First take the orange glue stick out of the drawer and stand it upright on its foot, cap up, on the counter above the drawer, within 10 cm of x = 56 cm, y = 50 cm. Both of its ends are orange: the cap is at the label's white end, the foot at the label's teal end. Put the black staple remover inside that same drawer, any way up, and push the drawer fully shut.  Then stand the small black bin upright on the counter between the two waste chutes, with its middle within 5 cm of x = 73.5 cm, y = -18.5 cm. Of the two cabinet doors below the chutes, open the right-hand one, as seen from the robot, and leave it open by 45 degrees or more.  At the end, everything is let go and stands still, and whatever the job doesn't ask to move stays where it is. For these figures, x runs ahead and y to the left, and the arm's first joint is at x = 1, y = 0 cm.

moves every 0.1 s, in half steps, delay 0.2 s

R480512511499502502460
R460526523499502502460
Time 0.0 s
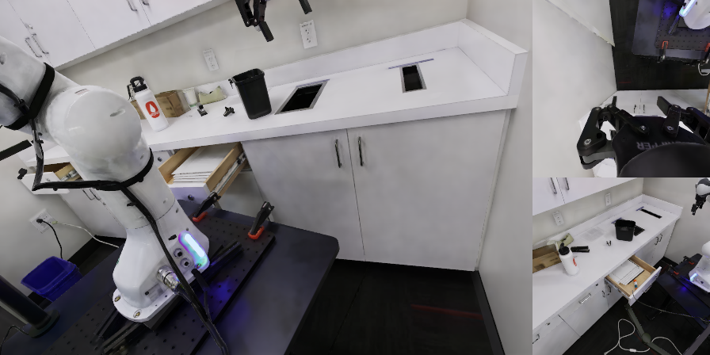C530 R509510392522596481415529544088e400438328

R424550542500506506460
R393568560499510508470
R369582572500514511479
R355588575498516510487
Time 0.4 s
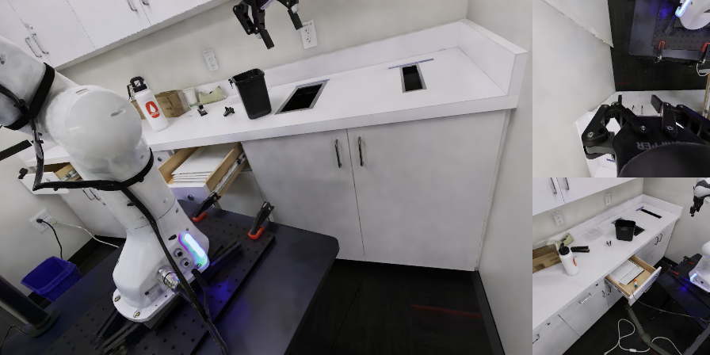C530 R502516397520596480415527545058e400438329

R350590575497518512500
R351592573498520514500
R355594575498520514500
R359594576498522516500
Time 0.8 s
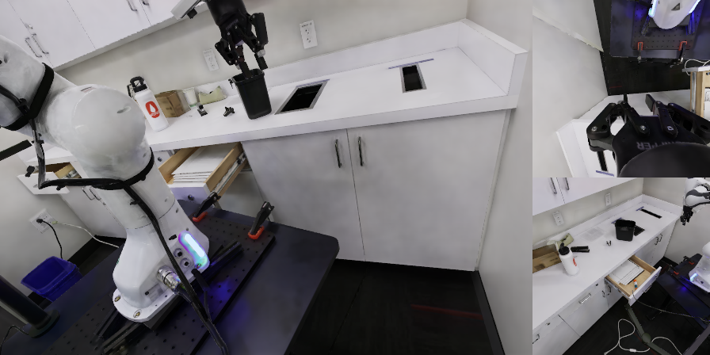C530 R480529409513597477417523550045e401438331

R362596579498522516500
R363598582498524516500
R362600584498524516500
R362600584498524516500
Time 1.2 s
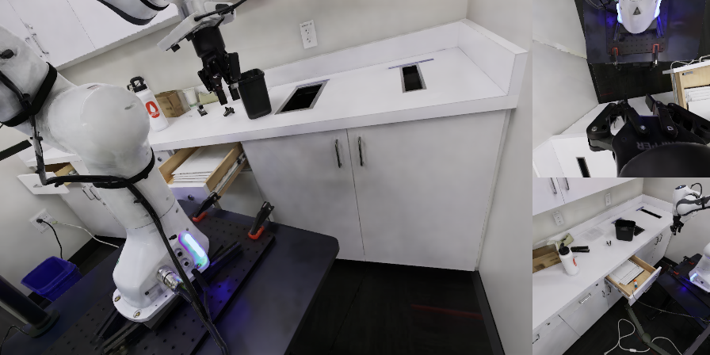C530 R460541419504597475420518557045e404436335

R360600583497524518500
R360600583495524517500
R360598588495524517500
R361596592494524519500
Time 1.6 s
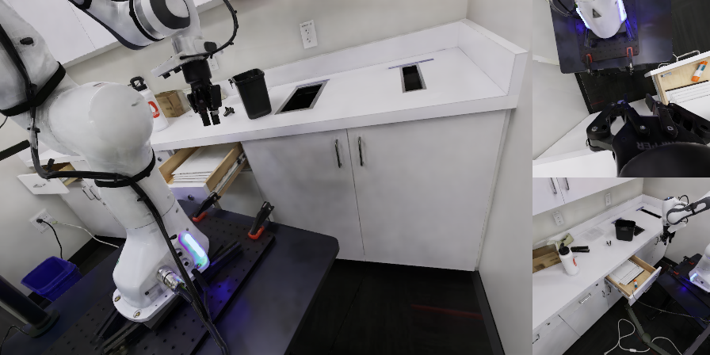C530 R436557431492596474425511566045e411434349

R358596593494526519500
R358598593494526519500
R357600595494524519500
R356602594494524519500
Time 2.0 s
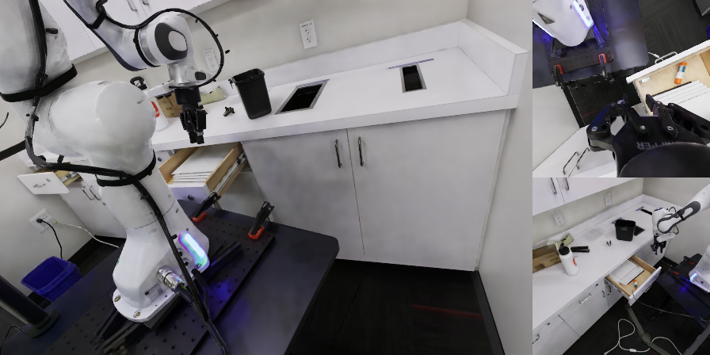C530 R415571443481594473432507573045e417435367

R354604594495522517500
R354606594495522517500
R354606592493522517500
R354608592493522517500
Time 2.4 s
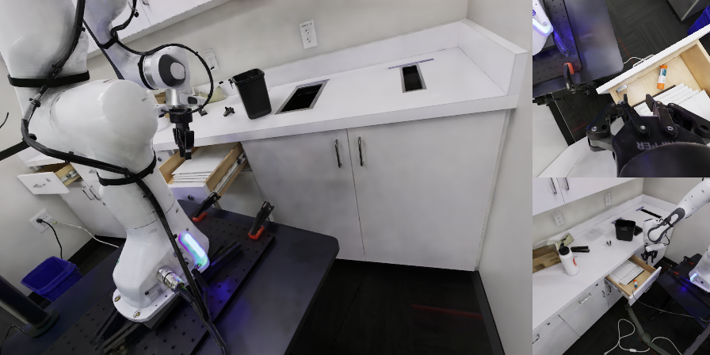C530 R394586455471592474438503578045e421442387

R367608582495518513500
R380608572495516511500
R414592547496514509500
R443578529498510506500
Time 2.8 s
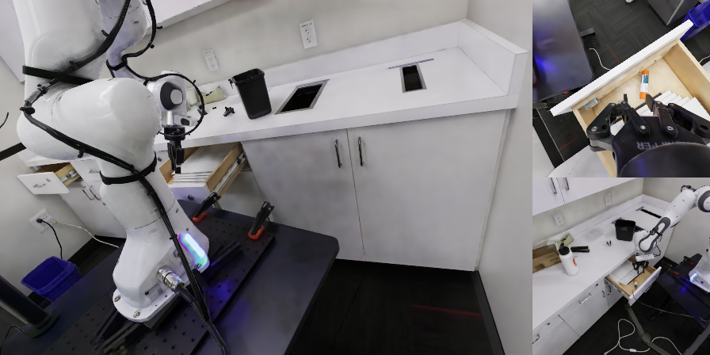C530 R375601465464590474443501582045e422454405

R473548517498508504500
R488522514499508502500
R495504513502506501500
R497496512
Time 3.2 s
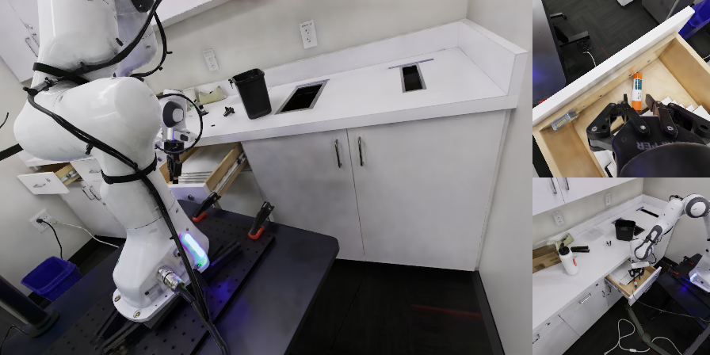C530 R368611467461588474445501584045e421462413

R499494508
R498494506
R498496504
R497496501
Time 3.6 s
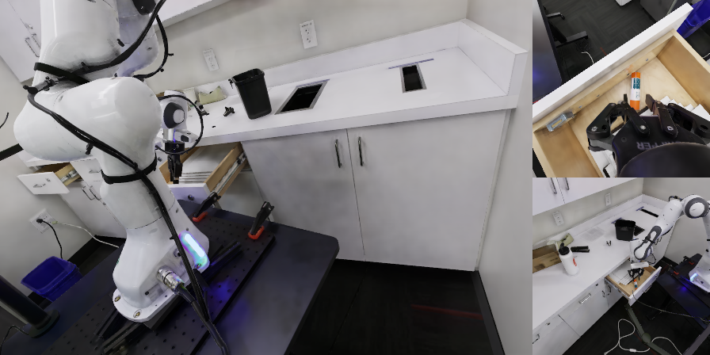C530 R368611468460588474446500584045e421463414

R498496499
R499496497
R501496498
R501496498
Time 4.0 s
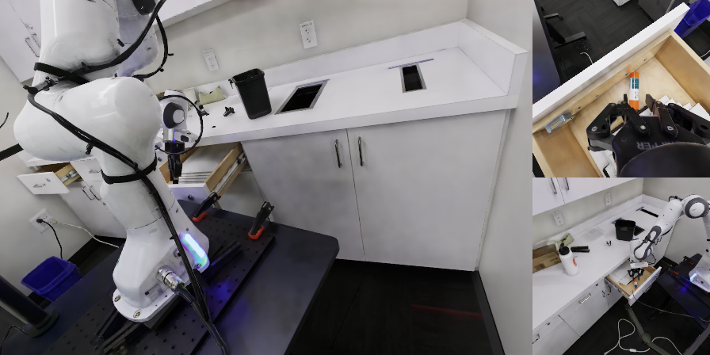C530 R368611469460588475447500585045e421463414

R503498497
R503498497
R504500495
R504500495
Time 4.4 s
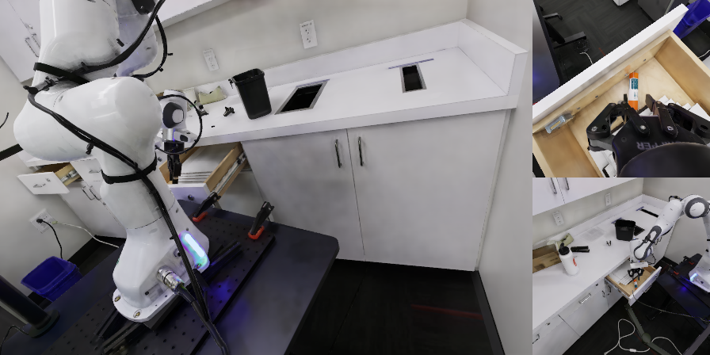C530 R367611469460588476447500585045e421463414

R504500495
R504500495
hold
hold
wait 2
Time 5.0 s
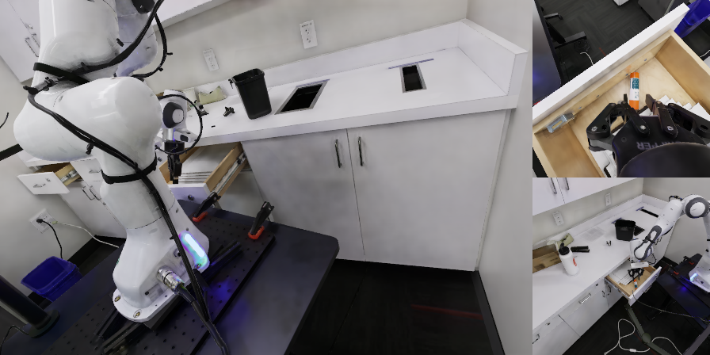C530 R368611469460588475447500585045e421463414

hold
R489516500500504500500
R478532500500510500500
R475546498500510500500
R476556496498508499500
R479558498
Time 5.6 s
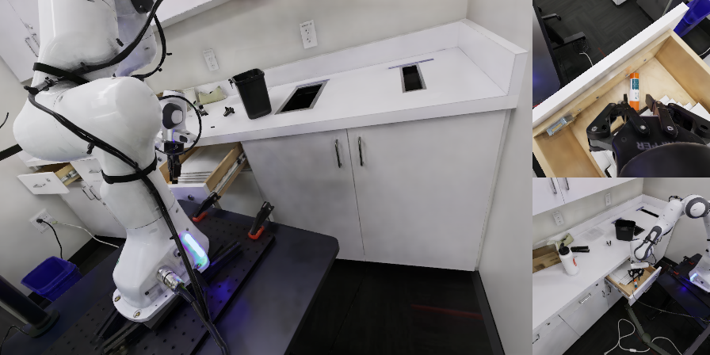C530 R367611468460589477449500586045e421463414

R482558501
R482552506
R484548508
R484538513
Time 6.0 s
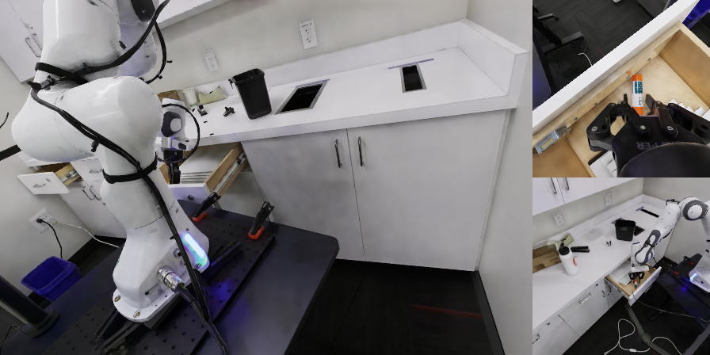C530 R365618466461589477451501587045e419466417

R488528514
R489520517
R489516515
R489514515
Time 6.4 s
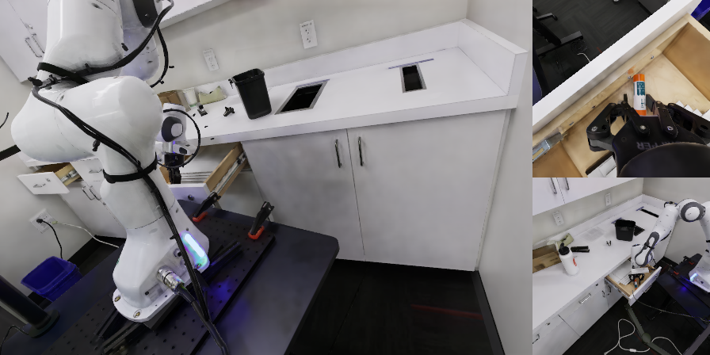C530 R364621465460589477451501587045e419469418

R490516513
R491514511
R493512508
R496508505
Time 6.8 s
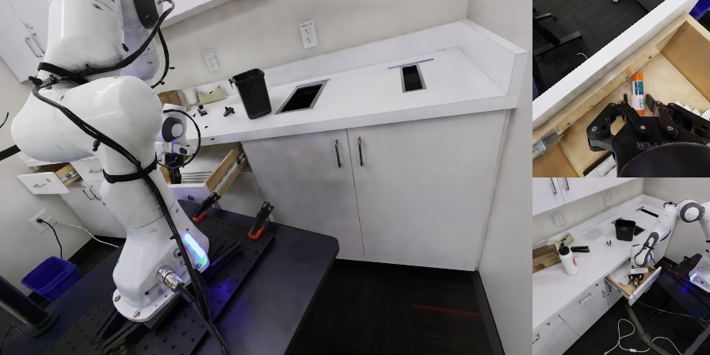C530 R364622466460589477451501587045e419469419

hold
hold
R501496498
R501496498
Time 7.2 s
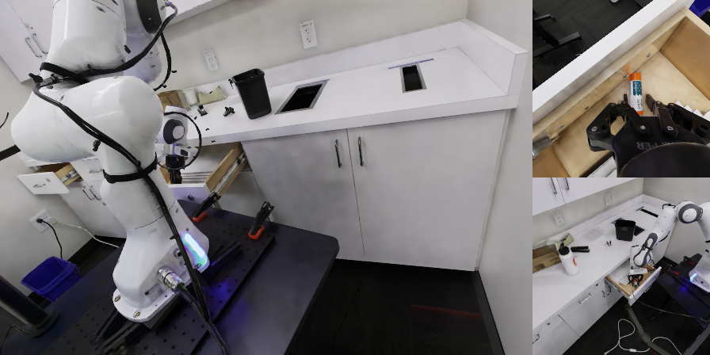C530 R363623467459588477452501588045e419471420

R501496498
R501496498
R502496496
R503496497
R503496497
R503496497
R503496497
R503496497
R503496497
R502496496
R502496496
R502498496
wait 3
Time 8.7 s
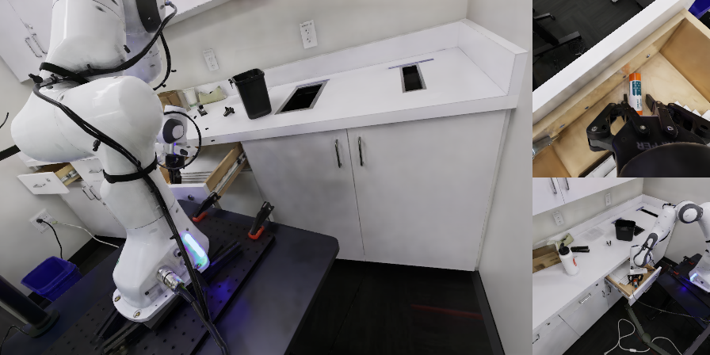C530 R363623467459588477451501587045e419471420

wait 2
R502500501499500502460
R500500500499500502460
R500500500499500502460
R498500499500500500466
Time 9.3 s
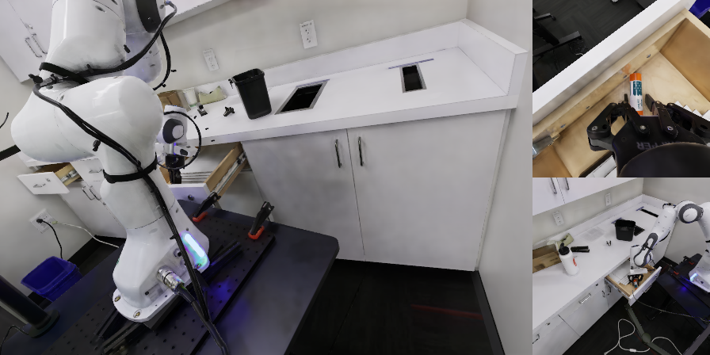C530 R363623467459588477452501587039e419471420

R498502499500500500473
R498502499500498500474
R498502499500500500474
hold
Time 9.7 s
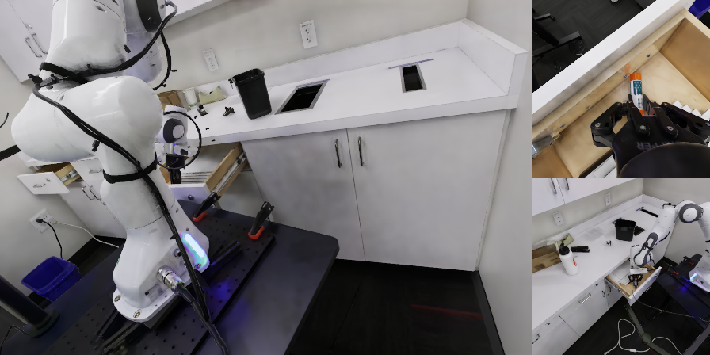C530 R363623467459588477452501588026e419470420

R505478504
R512454507
R527410520506498490490
R538372529513498479490
R546342547522498462490
R551328560530498448490
R545332579537498437490
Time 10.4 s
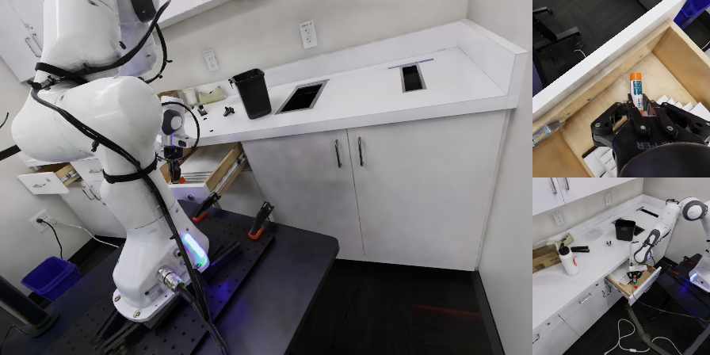C530 R367611474466592483450498587026e416462413

R538338591541498432490
R534358607542500429490
R534374622545500428490
R533390641546502426490
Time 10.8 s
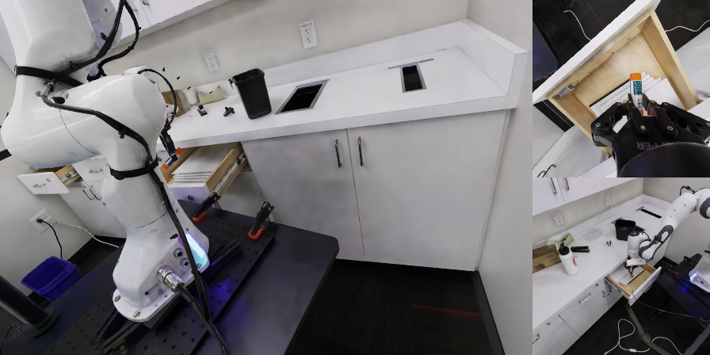C530 R373589486495600500446497584026e408451400

R531400655547502426490
R529408667547500426490
R524414678547500426490
R521418686547500428490
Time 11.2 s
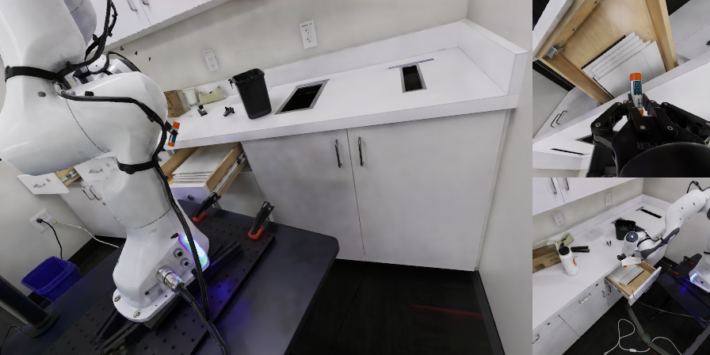C530 R380568506536589527443498582026e397450396

R520420690546498430490
R518456646543498438490
R519492601539498442490
R509542551527500459490
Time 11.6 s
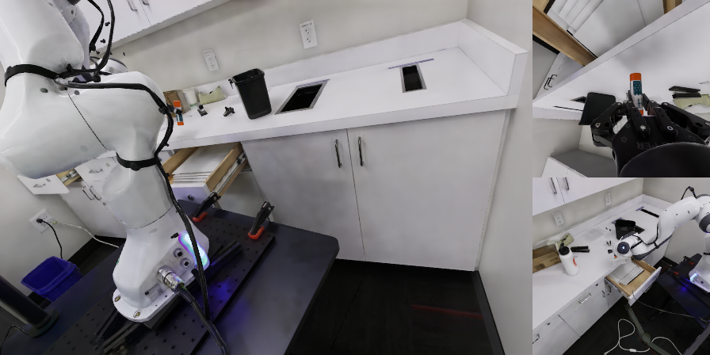C530 R385557527559568544441499581026e389457401

R497574523517500475490
R489568515510500487490
R489550515507500492490
R490530520507500494490
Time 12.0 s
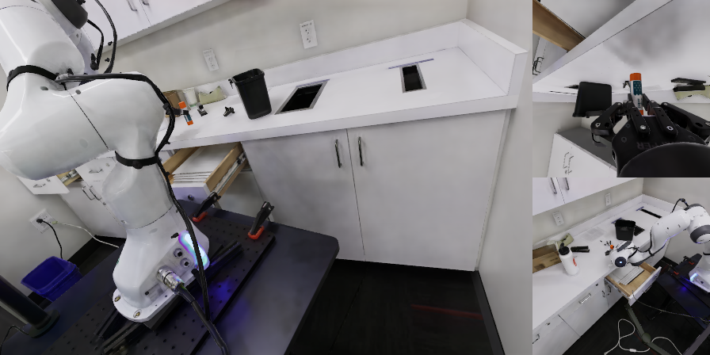C530 R388566533570550551441501581026e381467406

R489522521507498494490
R487520521506498496490
R486524518506498496490
R486516518505498498490
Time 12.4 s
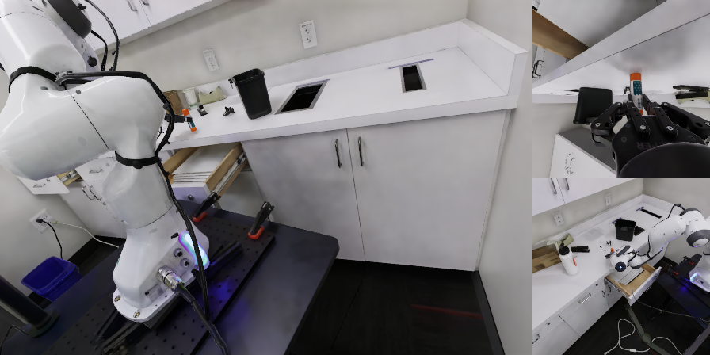C530 R389571533571549550442501581026e379471408

R486510518
R488510514
R488510514
R486510514
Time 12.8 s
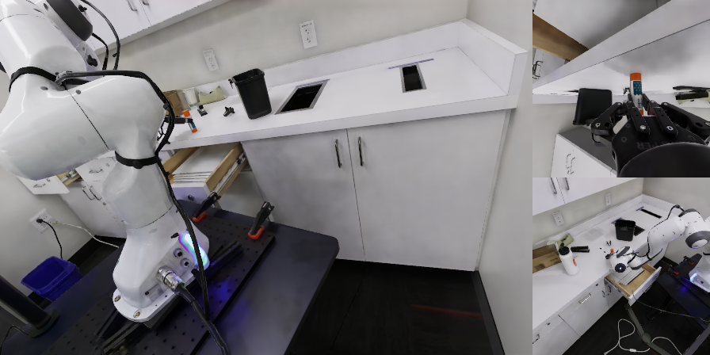C530 R389572533571548551442501581026e378473409

R487510512
R490510509
R492510503
R496510500
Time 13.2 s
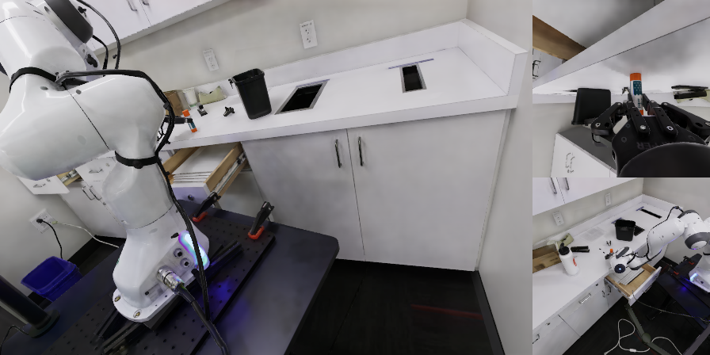C530 R387572535572547552441500581026e377474409

R499510497
R499510497
R500510496
R500510496
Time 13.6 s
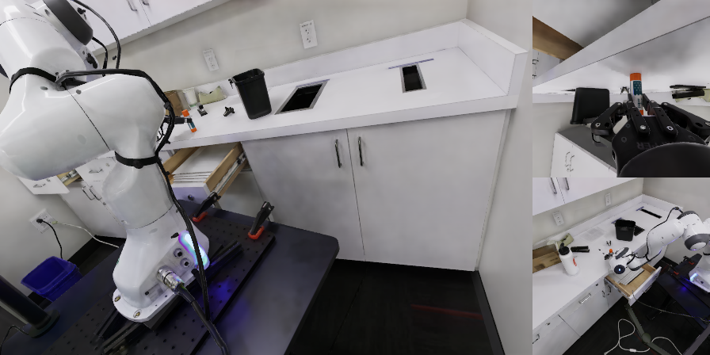C530 R387572536572546553441500581026e377475409

R499506497499500502540
R498502499500500500540
R499502497500500500540
R498498499500500500540
R482480486500500500540
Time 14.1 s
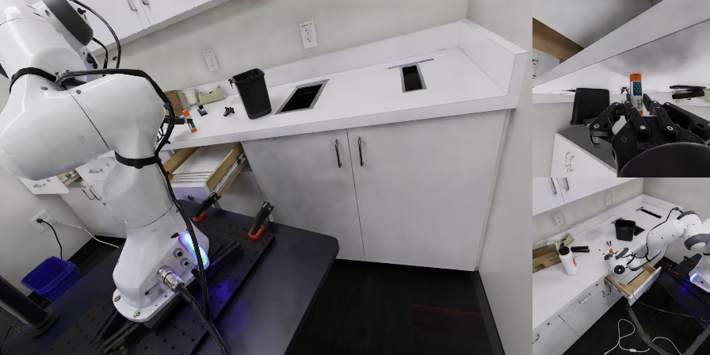C530 R387573535572546553441500581038e376475409

R465464475499500502537
R461430469499500502529
R465400464499502502520
R524386499497504501512
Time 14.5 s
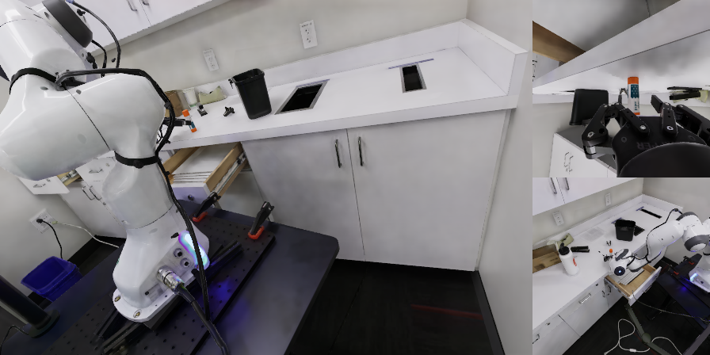C530 R384573535571546554440500580071e376475409

R584386532496506500500
R631408556478508521500
R652432571463510543500
R644454572452512565500
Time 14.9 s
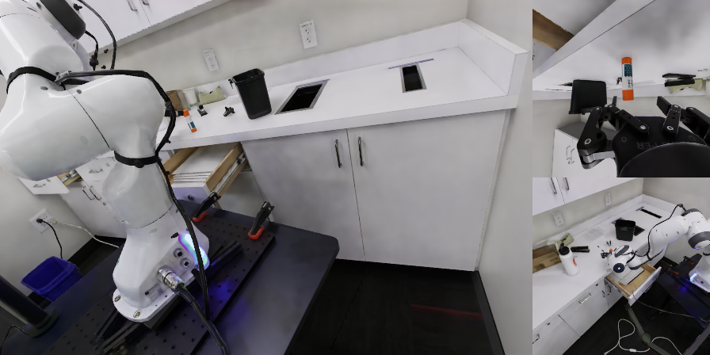C530 R384560538571545554440497580087e379471407

R626460571448510574500
R610484569448508578500
R596506567452506575500
R561518551464502557500
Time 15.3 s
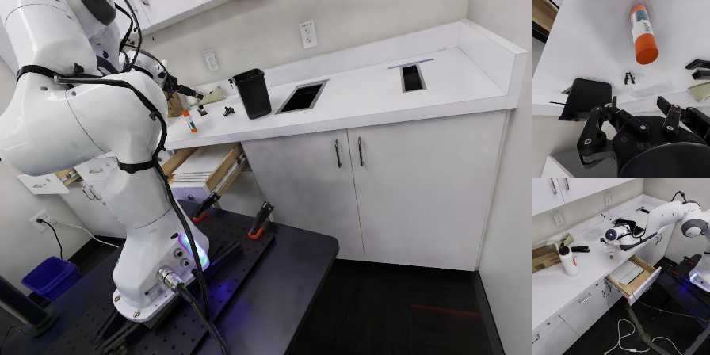C530 R409554549558574535449499586087e396469415

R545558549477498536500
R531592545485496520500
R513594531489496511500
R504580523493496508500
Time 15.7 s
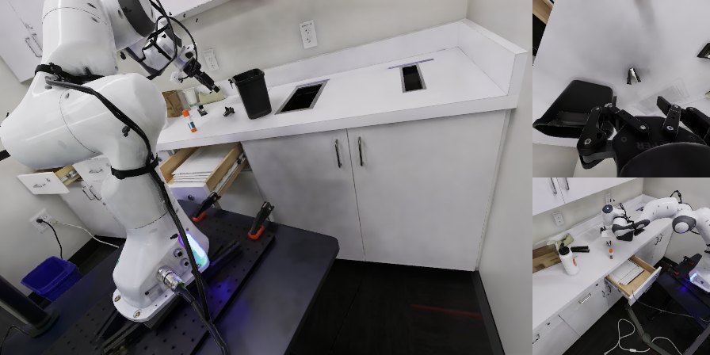C530 R425559557536591520453499588087e410480425

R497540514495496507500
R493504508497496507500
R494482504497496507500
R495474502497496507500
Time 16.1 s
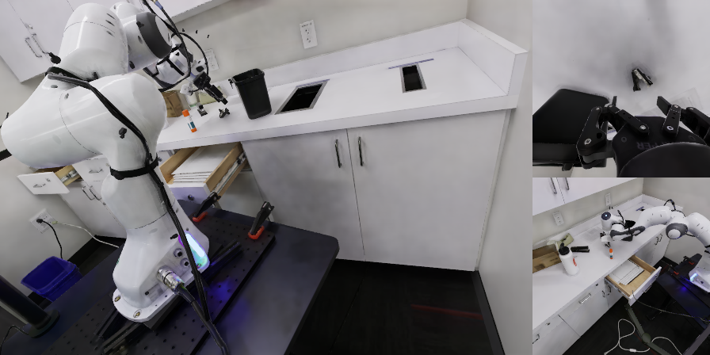C530 R426572560537591518453501588087e411491429

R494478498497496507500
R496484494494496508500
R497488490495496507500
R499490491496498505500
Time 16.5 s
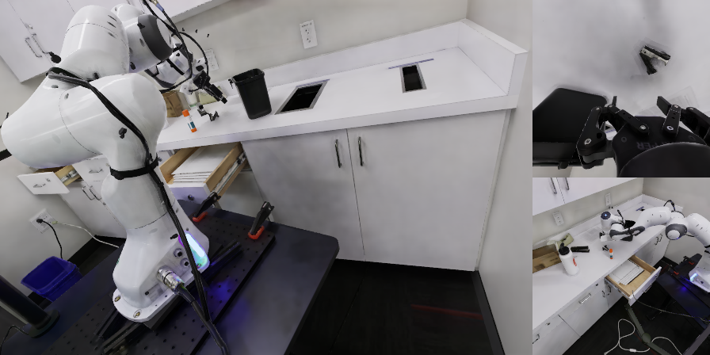C530 R426570561535592519452500588087e412492429

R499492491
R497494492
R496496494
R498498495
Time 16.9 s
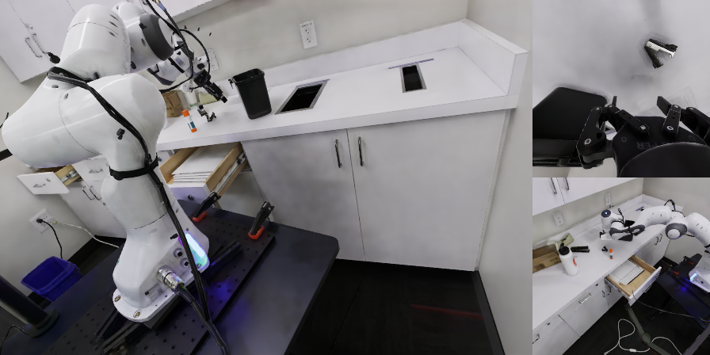C530 R426570561533593518451500587087e413492429

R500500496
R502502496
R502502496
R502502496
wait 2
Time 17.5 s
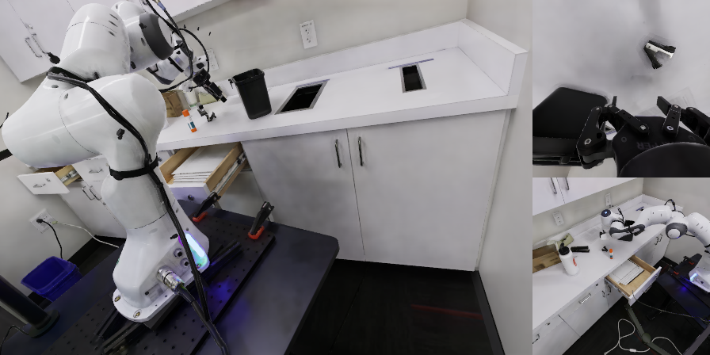C530 R425569560532593518451500587087e413491429

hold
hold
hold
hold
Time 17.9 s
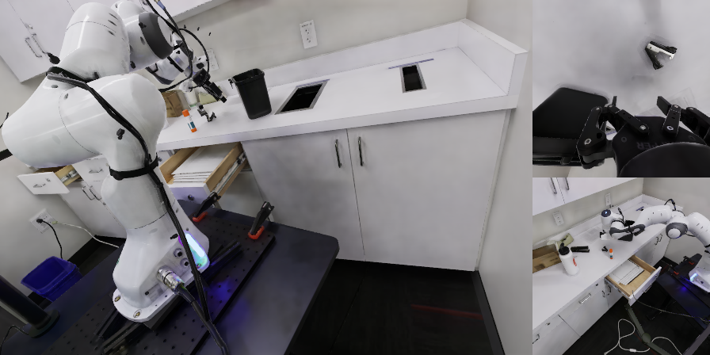C530 R425569560532593518451501587087e413491429

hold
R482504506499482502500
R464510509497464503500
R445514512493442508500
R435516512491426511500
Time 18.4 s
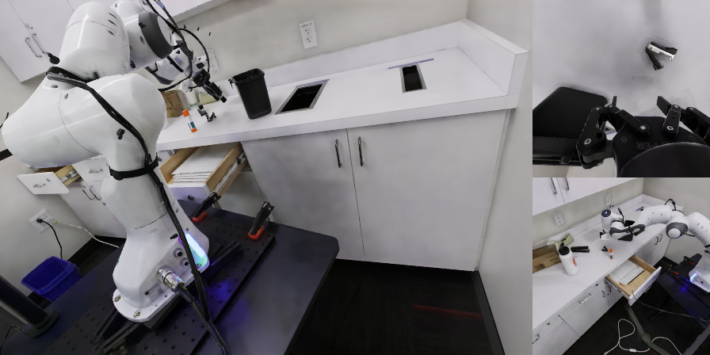C530 R425570560532593518448501585087e413490429

R433512509489416515500
R439506507489412515500
R439498501489410515500
R437490496489408515500
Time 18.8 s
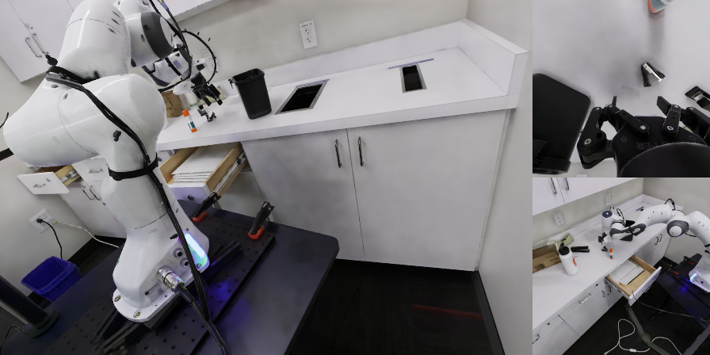C530 R413572561518596523417502556087e414489428

R448504496490422513500
R461520495494438510500
R483538499495462507500
R497550503498480506500
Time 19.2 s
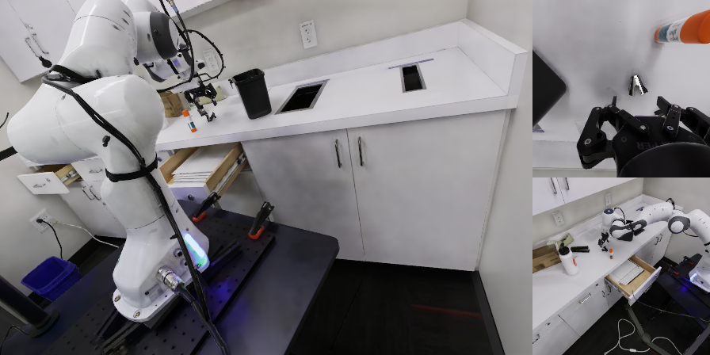C530 R404572560504598522402499521087e417488428

R506554511500490504500
R508554516502496505500
R509550521503498503500
R510544523505500504500
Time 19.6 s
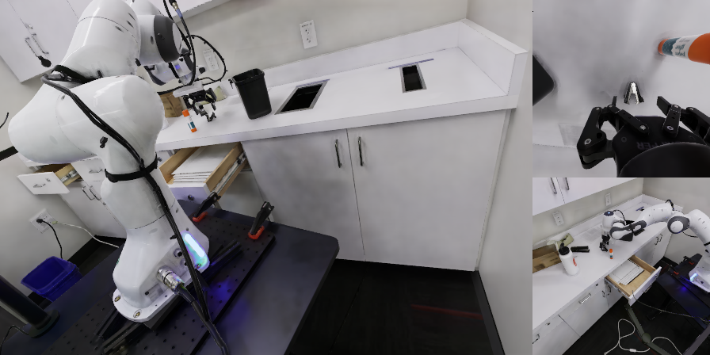C530 R402578558501598519400499509087e418490429

R511530526505500504500
R512518529505500504500
R512508529506500502500
R512504529506500502500
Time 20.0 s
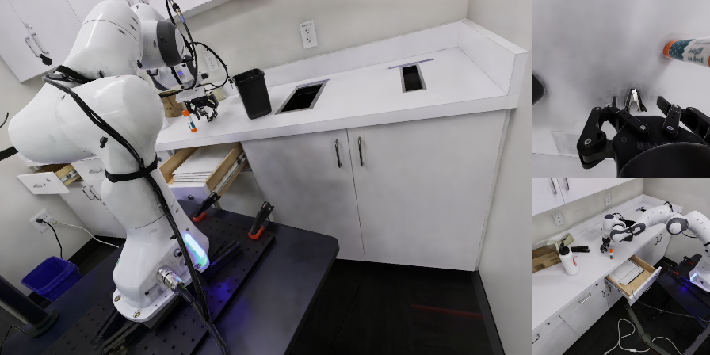C530 R401584558500598518400499508087e418492430

R511504526506500502500
R512506524506502502500
R510504523505502504500
R509498521506502502500
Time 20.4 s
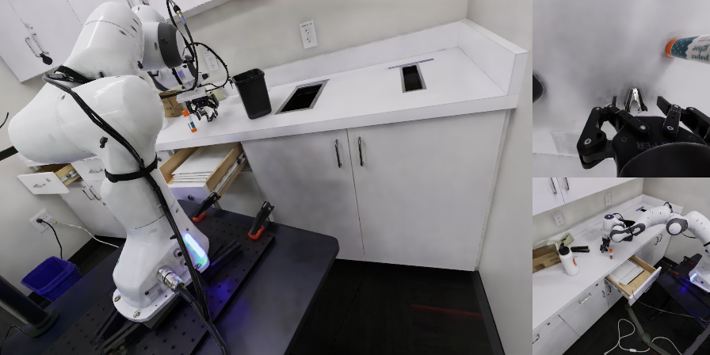C530 R402584559500598518400498508087e418494430

R506490518
R504488512
R500490506
R499494502
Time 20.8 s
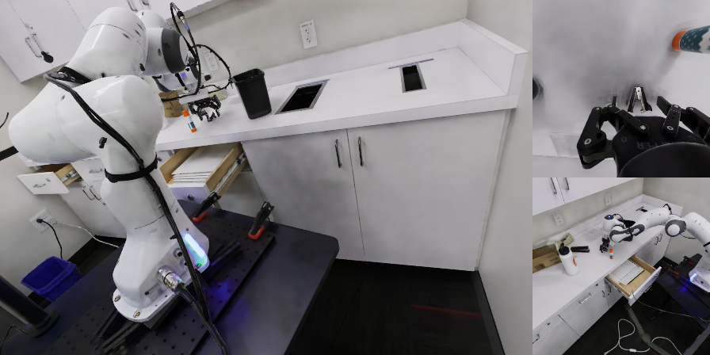C530 R403585561499598520400497509087e419497431

hold
R500502496
R502502496
R502502496
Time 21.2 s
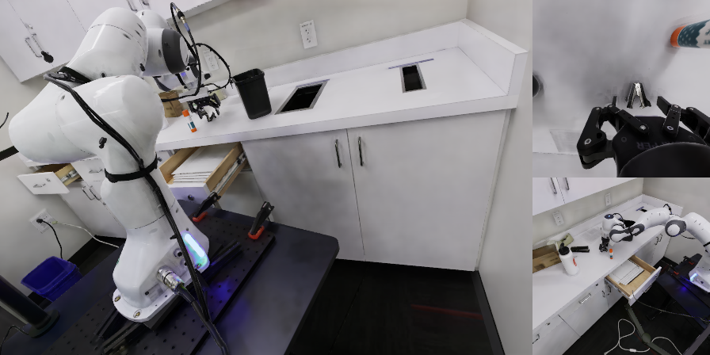C530 R403584562499598521400497509087e419497431

R502502496
R502500496
R502500496
R502500496
R502500496
R502500496
R502500496
R502500496
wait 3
R501496498
R501496498500500500460
R501496498500500500460
R501496498500500500460
R501496498500500500460
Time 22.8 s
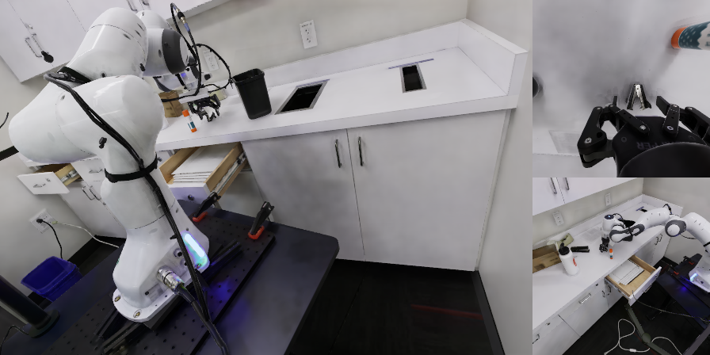C530 R403584561499598521400497509076e419497431

R501496498500500500460
R503498499500500500460
R503498499500500500460
R503500499500500500460
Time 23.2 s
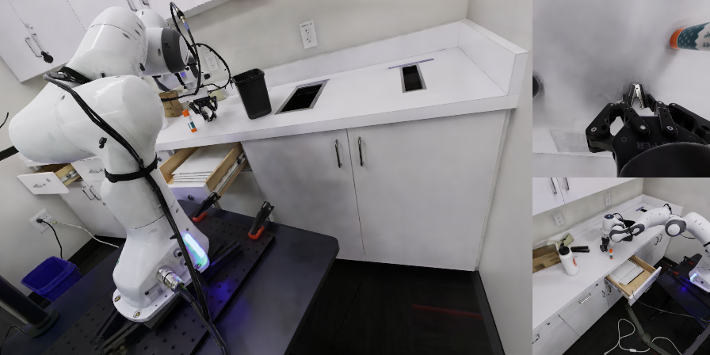C530 R403584561499598521400497508040e419496431

R503488499500500500469
R502474496500500500474
R500450496500500500474
R499432491500500500474
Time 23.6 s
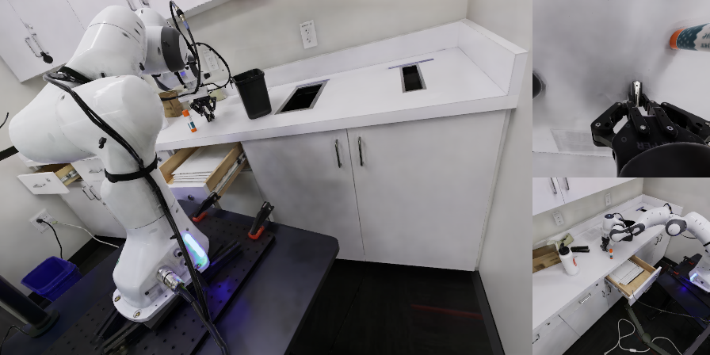C530 R403583561499598521400497509026e419495430

R498434488
R497444486
R497466486
R495484487
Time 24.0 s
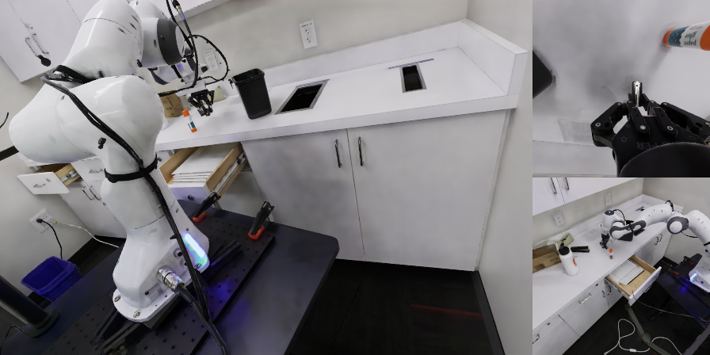C530 R404575562500597523400498508026e419491429

R493496491494500504490
R494500493496502505490
R493500495
R493498497
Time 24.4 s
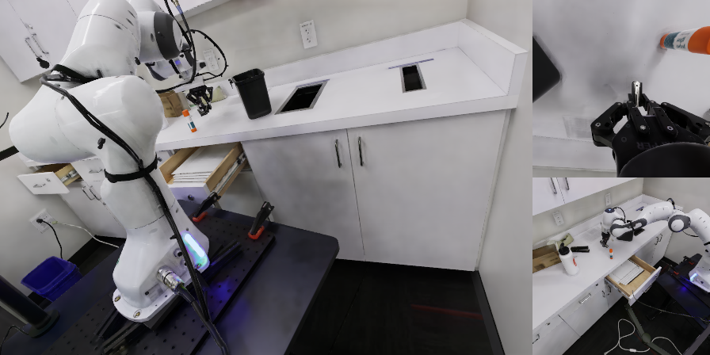C530 R404572560500598522400499508026e419488428

R491498496
R490498498
R494498500
R497498501
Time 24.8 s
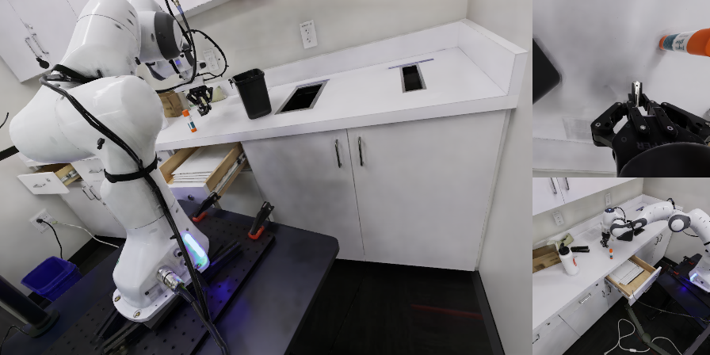C530 R404572560499598521400498508026e419488428

hold
hold
hold
hold
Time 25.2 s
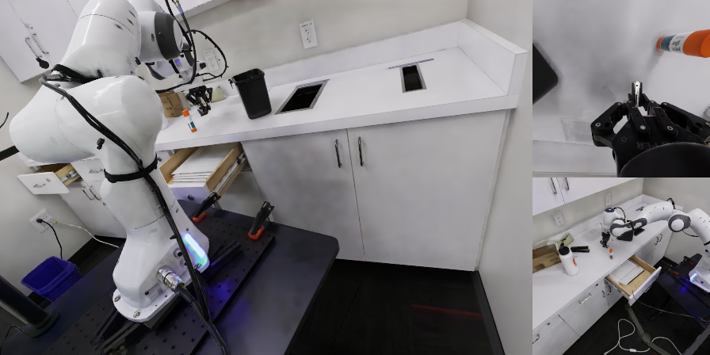C530 R403572560498598521400496509026e420488428

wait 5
R498476499
R496452498
R492410484
R487378469
R472366432496502498490
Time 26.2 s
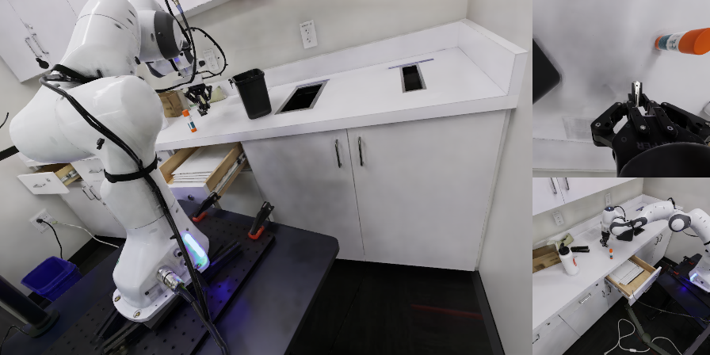C530 R403567560498598521400496509026e419485427

R461370395494506498490
R448408353490512498490
R442444325488518497490
R443490306484522496490
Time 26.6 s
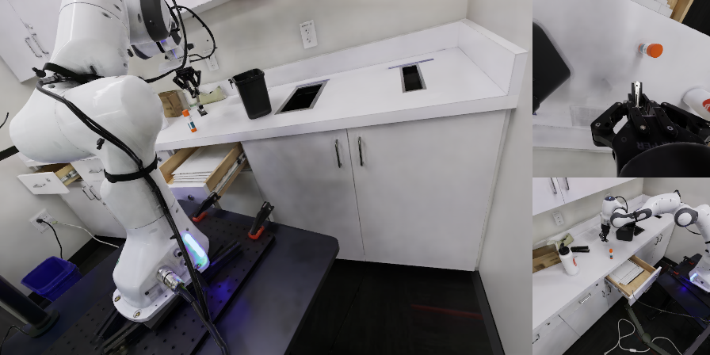C530 R397548555497598521401495510026e418474422

R446518300484526496490
R448546306486528497490
R448562315490528498490
R450578326492526499490
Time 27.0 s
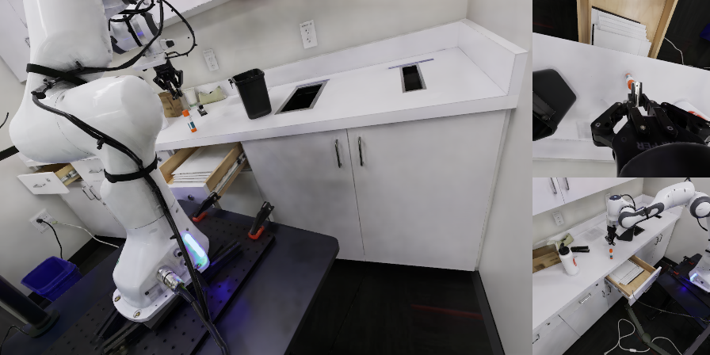C530 R385544530499599512402497519026e416457408

R451586335494526498490
R453598347498520499490
R452604357503516499490
R456614370504510500490
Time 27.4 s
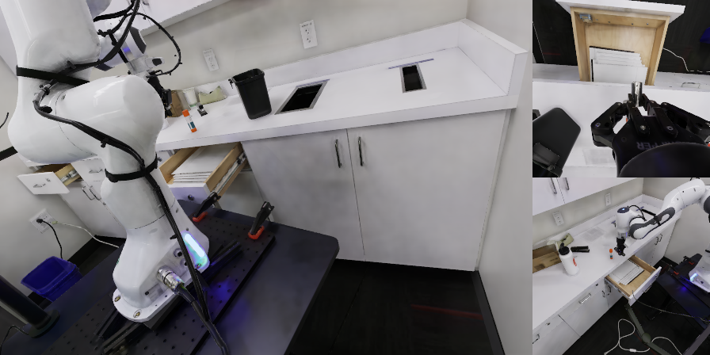C530 R375558503501600503405500532026e413448397

R459620379506506500490
R463630394509504499490
R468638409509502499490
R471650428509500499490
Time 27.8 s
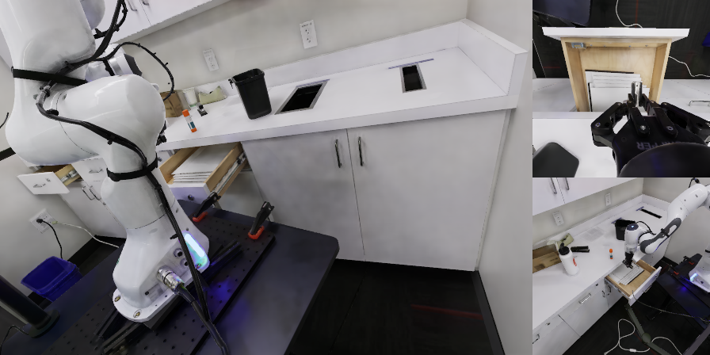C530 R368575486501600501406500535026e410446394

R474662446506500500490
R478656469506500500490
R482648486506500502490
R484618502506500502490
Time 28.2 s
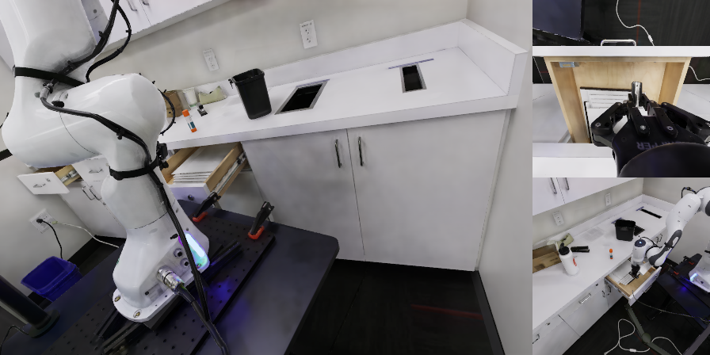C530 R364599471502600502407501536026e407451401

R487592512506500502490
R485568520508498501490
R485554522508498501490
R485546520508498501490
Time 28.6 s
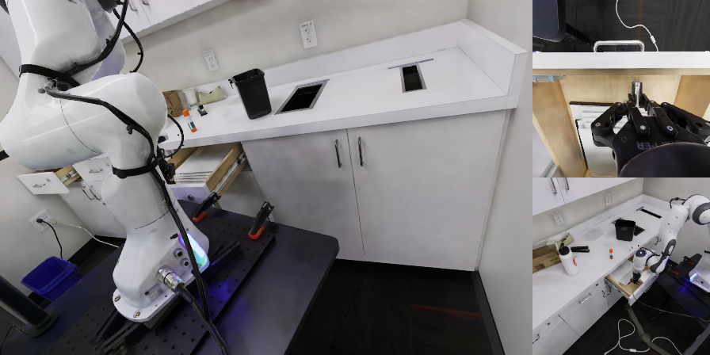C530 R364614469502600502407501537026e403459409

R484544517506498500490
R487532516506498500490
R488522514506498502490
R488512514507498503490
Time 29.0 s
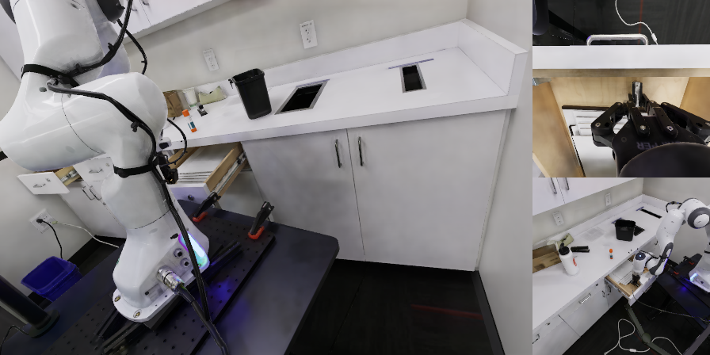C530 R364620470502600502407501537026e401463412

R488508514507498503490
R488506513506498502490
R489506511506498500490
R491506507
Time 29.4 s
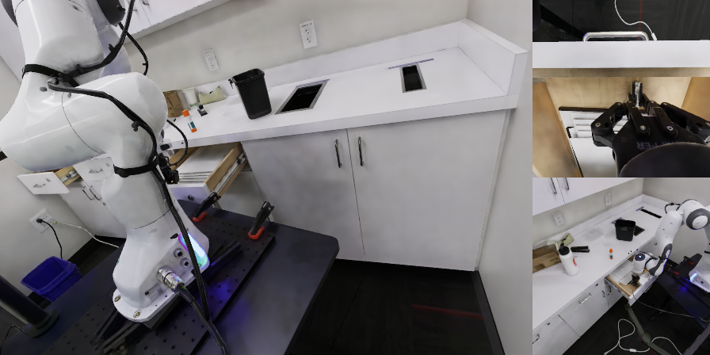C530 R363621471502600503407500537026e400465413

R493506506
R495504502
hold
hold
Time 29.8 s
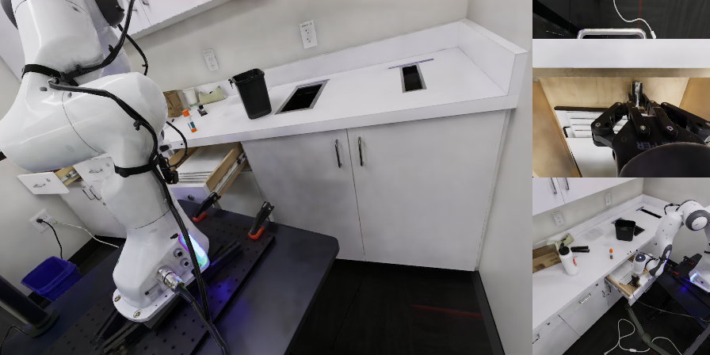C530 R362622471502600505407500536026e399465413

hold
hold
hold
hold
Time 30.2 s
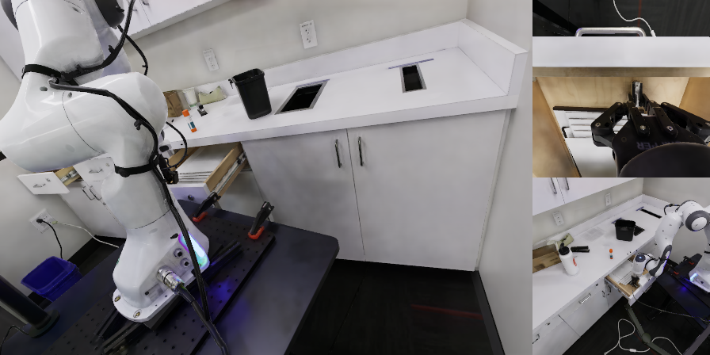C530 R362622472502600505407500536026e399466413

R501498498500500500536
R501498498500500500536
R501498498500500500536
R501498498500500500529
R501472498500500500520
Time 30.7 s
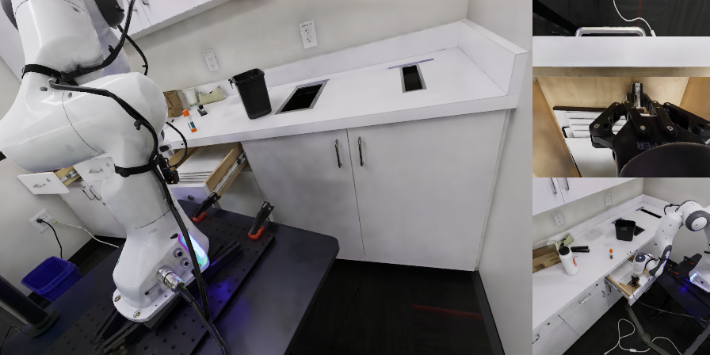C530 R362622472502600505407500536042e399465413

R501446498500500500512
R500396496503500499500
R501352487503500497500
R494320463507500492500
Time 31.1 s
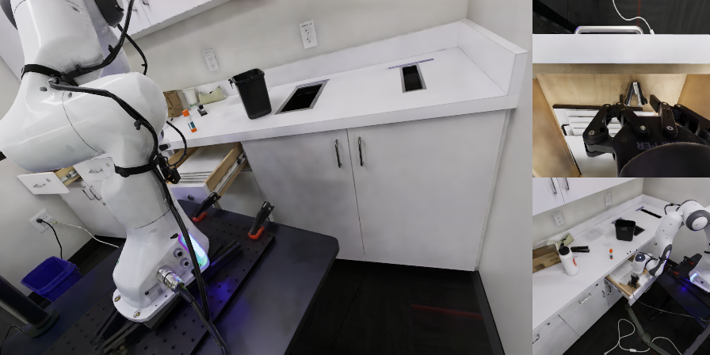C530 R361620473501600507407499536062e399463412

R483304441513500490500
R458340396515502489500
R436380359516502487500
R433458330513502488500
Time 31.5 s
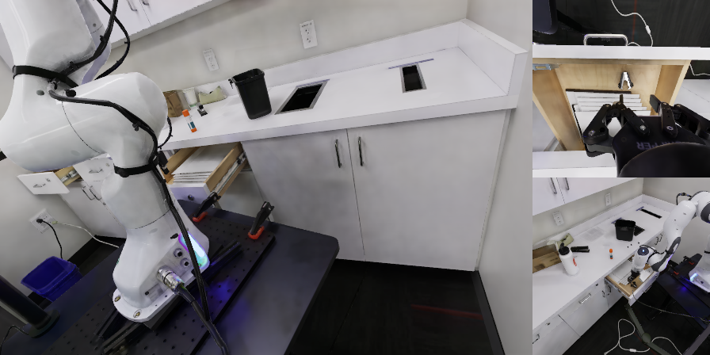C530 R355594472503599515406497535062e401450397

R441518322511502489500
R470576336506502492500
R487610357502504494500
R505640388
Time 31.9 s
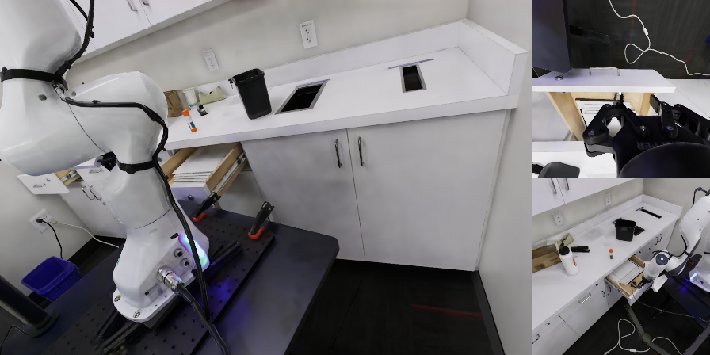C530 R343590450507597522406499534062e397443384

R516662409
R527666459
R532664500
R526626543
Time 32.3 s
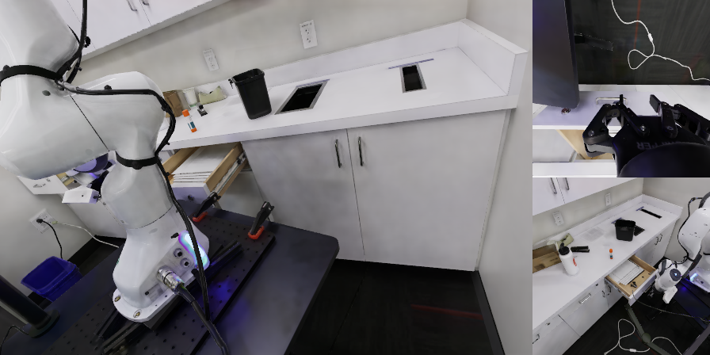C530 R345611430509597524406500535062e386451389

R518592566
R512554572504500500500
R507526572506498500500
R513510579509498499500
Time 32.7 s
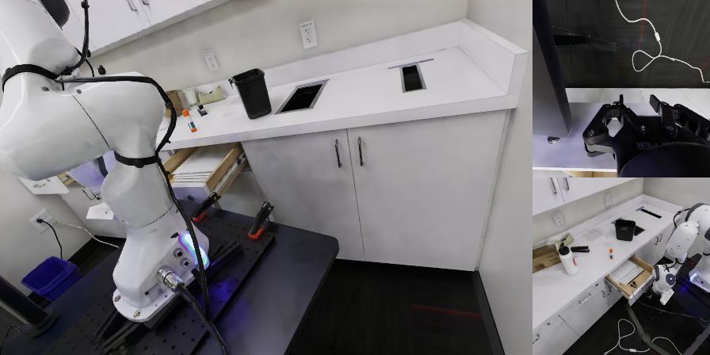C530 R351627436510597523407501536062e378461398

R520504588509500499500
R531504603510500497500
R542504625512500496500
R550502646516498493500
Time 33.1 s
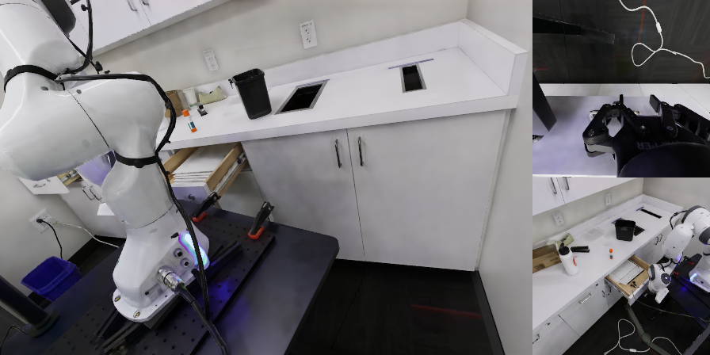C530 R353628445511596527407500536062e377465402

R555502656516496493500
R556502659516496492500
R555502656516494492500
R553502651517494490500
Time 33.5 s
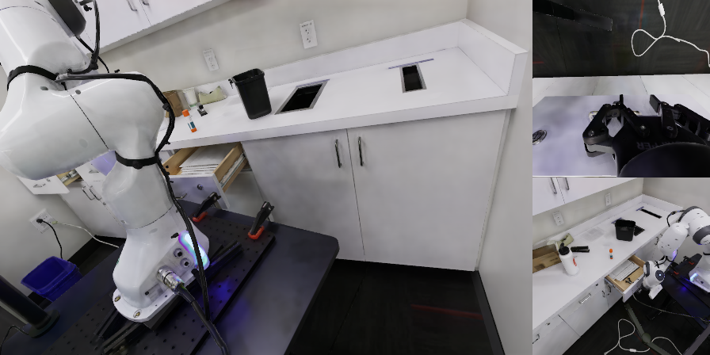C530 R358628459512594532408499538062e379468405

R552502649517494490500
R550502646515494489500
R550502646515494489500
R552502649515494489500
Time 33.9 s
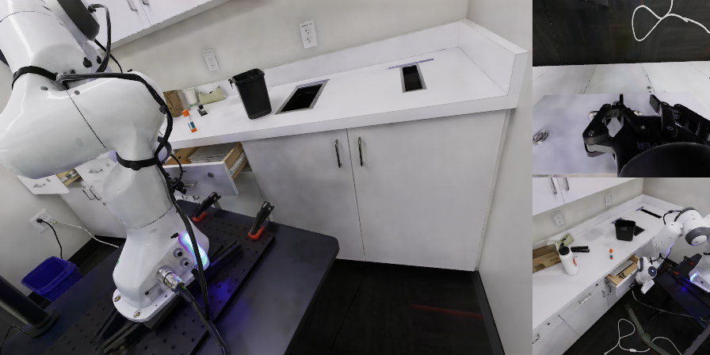C530 R366628480515591539408498538062e382473412

R553502649517494490500
R549502643515494489500
R546502636513494488500
R538502613510494491500
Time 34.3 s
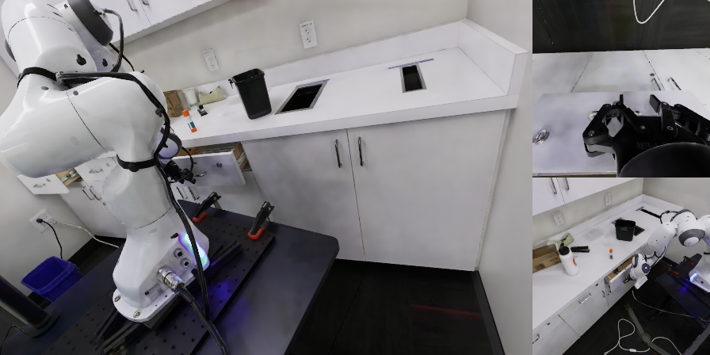C530 R373627497517588545407498538062e386478417

R530502595507496492500
R526504580502498494500
R521504569
R519504560
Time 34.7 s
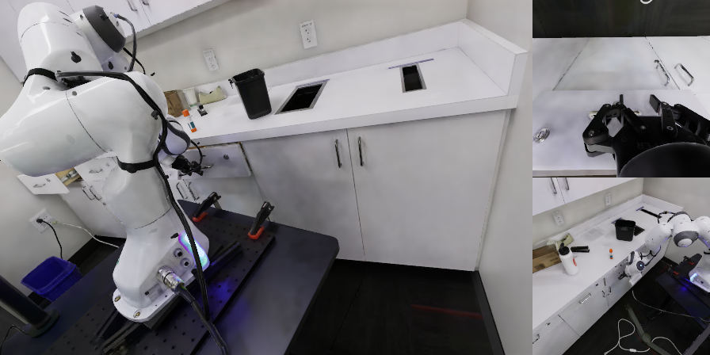C530 R378627510518585549407499537062e389483420

R515504554
R511502541
R509502532
R505502524
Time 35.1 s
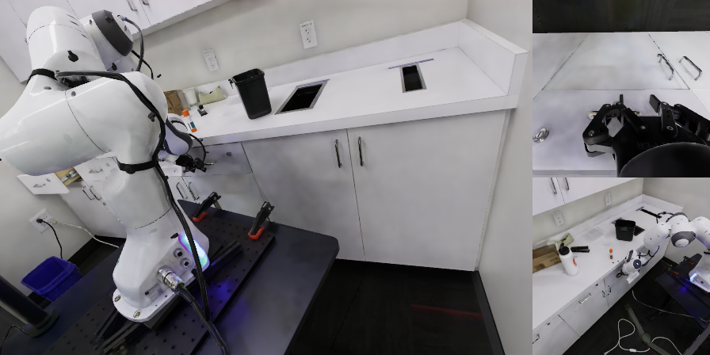C530 R380628516518585549407499537062e390485422

R504500521
R506500522
R507498520
R507498520
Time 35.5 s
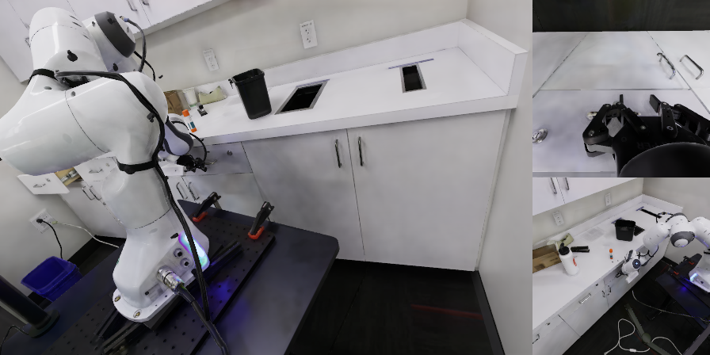C530 R379628516518585549407499537062e391486423

R508496518
R510494517502498494500
R510494517502498494500
R510494517502498494500
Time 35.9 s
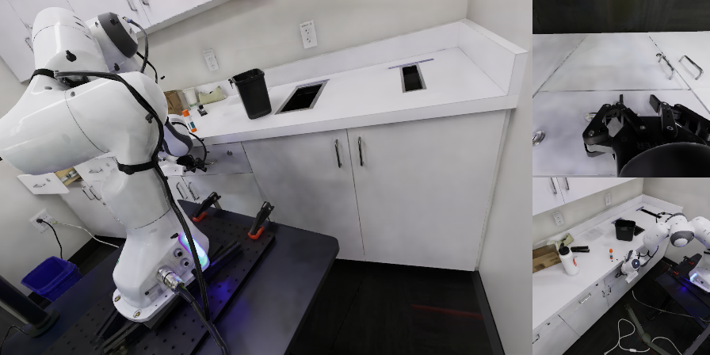C530 R379629517518586548407499537062e392486423

R497490486502498496500
R483484456501498498500
R468450424
R457418394
R462366402
R475324423
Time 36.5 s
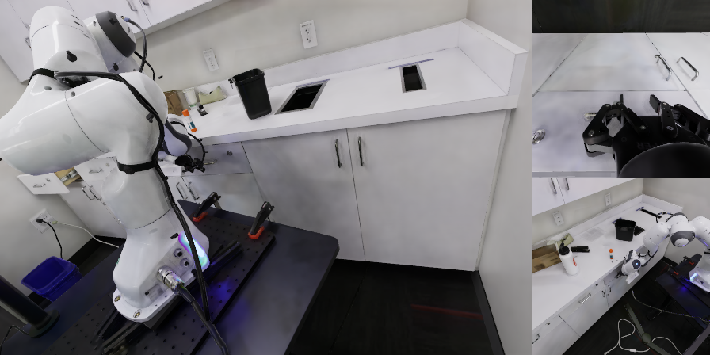C530 R376627514517586549407498536062e391484422

R497298449
R513294464
R529300471494500498500
R538312477493496497500
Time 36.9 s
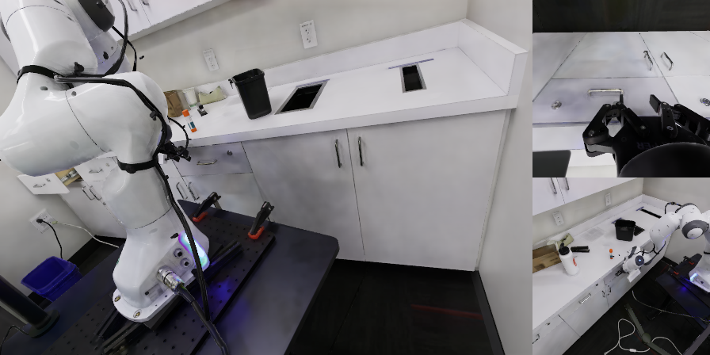C530 R370604512517584551407497536062e392467412

R550322484490490498500
R555330488490486498500
R568340493489482500500
R575346496489480500500
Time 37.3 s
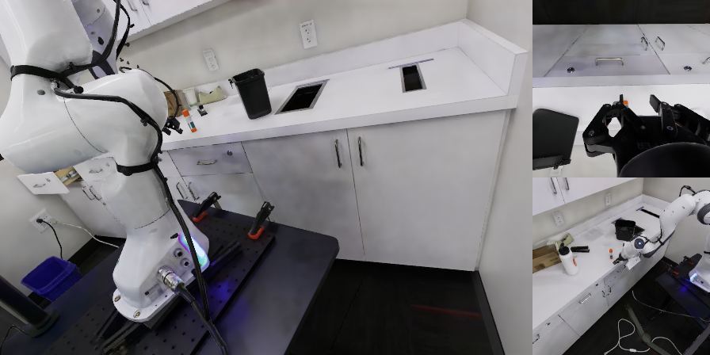C530 R374573517516585551406497535062e403452401

R590358496487478499500
R600366498490476498500
R613380499490474498500
R620390502490474498500
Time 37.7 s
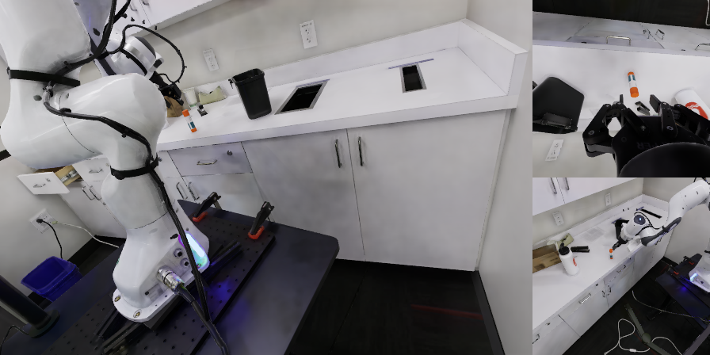C530 R387547523510586549404496527062e412444391

R630404504489472500500
R637416509489472500500
R645432510491472501500
R650446509490472503500
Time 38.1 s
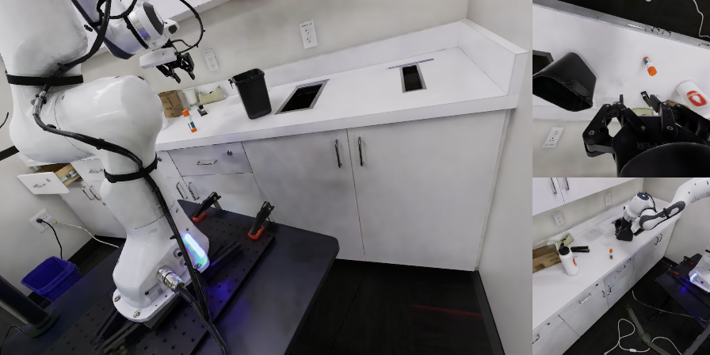C530 R412527527503588547401497514062e419440384

R654462509490472503500
R654474513490474503500
R658494519490474503500
R661510525491474505500
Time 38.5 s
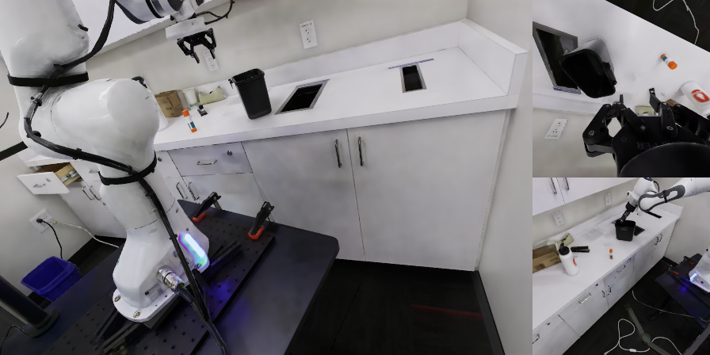C530 R439517528497590543400497501062e425441384

R661534529491476505500
R661552534491478505500
R633580539494480504500
R606602543494482504500
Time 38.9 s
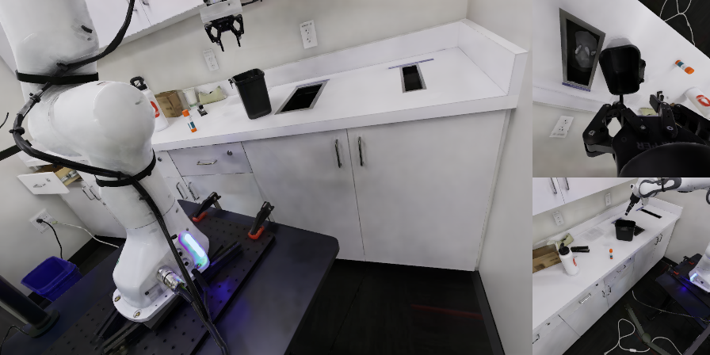C530 R466518529492591540401495490062e434446390

R557602541494486504500
R522590537497490503500
R496556526497494503500
R487526516
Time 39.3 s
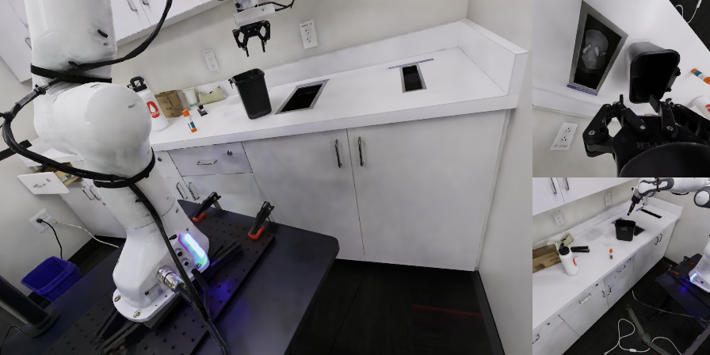C530 R482532533488592537402494483062e443454399

R485508511
R485502505
R486506503
R487510499
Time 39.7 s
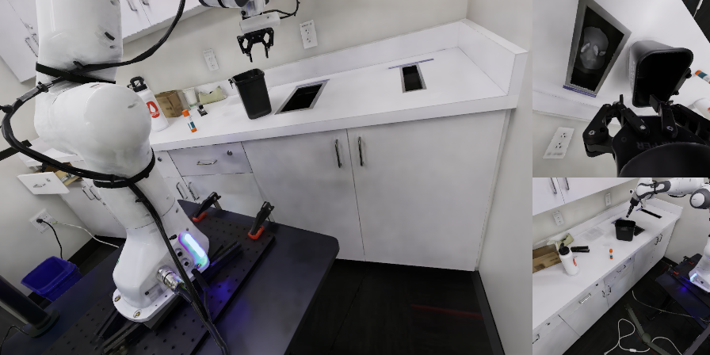C530 R482534535487592537402493482062e445457402

R492510499
R497508497
R502506496
R503502497
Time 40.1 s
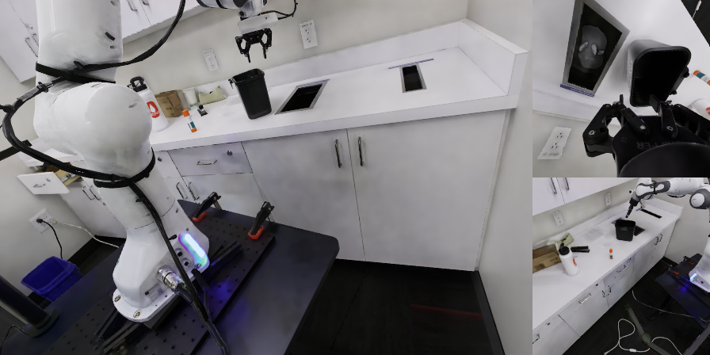C530 R480535536486592536402493481062e444457402

R503500497
hold
hold
hold
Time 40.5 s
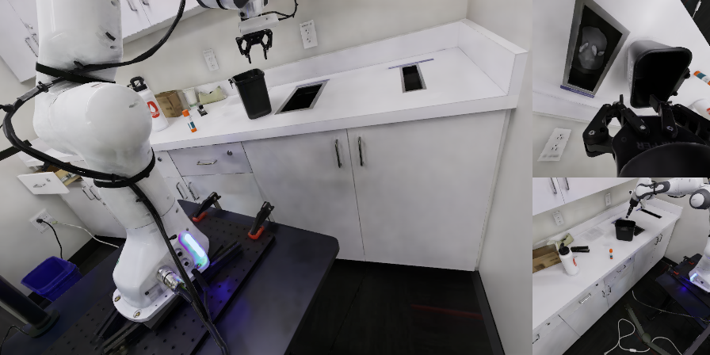C530 R480535536486592536402493481062e444457403

hold
R497518503
R495538507
R496554509
R497564512
R500560515
R501554513
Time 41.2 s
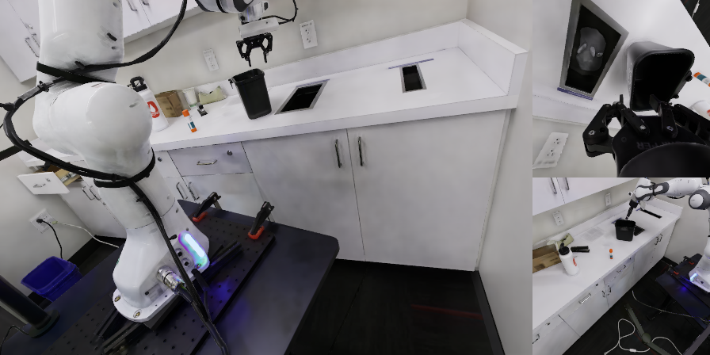C530 R479539536485593534402492481062e444458404

R501544513
R502536512
R503524510505500498500
R503514508506500496500
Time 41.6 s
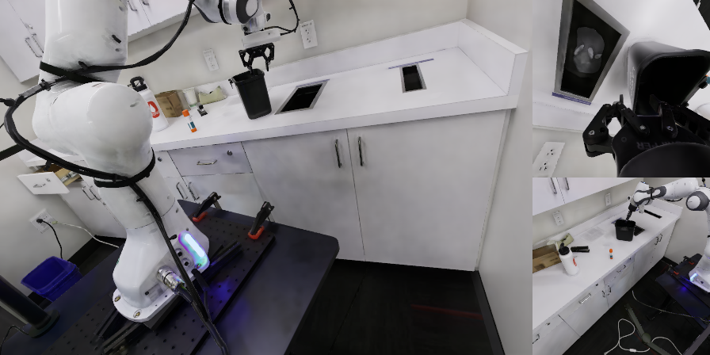C530 R479547537485593534402491482062e445461406

R502506505506500496500
R502502505
R501502503
hold
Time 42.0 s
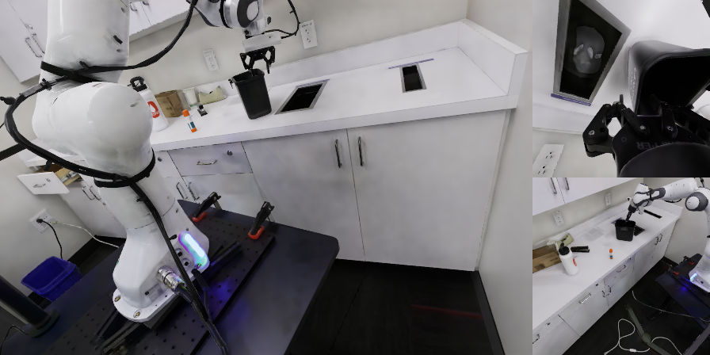C530 R479549538486593535402492482062e446462407

hold
hold
hold
R497496497
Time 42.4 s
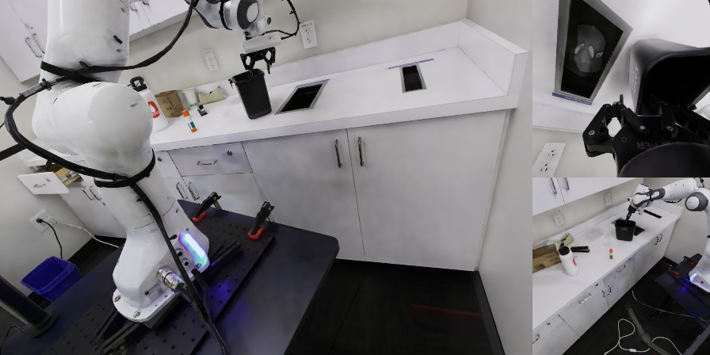C530 R479550539487592536402493482062e446462407

R497494497
R497494497
R499496497
hold
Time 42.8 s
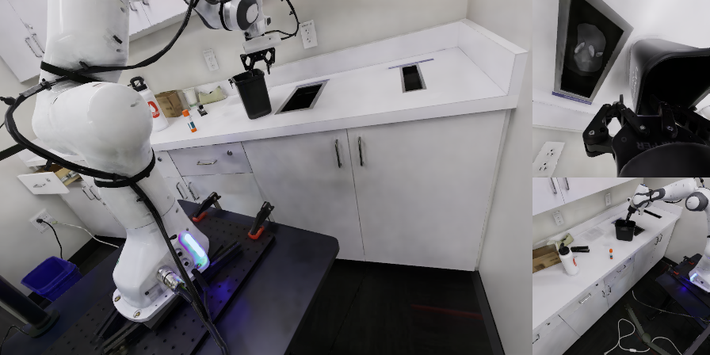C530 R479550539487592536402494482062e445462407

hold
hold
hold
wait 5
R500502500499500502460
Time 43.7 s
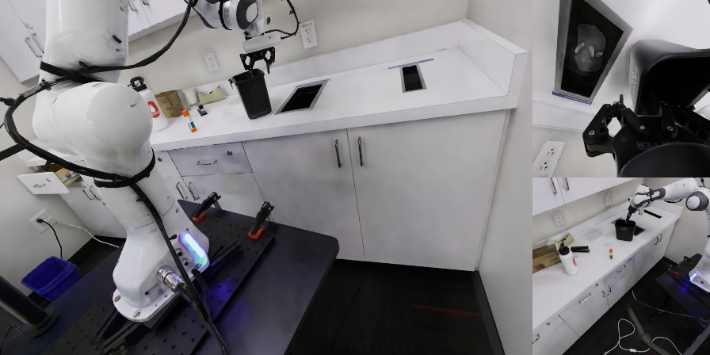C530 R479549538487592536402493482062e445461406

R500502500499500502460
R500502500499500502460
R500502500499500502460
R498502499498500499460
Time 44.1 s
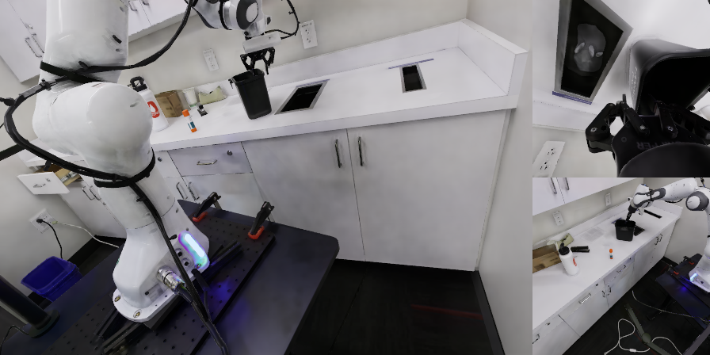C530 R479549538487592537402493482041e446461406

R497502501498500499467
R498502499498500499476
R500502500498500499485
R500502500498500499492
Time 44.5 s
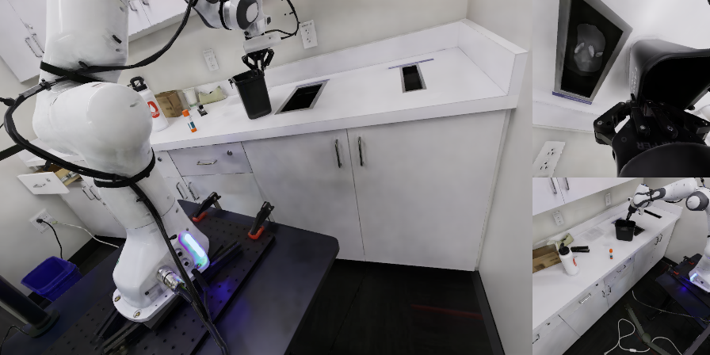C530 R479549538487592536402493482008e446461406

R500502500498500499492
R503480499498500499492
R505456498
R540438477
R576422458
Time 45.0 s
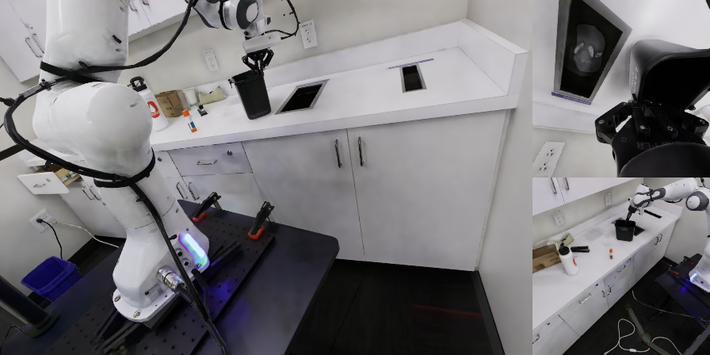C530 R479549538486592535402492481008e446461406

R612422433
R632430420
R637442413
R630452415
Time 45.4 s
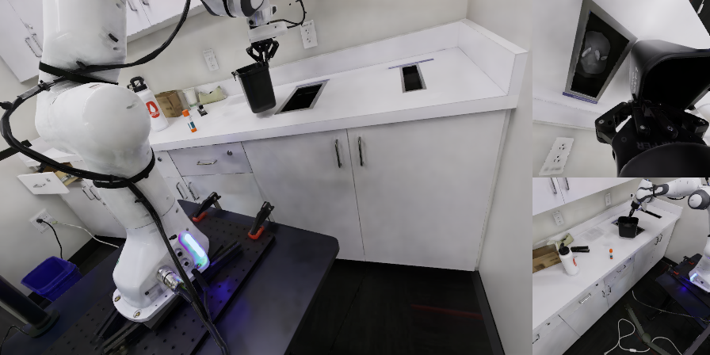C530 R492541530487593535402493482008e448459402

R626460420
R622464423
R622466424506502502492
R624468425506504502492
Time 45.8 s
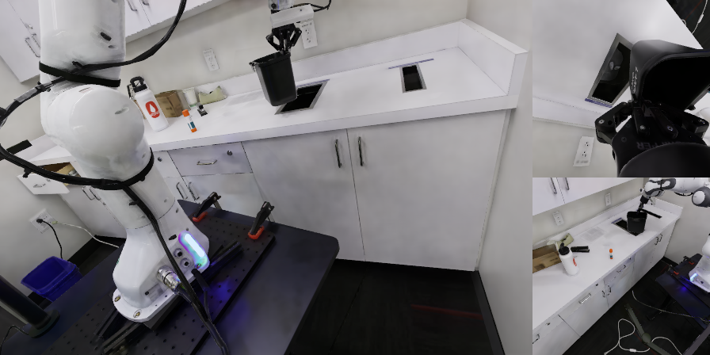C530 R513537516487593534402493482008e454457396

R627472427504508500492
R629476427504510500492
R631484433504512500492
R632490435506514500492
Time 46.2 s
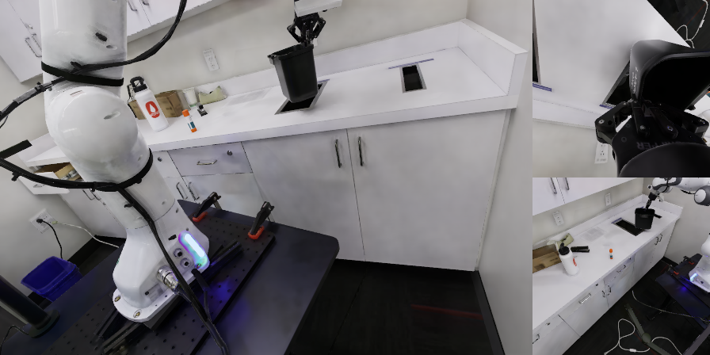C530 R529535504488593534401493485008e459457392

R636500437506512500492
R637506435504512500492
R638518438504508500492
R636526441504506500492
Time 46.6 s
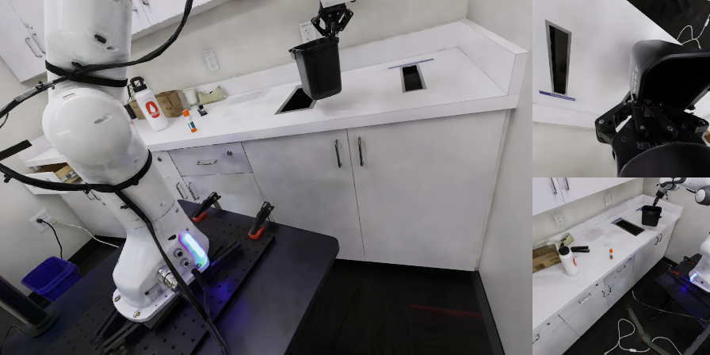C530 R551536488491593535401493492008e466461388

R614540458506502500492
R593552473506502500492
R559550494
R535542510
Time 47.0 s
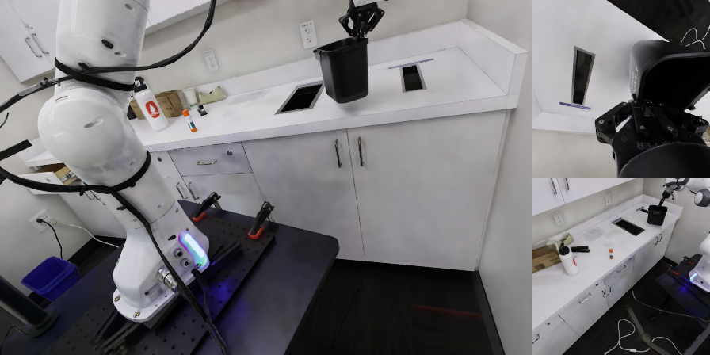C530 R567543477491593535400492495008e474467387

R518528518
R516518519506500496492
R517508518506500496492
R515508517504502495492
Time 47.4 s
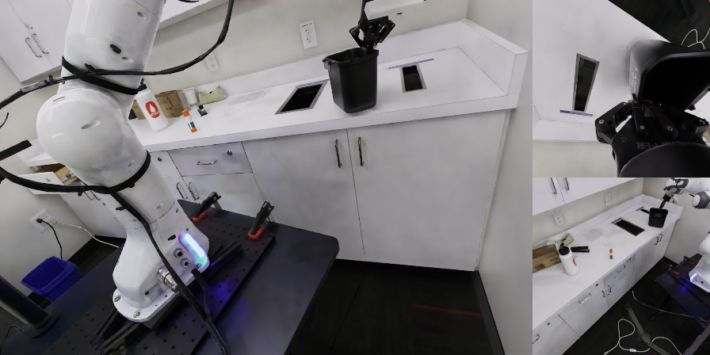C530 R570550476489593535401491494008e477472387

R515508517504502495492
R515506517504502495492
R515508517504502495492
R515508517504502495492
R514506514504502495492
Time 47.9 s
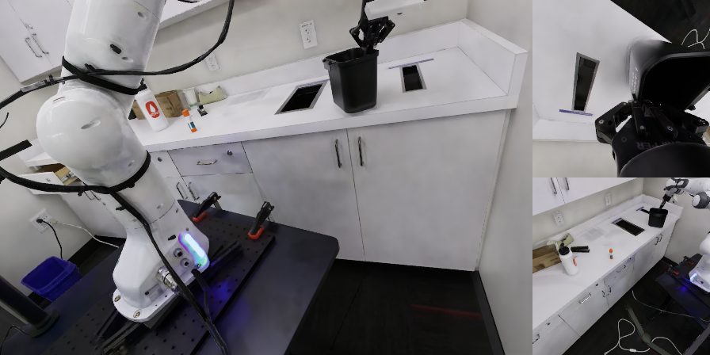C530 R570550476489593536401491494008e477472387

R511506509
R508506506
R506506502
R504506500
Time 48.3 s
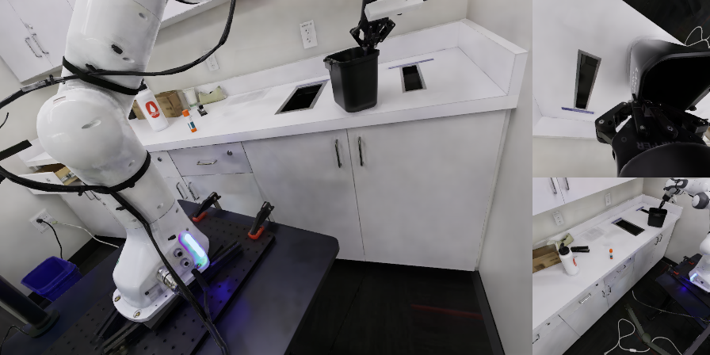C530 R571550478491592537400493495008e477473388

R503506499
R503506499
R501506498
R501502498500500500540
R499500497500500500540
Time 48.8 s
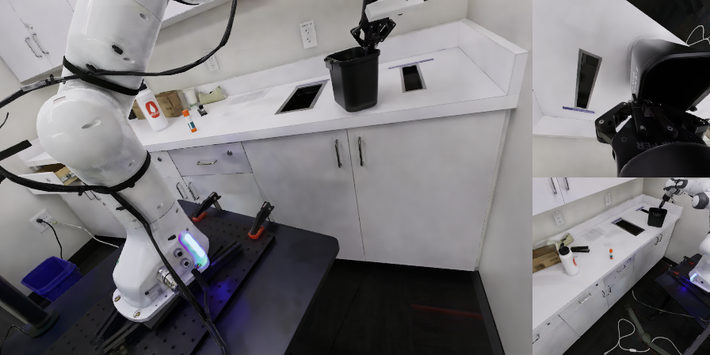C530 R572550479492592538400493495008e478474388

R498500499500500500540
R497494497500500500532
R497464492500500500524
R499436487500500500515
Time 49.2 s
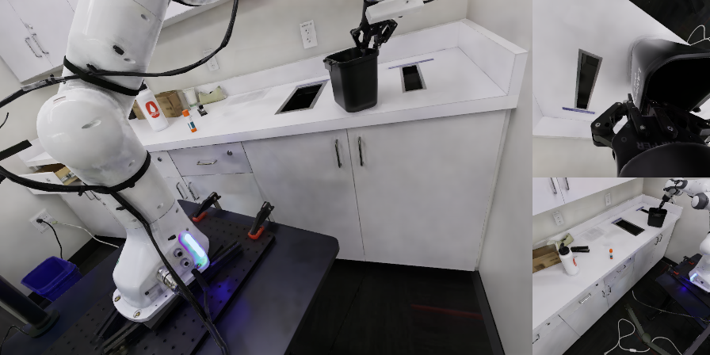C530 R572552479492592538400493495035e478474388

R498390473500500500507
R494352461
R476338421500506504500
R464338388500510504500
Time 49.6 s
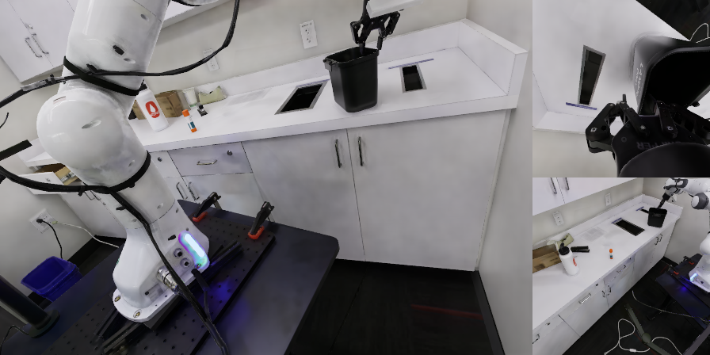C530 R574545480494592539400496494050e477473387

R437400353502514505500
R429450374500512506500
R407500358502512505500
R395550355504512502500
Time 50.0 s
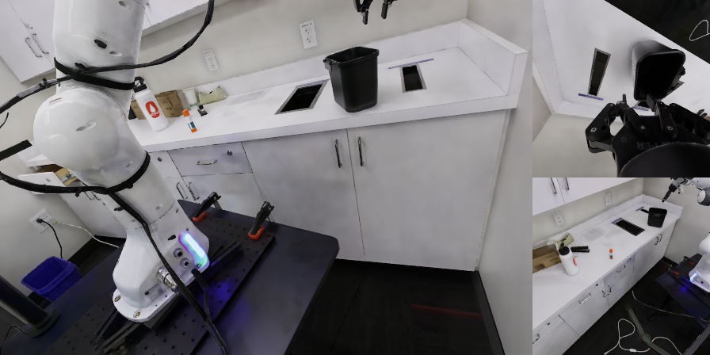C530 R574524467497590543400497499050e471461380

R384584345504514500500
R379612342504516500500
R373628346506518500500
R377638363507518499500
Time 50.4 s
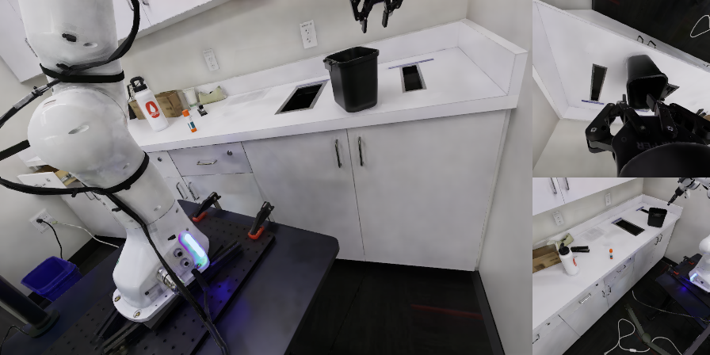C530 R566533450500588547400497505050e461449371

R384640377508518497500
R395642399509518495500
R403644415509516495500
R417648440509514495500
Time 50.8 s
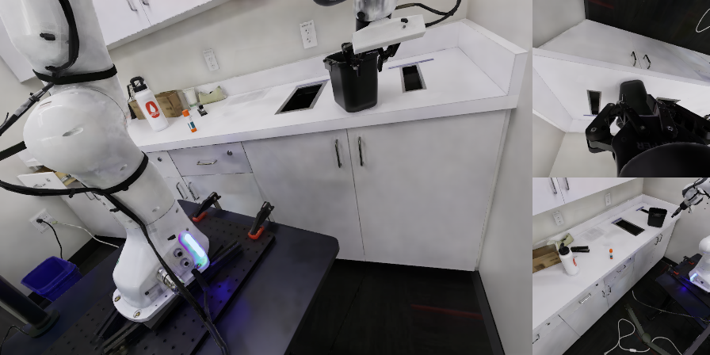C530 R555558433506585552401497516050e456444367

R432654459509514495500
R454660492509512495500
R472664516509512495500
R493656553508510497500
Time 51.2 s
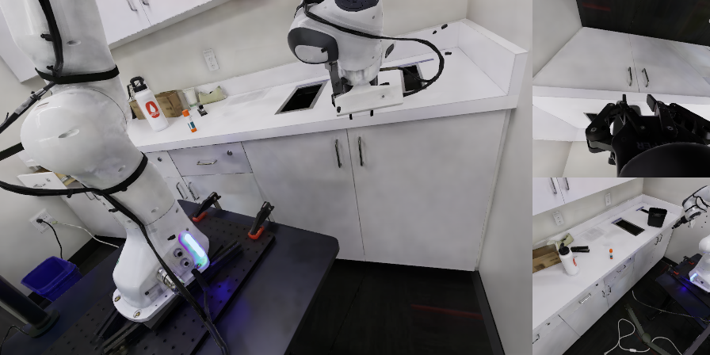C530 R544583426514582555403499525050e461448368

R516644582509508495500
R537612595509506495500
R545584596509506495500
R544552583507504494500
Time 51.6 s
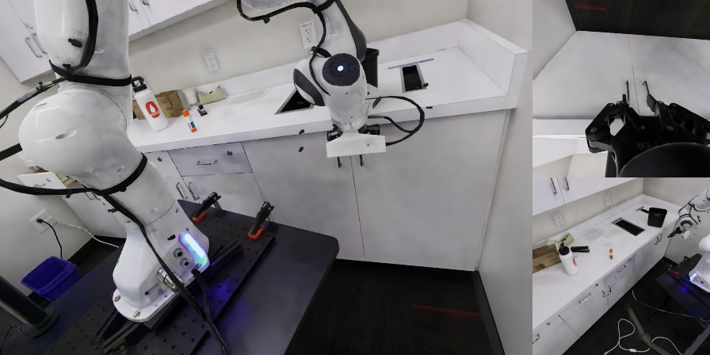C530 R541607433517581557405499530050e474460373

R540530571504502495500
R536514560504500495500
R532506554
R528504548
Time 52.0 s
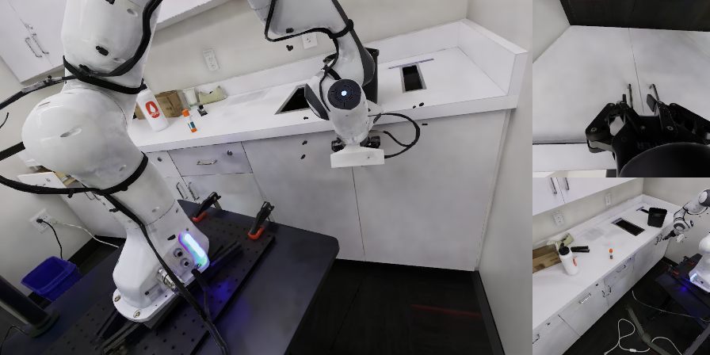C530 R545617441518580557405499532050e481471378

R523504544
R518498535
R513490527
R511484520
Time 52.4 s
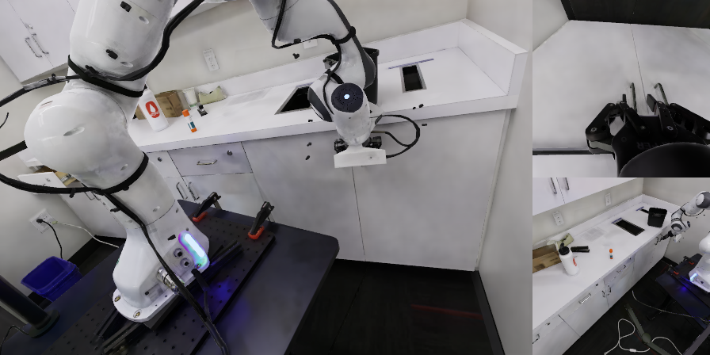C530 R547621447518580558405500531050e483476381

R511478515
R509476515
R507478514
R504480512
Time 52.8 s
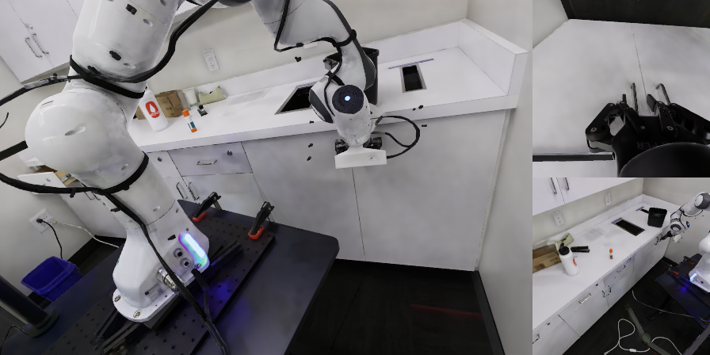C530 R548621448519579558405500531050e484478382

R501482509
R498486506
R497488501
R496492498
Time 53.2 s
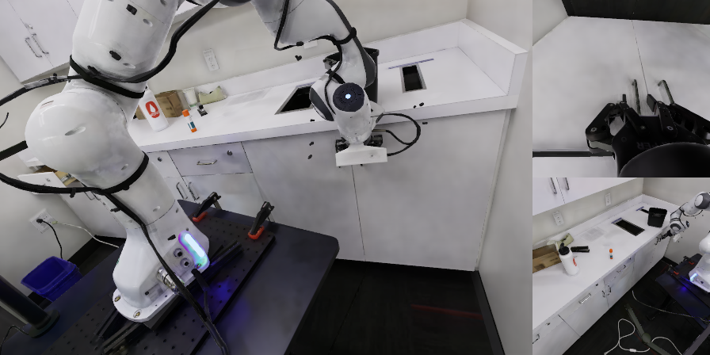C530 R549620449519579558405500532050e483478382

R495496496
R493498495
R492500494
R493500495
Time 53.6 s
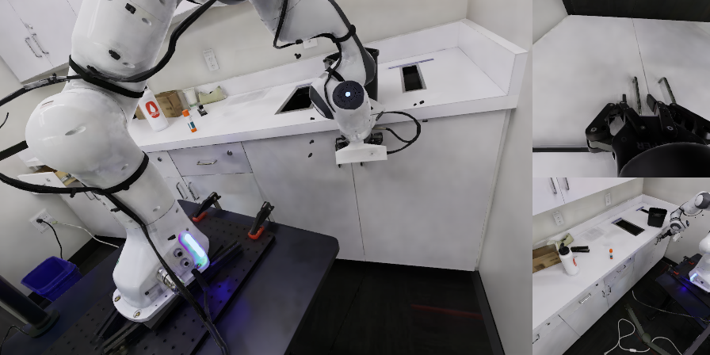C530 R550619450520579559405500532050e483477382

R497500497
hold
hold
hold
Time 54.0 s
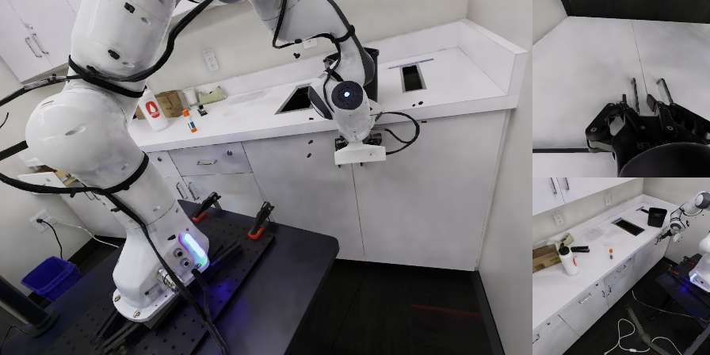C530 R549619449519579558405500532050e483477382

R501500498500500500460
R501500498500500500460
R501500498500500500460
R500500500500500500461
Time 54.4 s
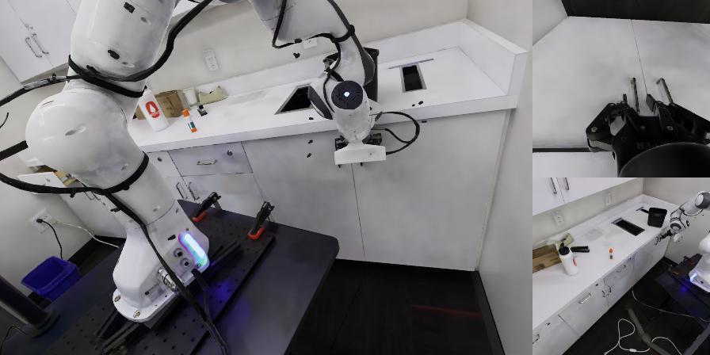C530 R549619449519579558405500532043e483476382

R500500500500500500470
R500500500500500500479
R495500487500498500488
R491500475500494500491
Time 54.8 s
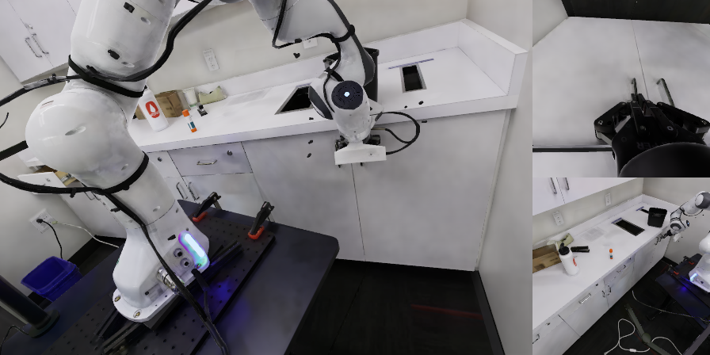C530 R549619449519579558405500532008e483476382

R483500446500488500491
R479500420501484498491
R476500391501478498491
R475500371501476498491
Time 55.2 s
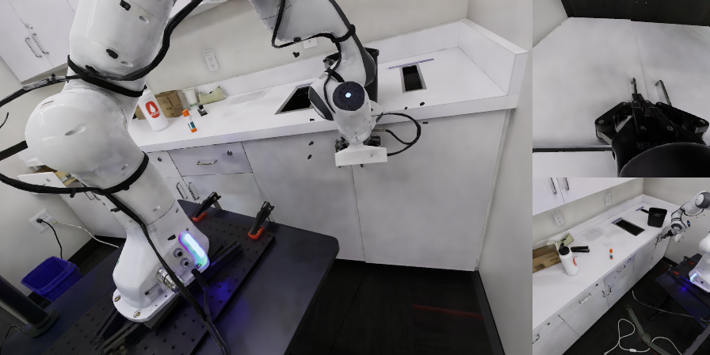C530 R547619445518579559404499529008e483474380

R481500361498474499491
R487500358498474499491
R494498361499474497491
R501498366499474497491
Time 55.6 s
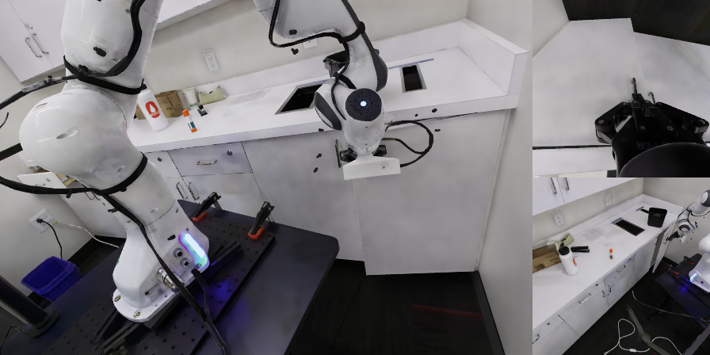C530 R545619429511578561402499520008e483471373

R509498372499474497491
R514498376500474496491
R521498379500472496491
R526498383502472496491
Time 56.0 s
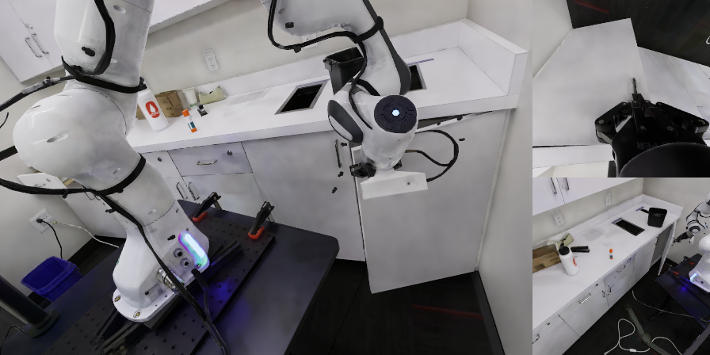C530 R545619408504579561400498509008e483469365

R531498387503470499491
R536498391503470499491
R542498392504470500491
R548498392504470500491
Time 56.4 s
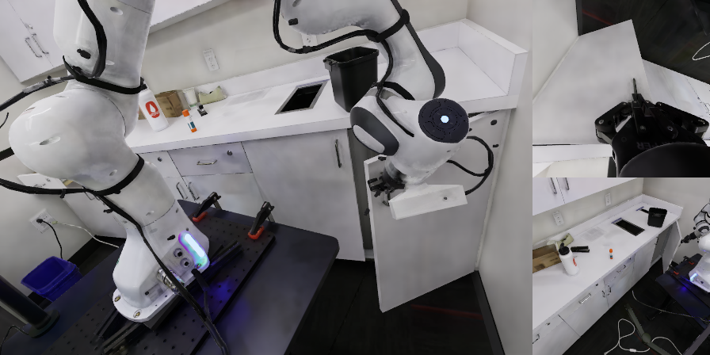C530 R551619387497580560400499496008e486471357

R555498393504470500491
R558498394504470500491
R553498412504474500491
R545498428504478500491e521548448
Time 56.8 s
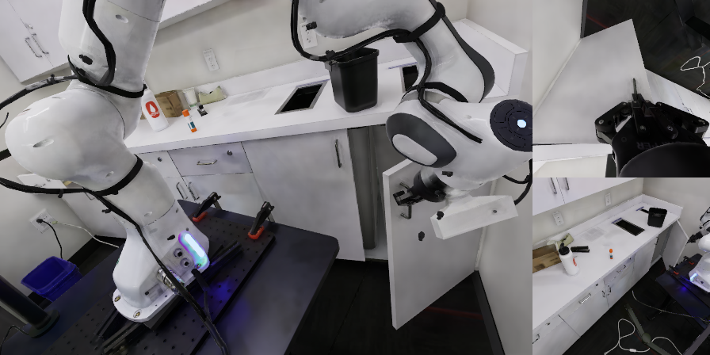C530 R557619374491580560401499486008e489475352

R530498452503484499491e514534460
R518498473503488499491
R508498486502492501491
R503498493502494501491
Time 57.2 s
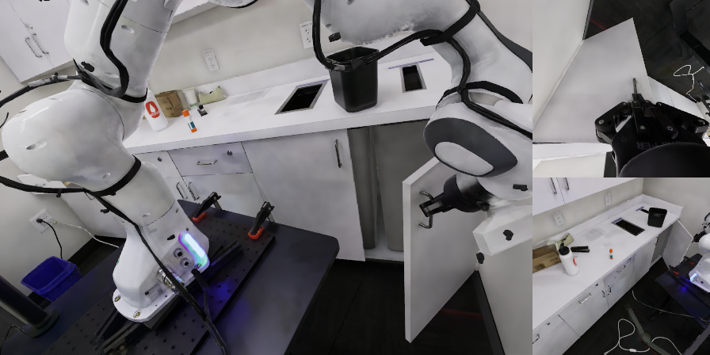C530 R563619365487579559402500478008e492480347

R501498492502494501491
R501498492502494501491
R500498494504494502491
R500498496504494502491
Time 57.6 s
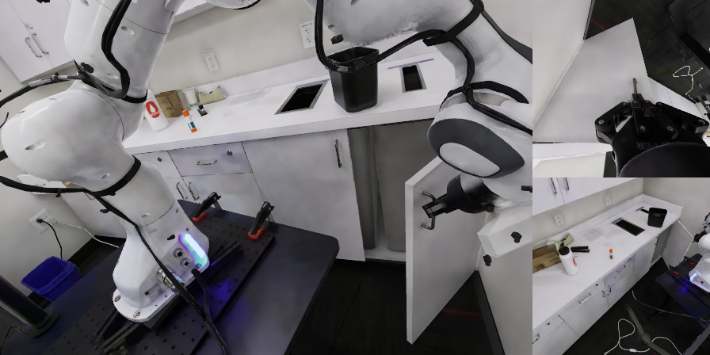C530 R564619364487579559403500477008e492481347

R500498496
hold
hold
hold
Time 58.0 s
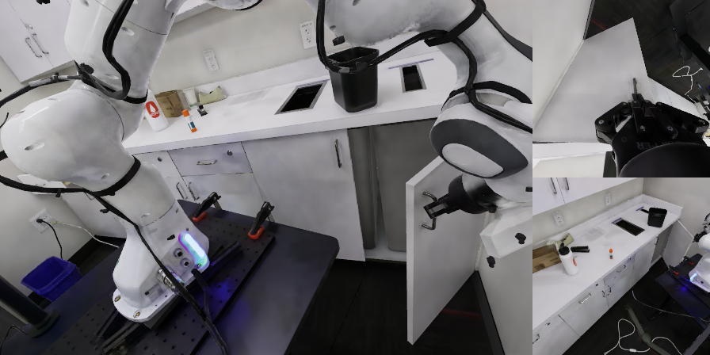C530 R564619363486579559403500477008e492482346

hold
hold
hold
R498498499500498500540
R498498499500498500540
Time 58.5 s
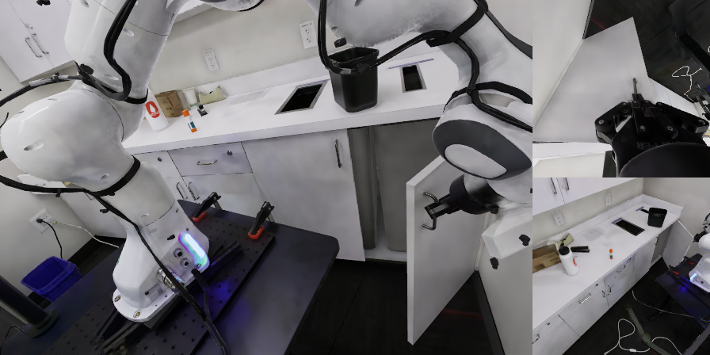C530 R564619363486579560403500476008e492482346

R498498499500498500540
R504502500500500500540
R509494489498500499533
R512484475498500499525
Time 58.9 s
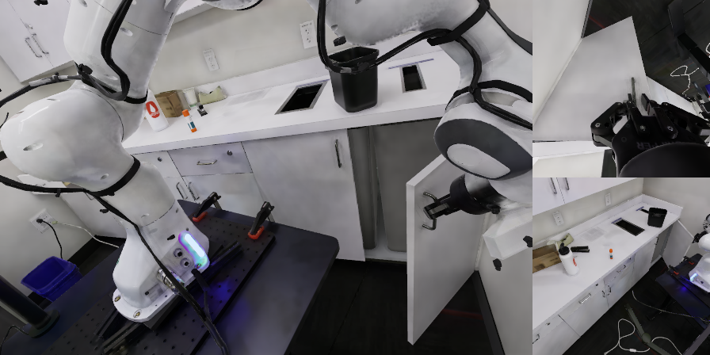C530 R563618362484578560403500475035e492481345

R513460458498500499517e489482474
R510438444500502500508e481468468
R501416451
R493404465
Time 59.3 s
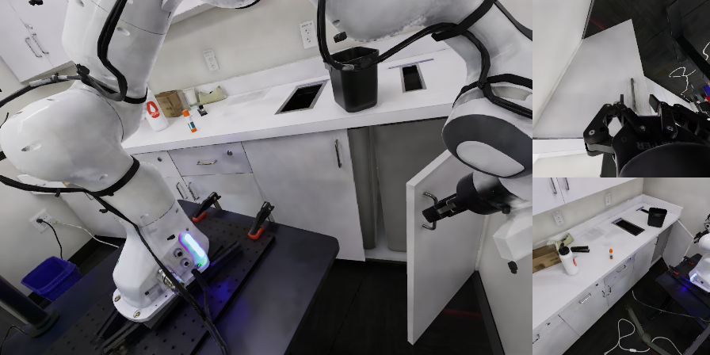C530 R564615358484579559403500474060e491480343

R489418485
R485436500
R484466508
R483488510
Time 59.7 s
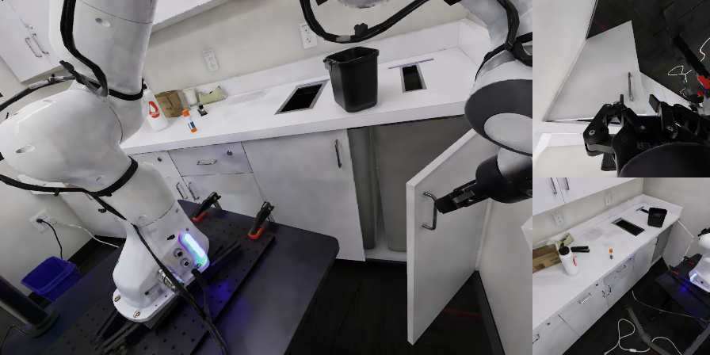C530 R565601351485578561403501475060e487474339

R485502509
R488508508
R493508508
R495506507
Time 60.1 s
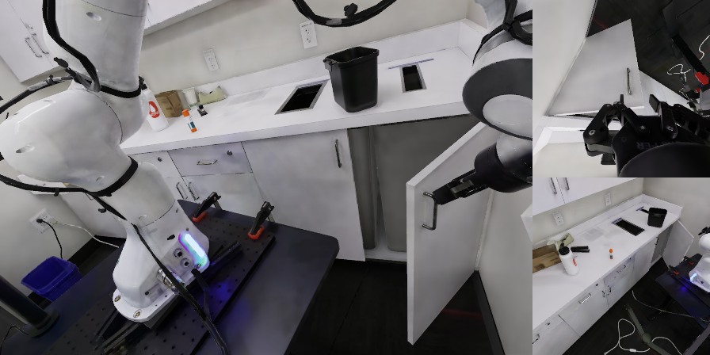C530 R564598352485578561403501475060e485471339

R498506506
R499504502
hold
R503502497
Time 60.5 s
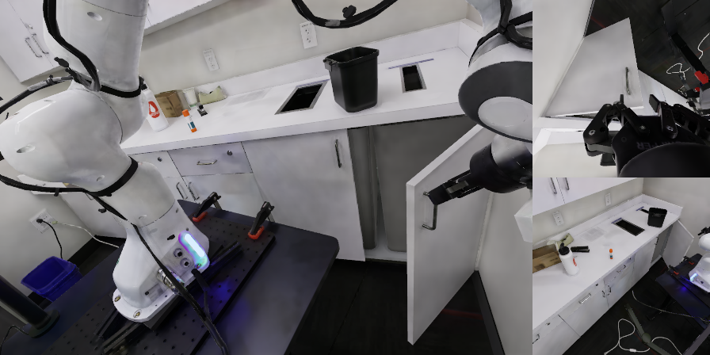C530 R563598353484578561403499475060e485471340

R503500497
hold
hold
hold
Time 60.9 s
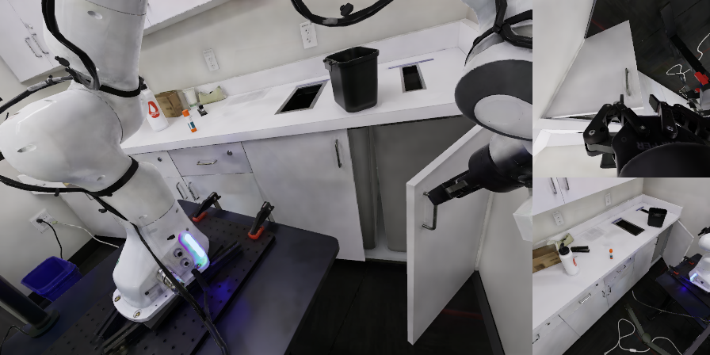C530 R563598352484579560403500475060e485470341

hold
hold
hold
hold
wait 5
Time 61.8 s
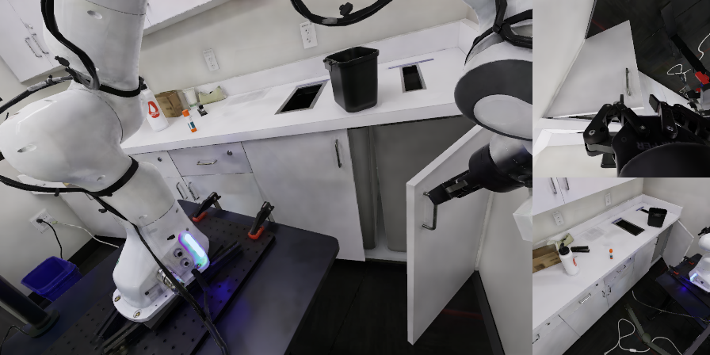C530 R563598353485579560403500476060e485470341

hold
hold
hold
hold
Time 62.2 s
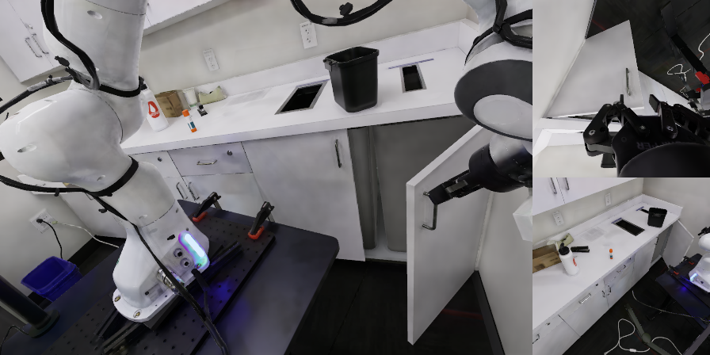C530 R563598353485579560403500476060e485470341

hold
hold
hold
hold
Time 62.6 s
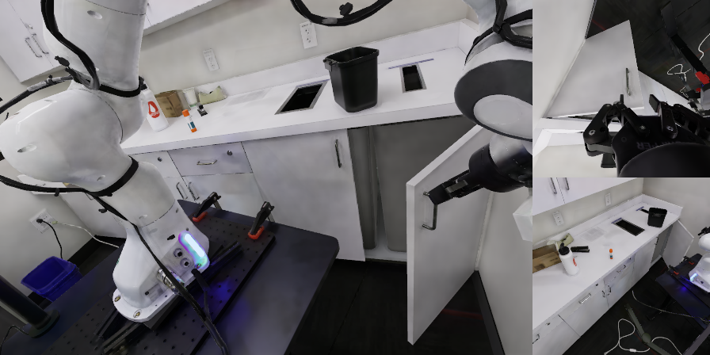C530 R563598353485579560403500476060e485470341

hold
hold
hold
hold
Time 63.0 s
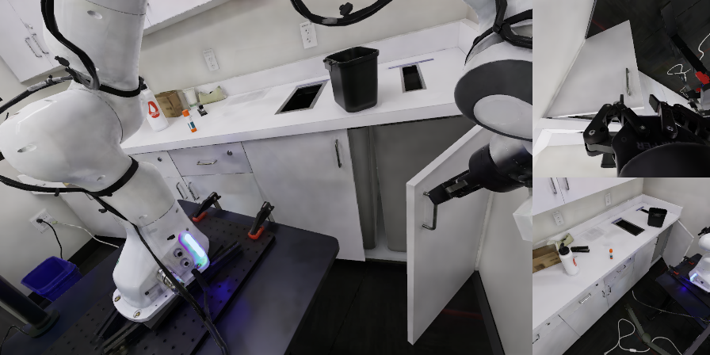C530 R563598353485579560403500476060e485470341

done
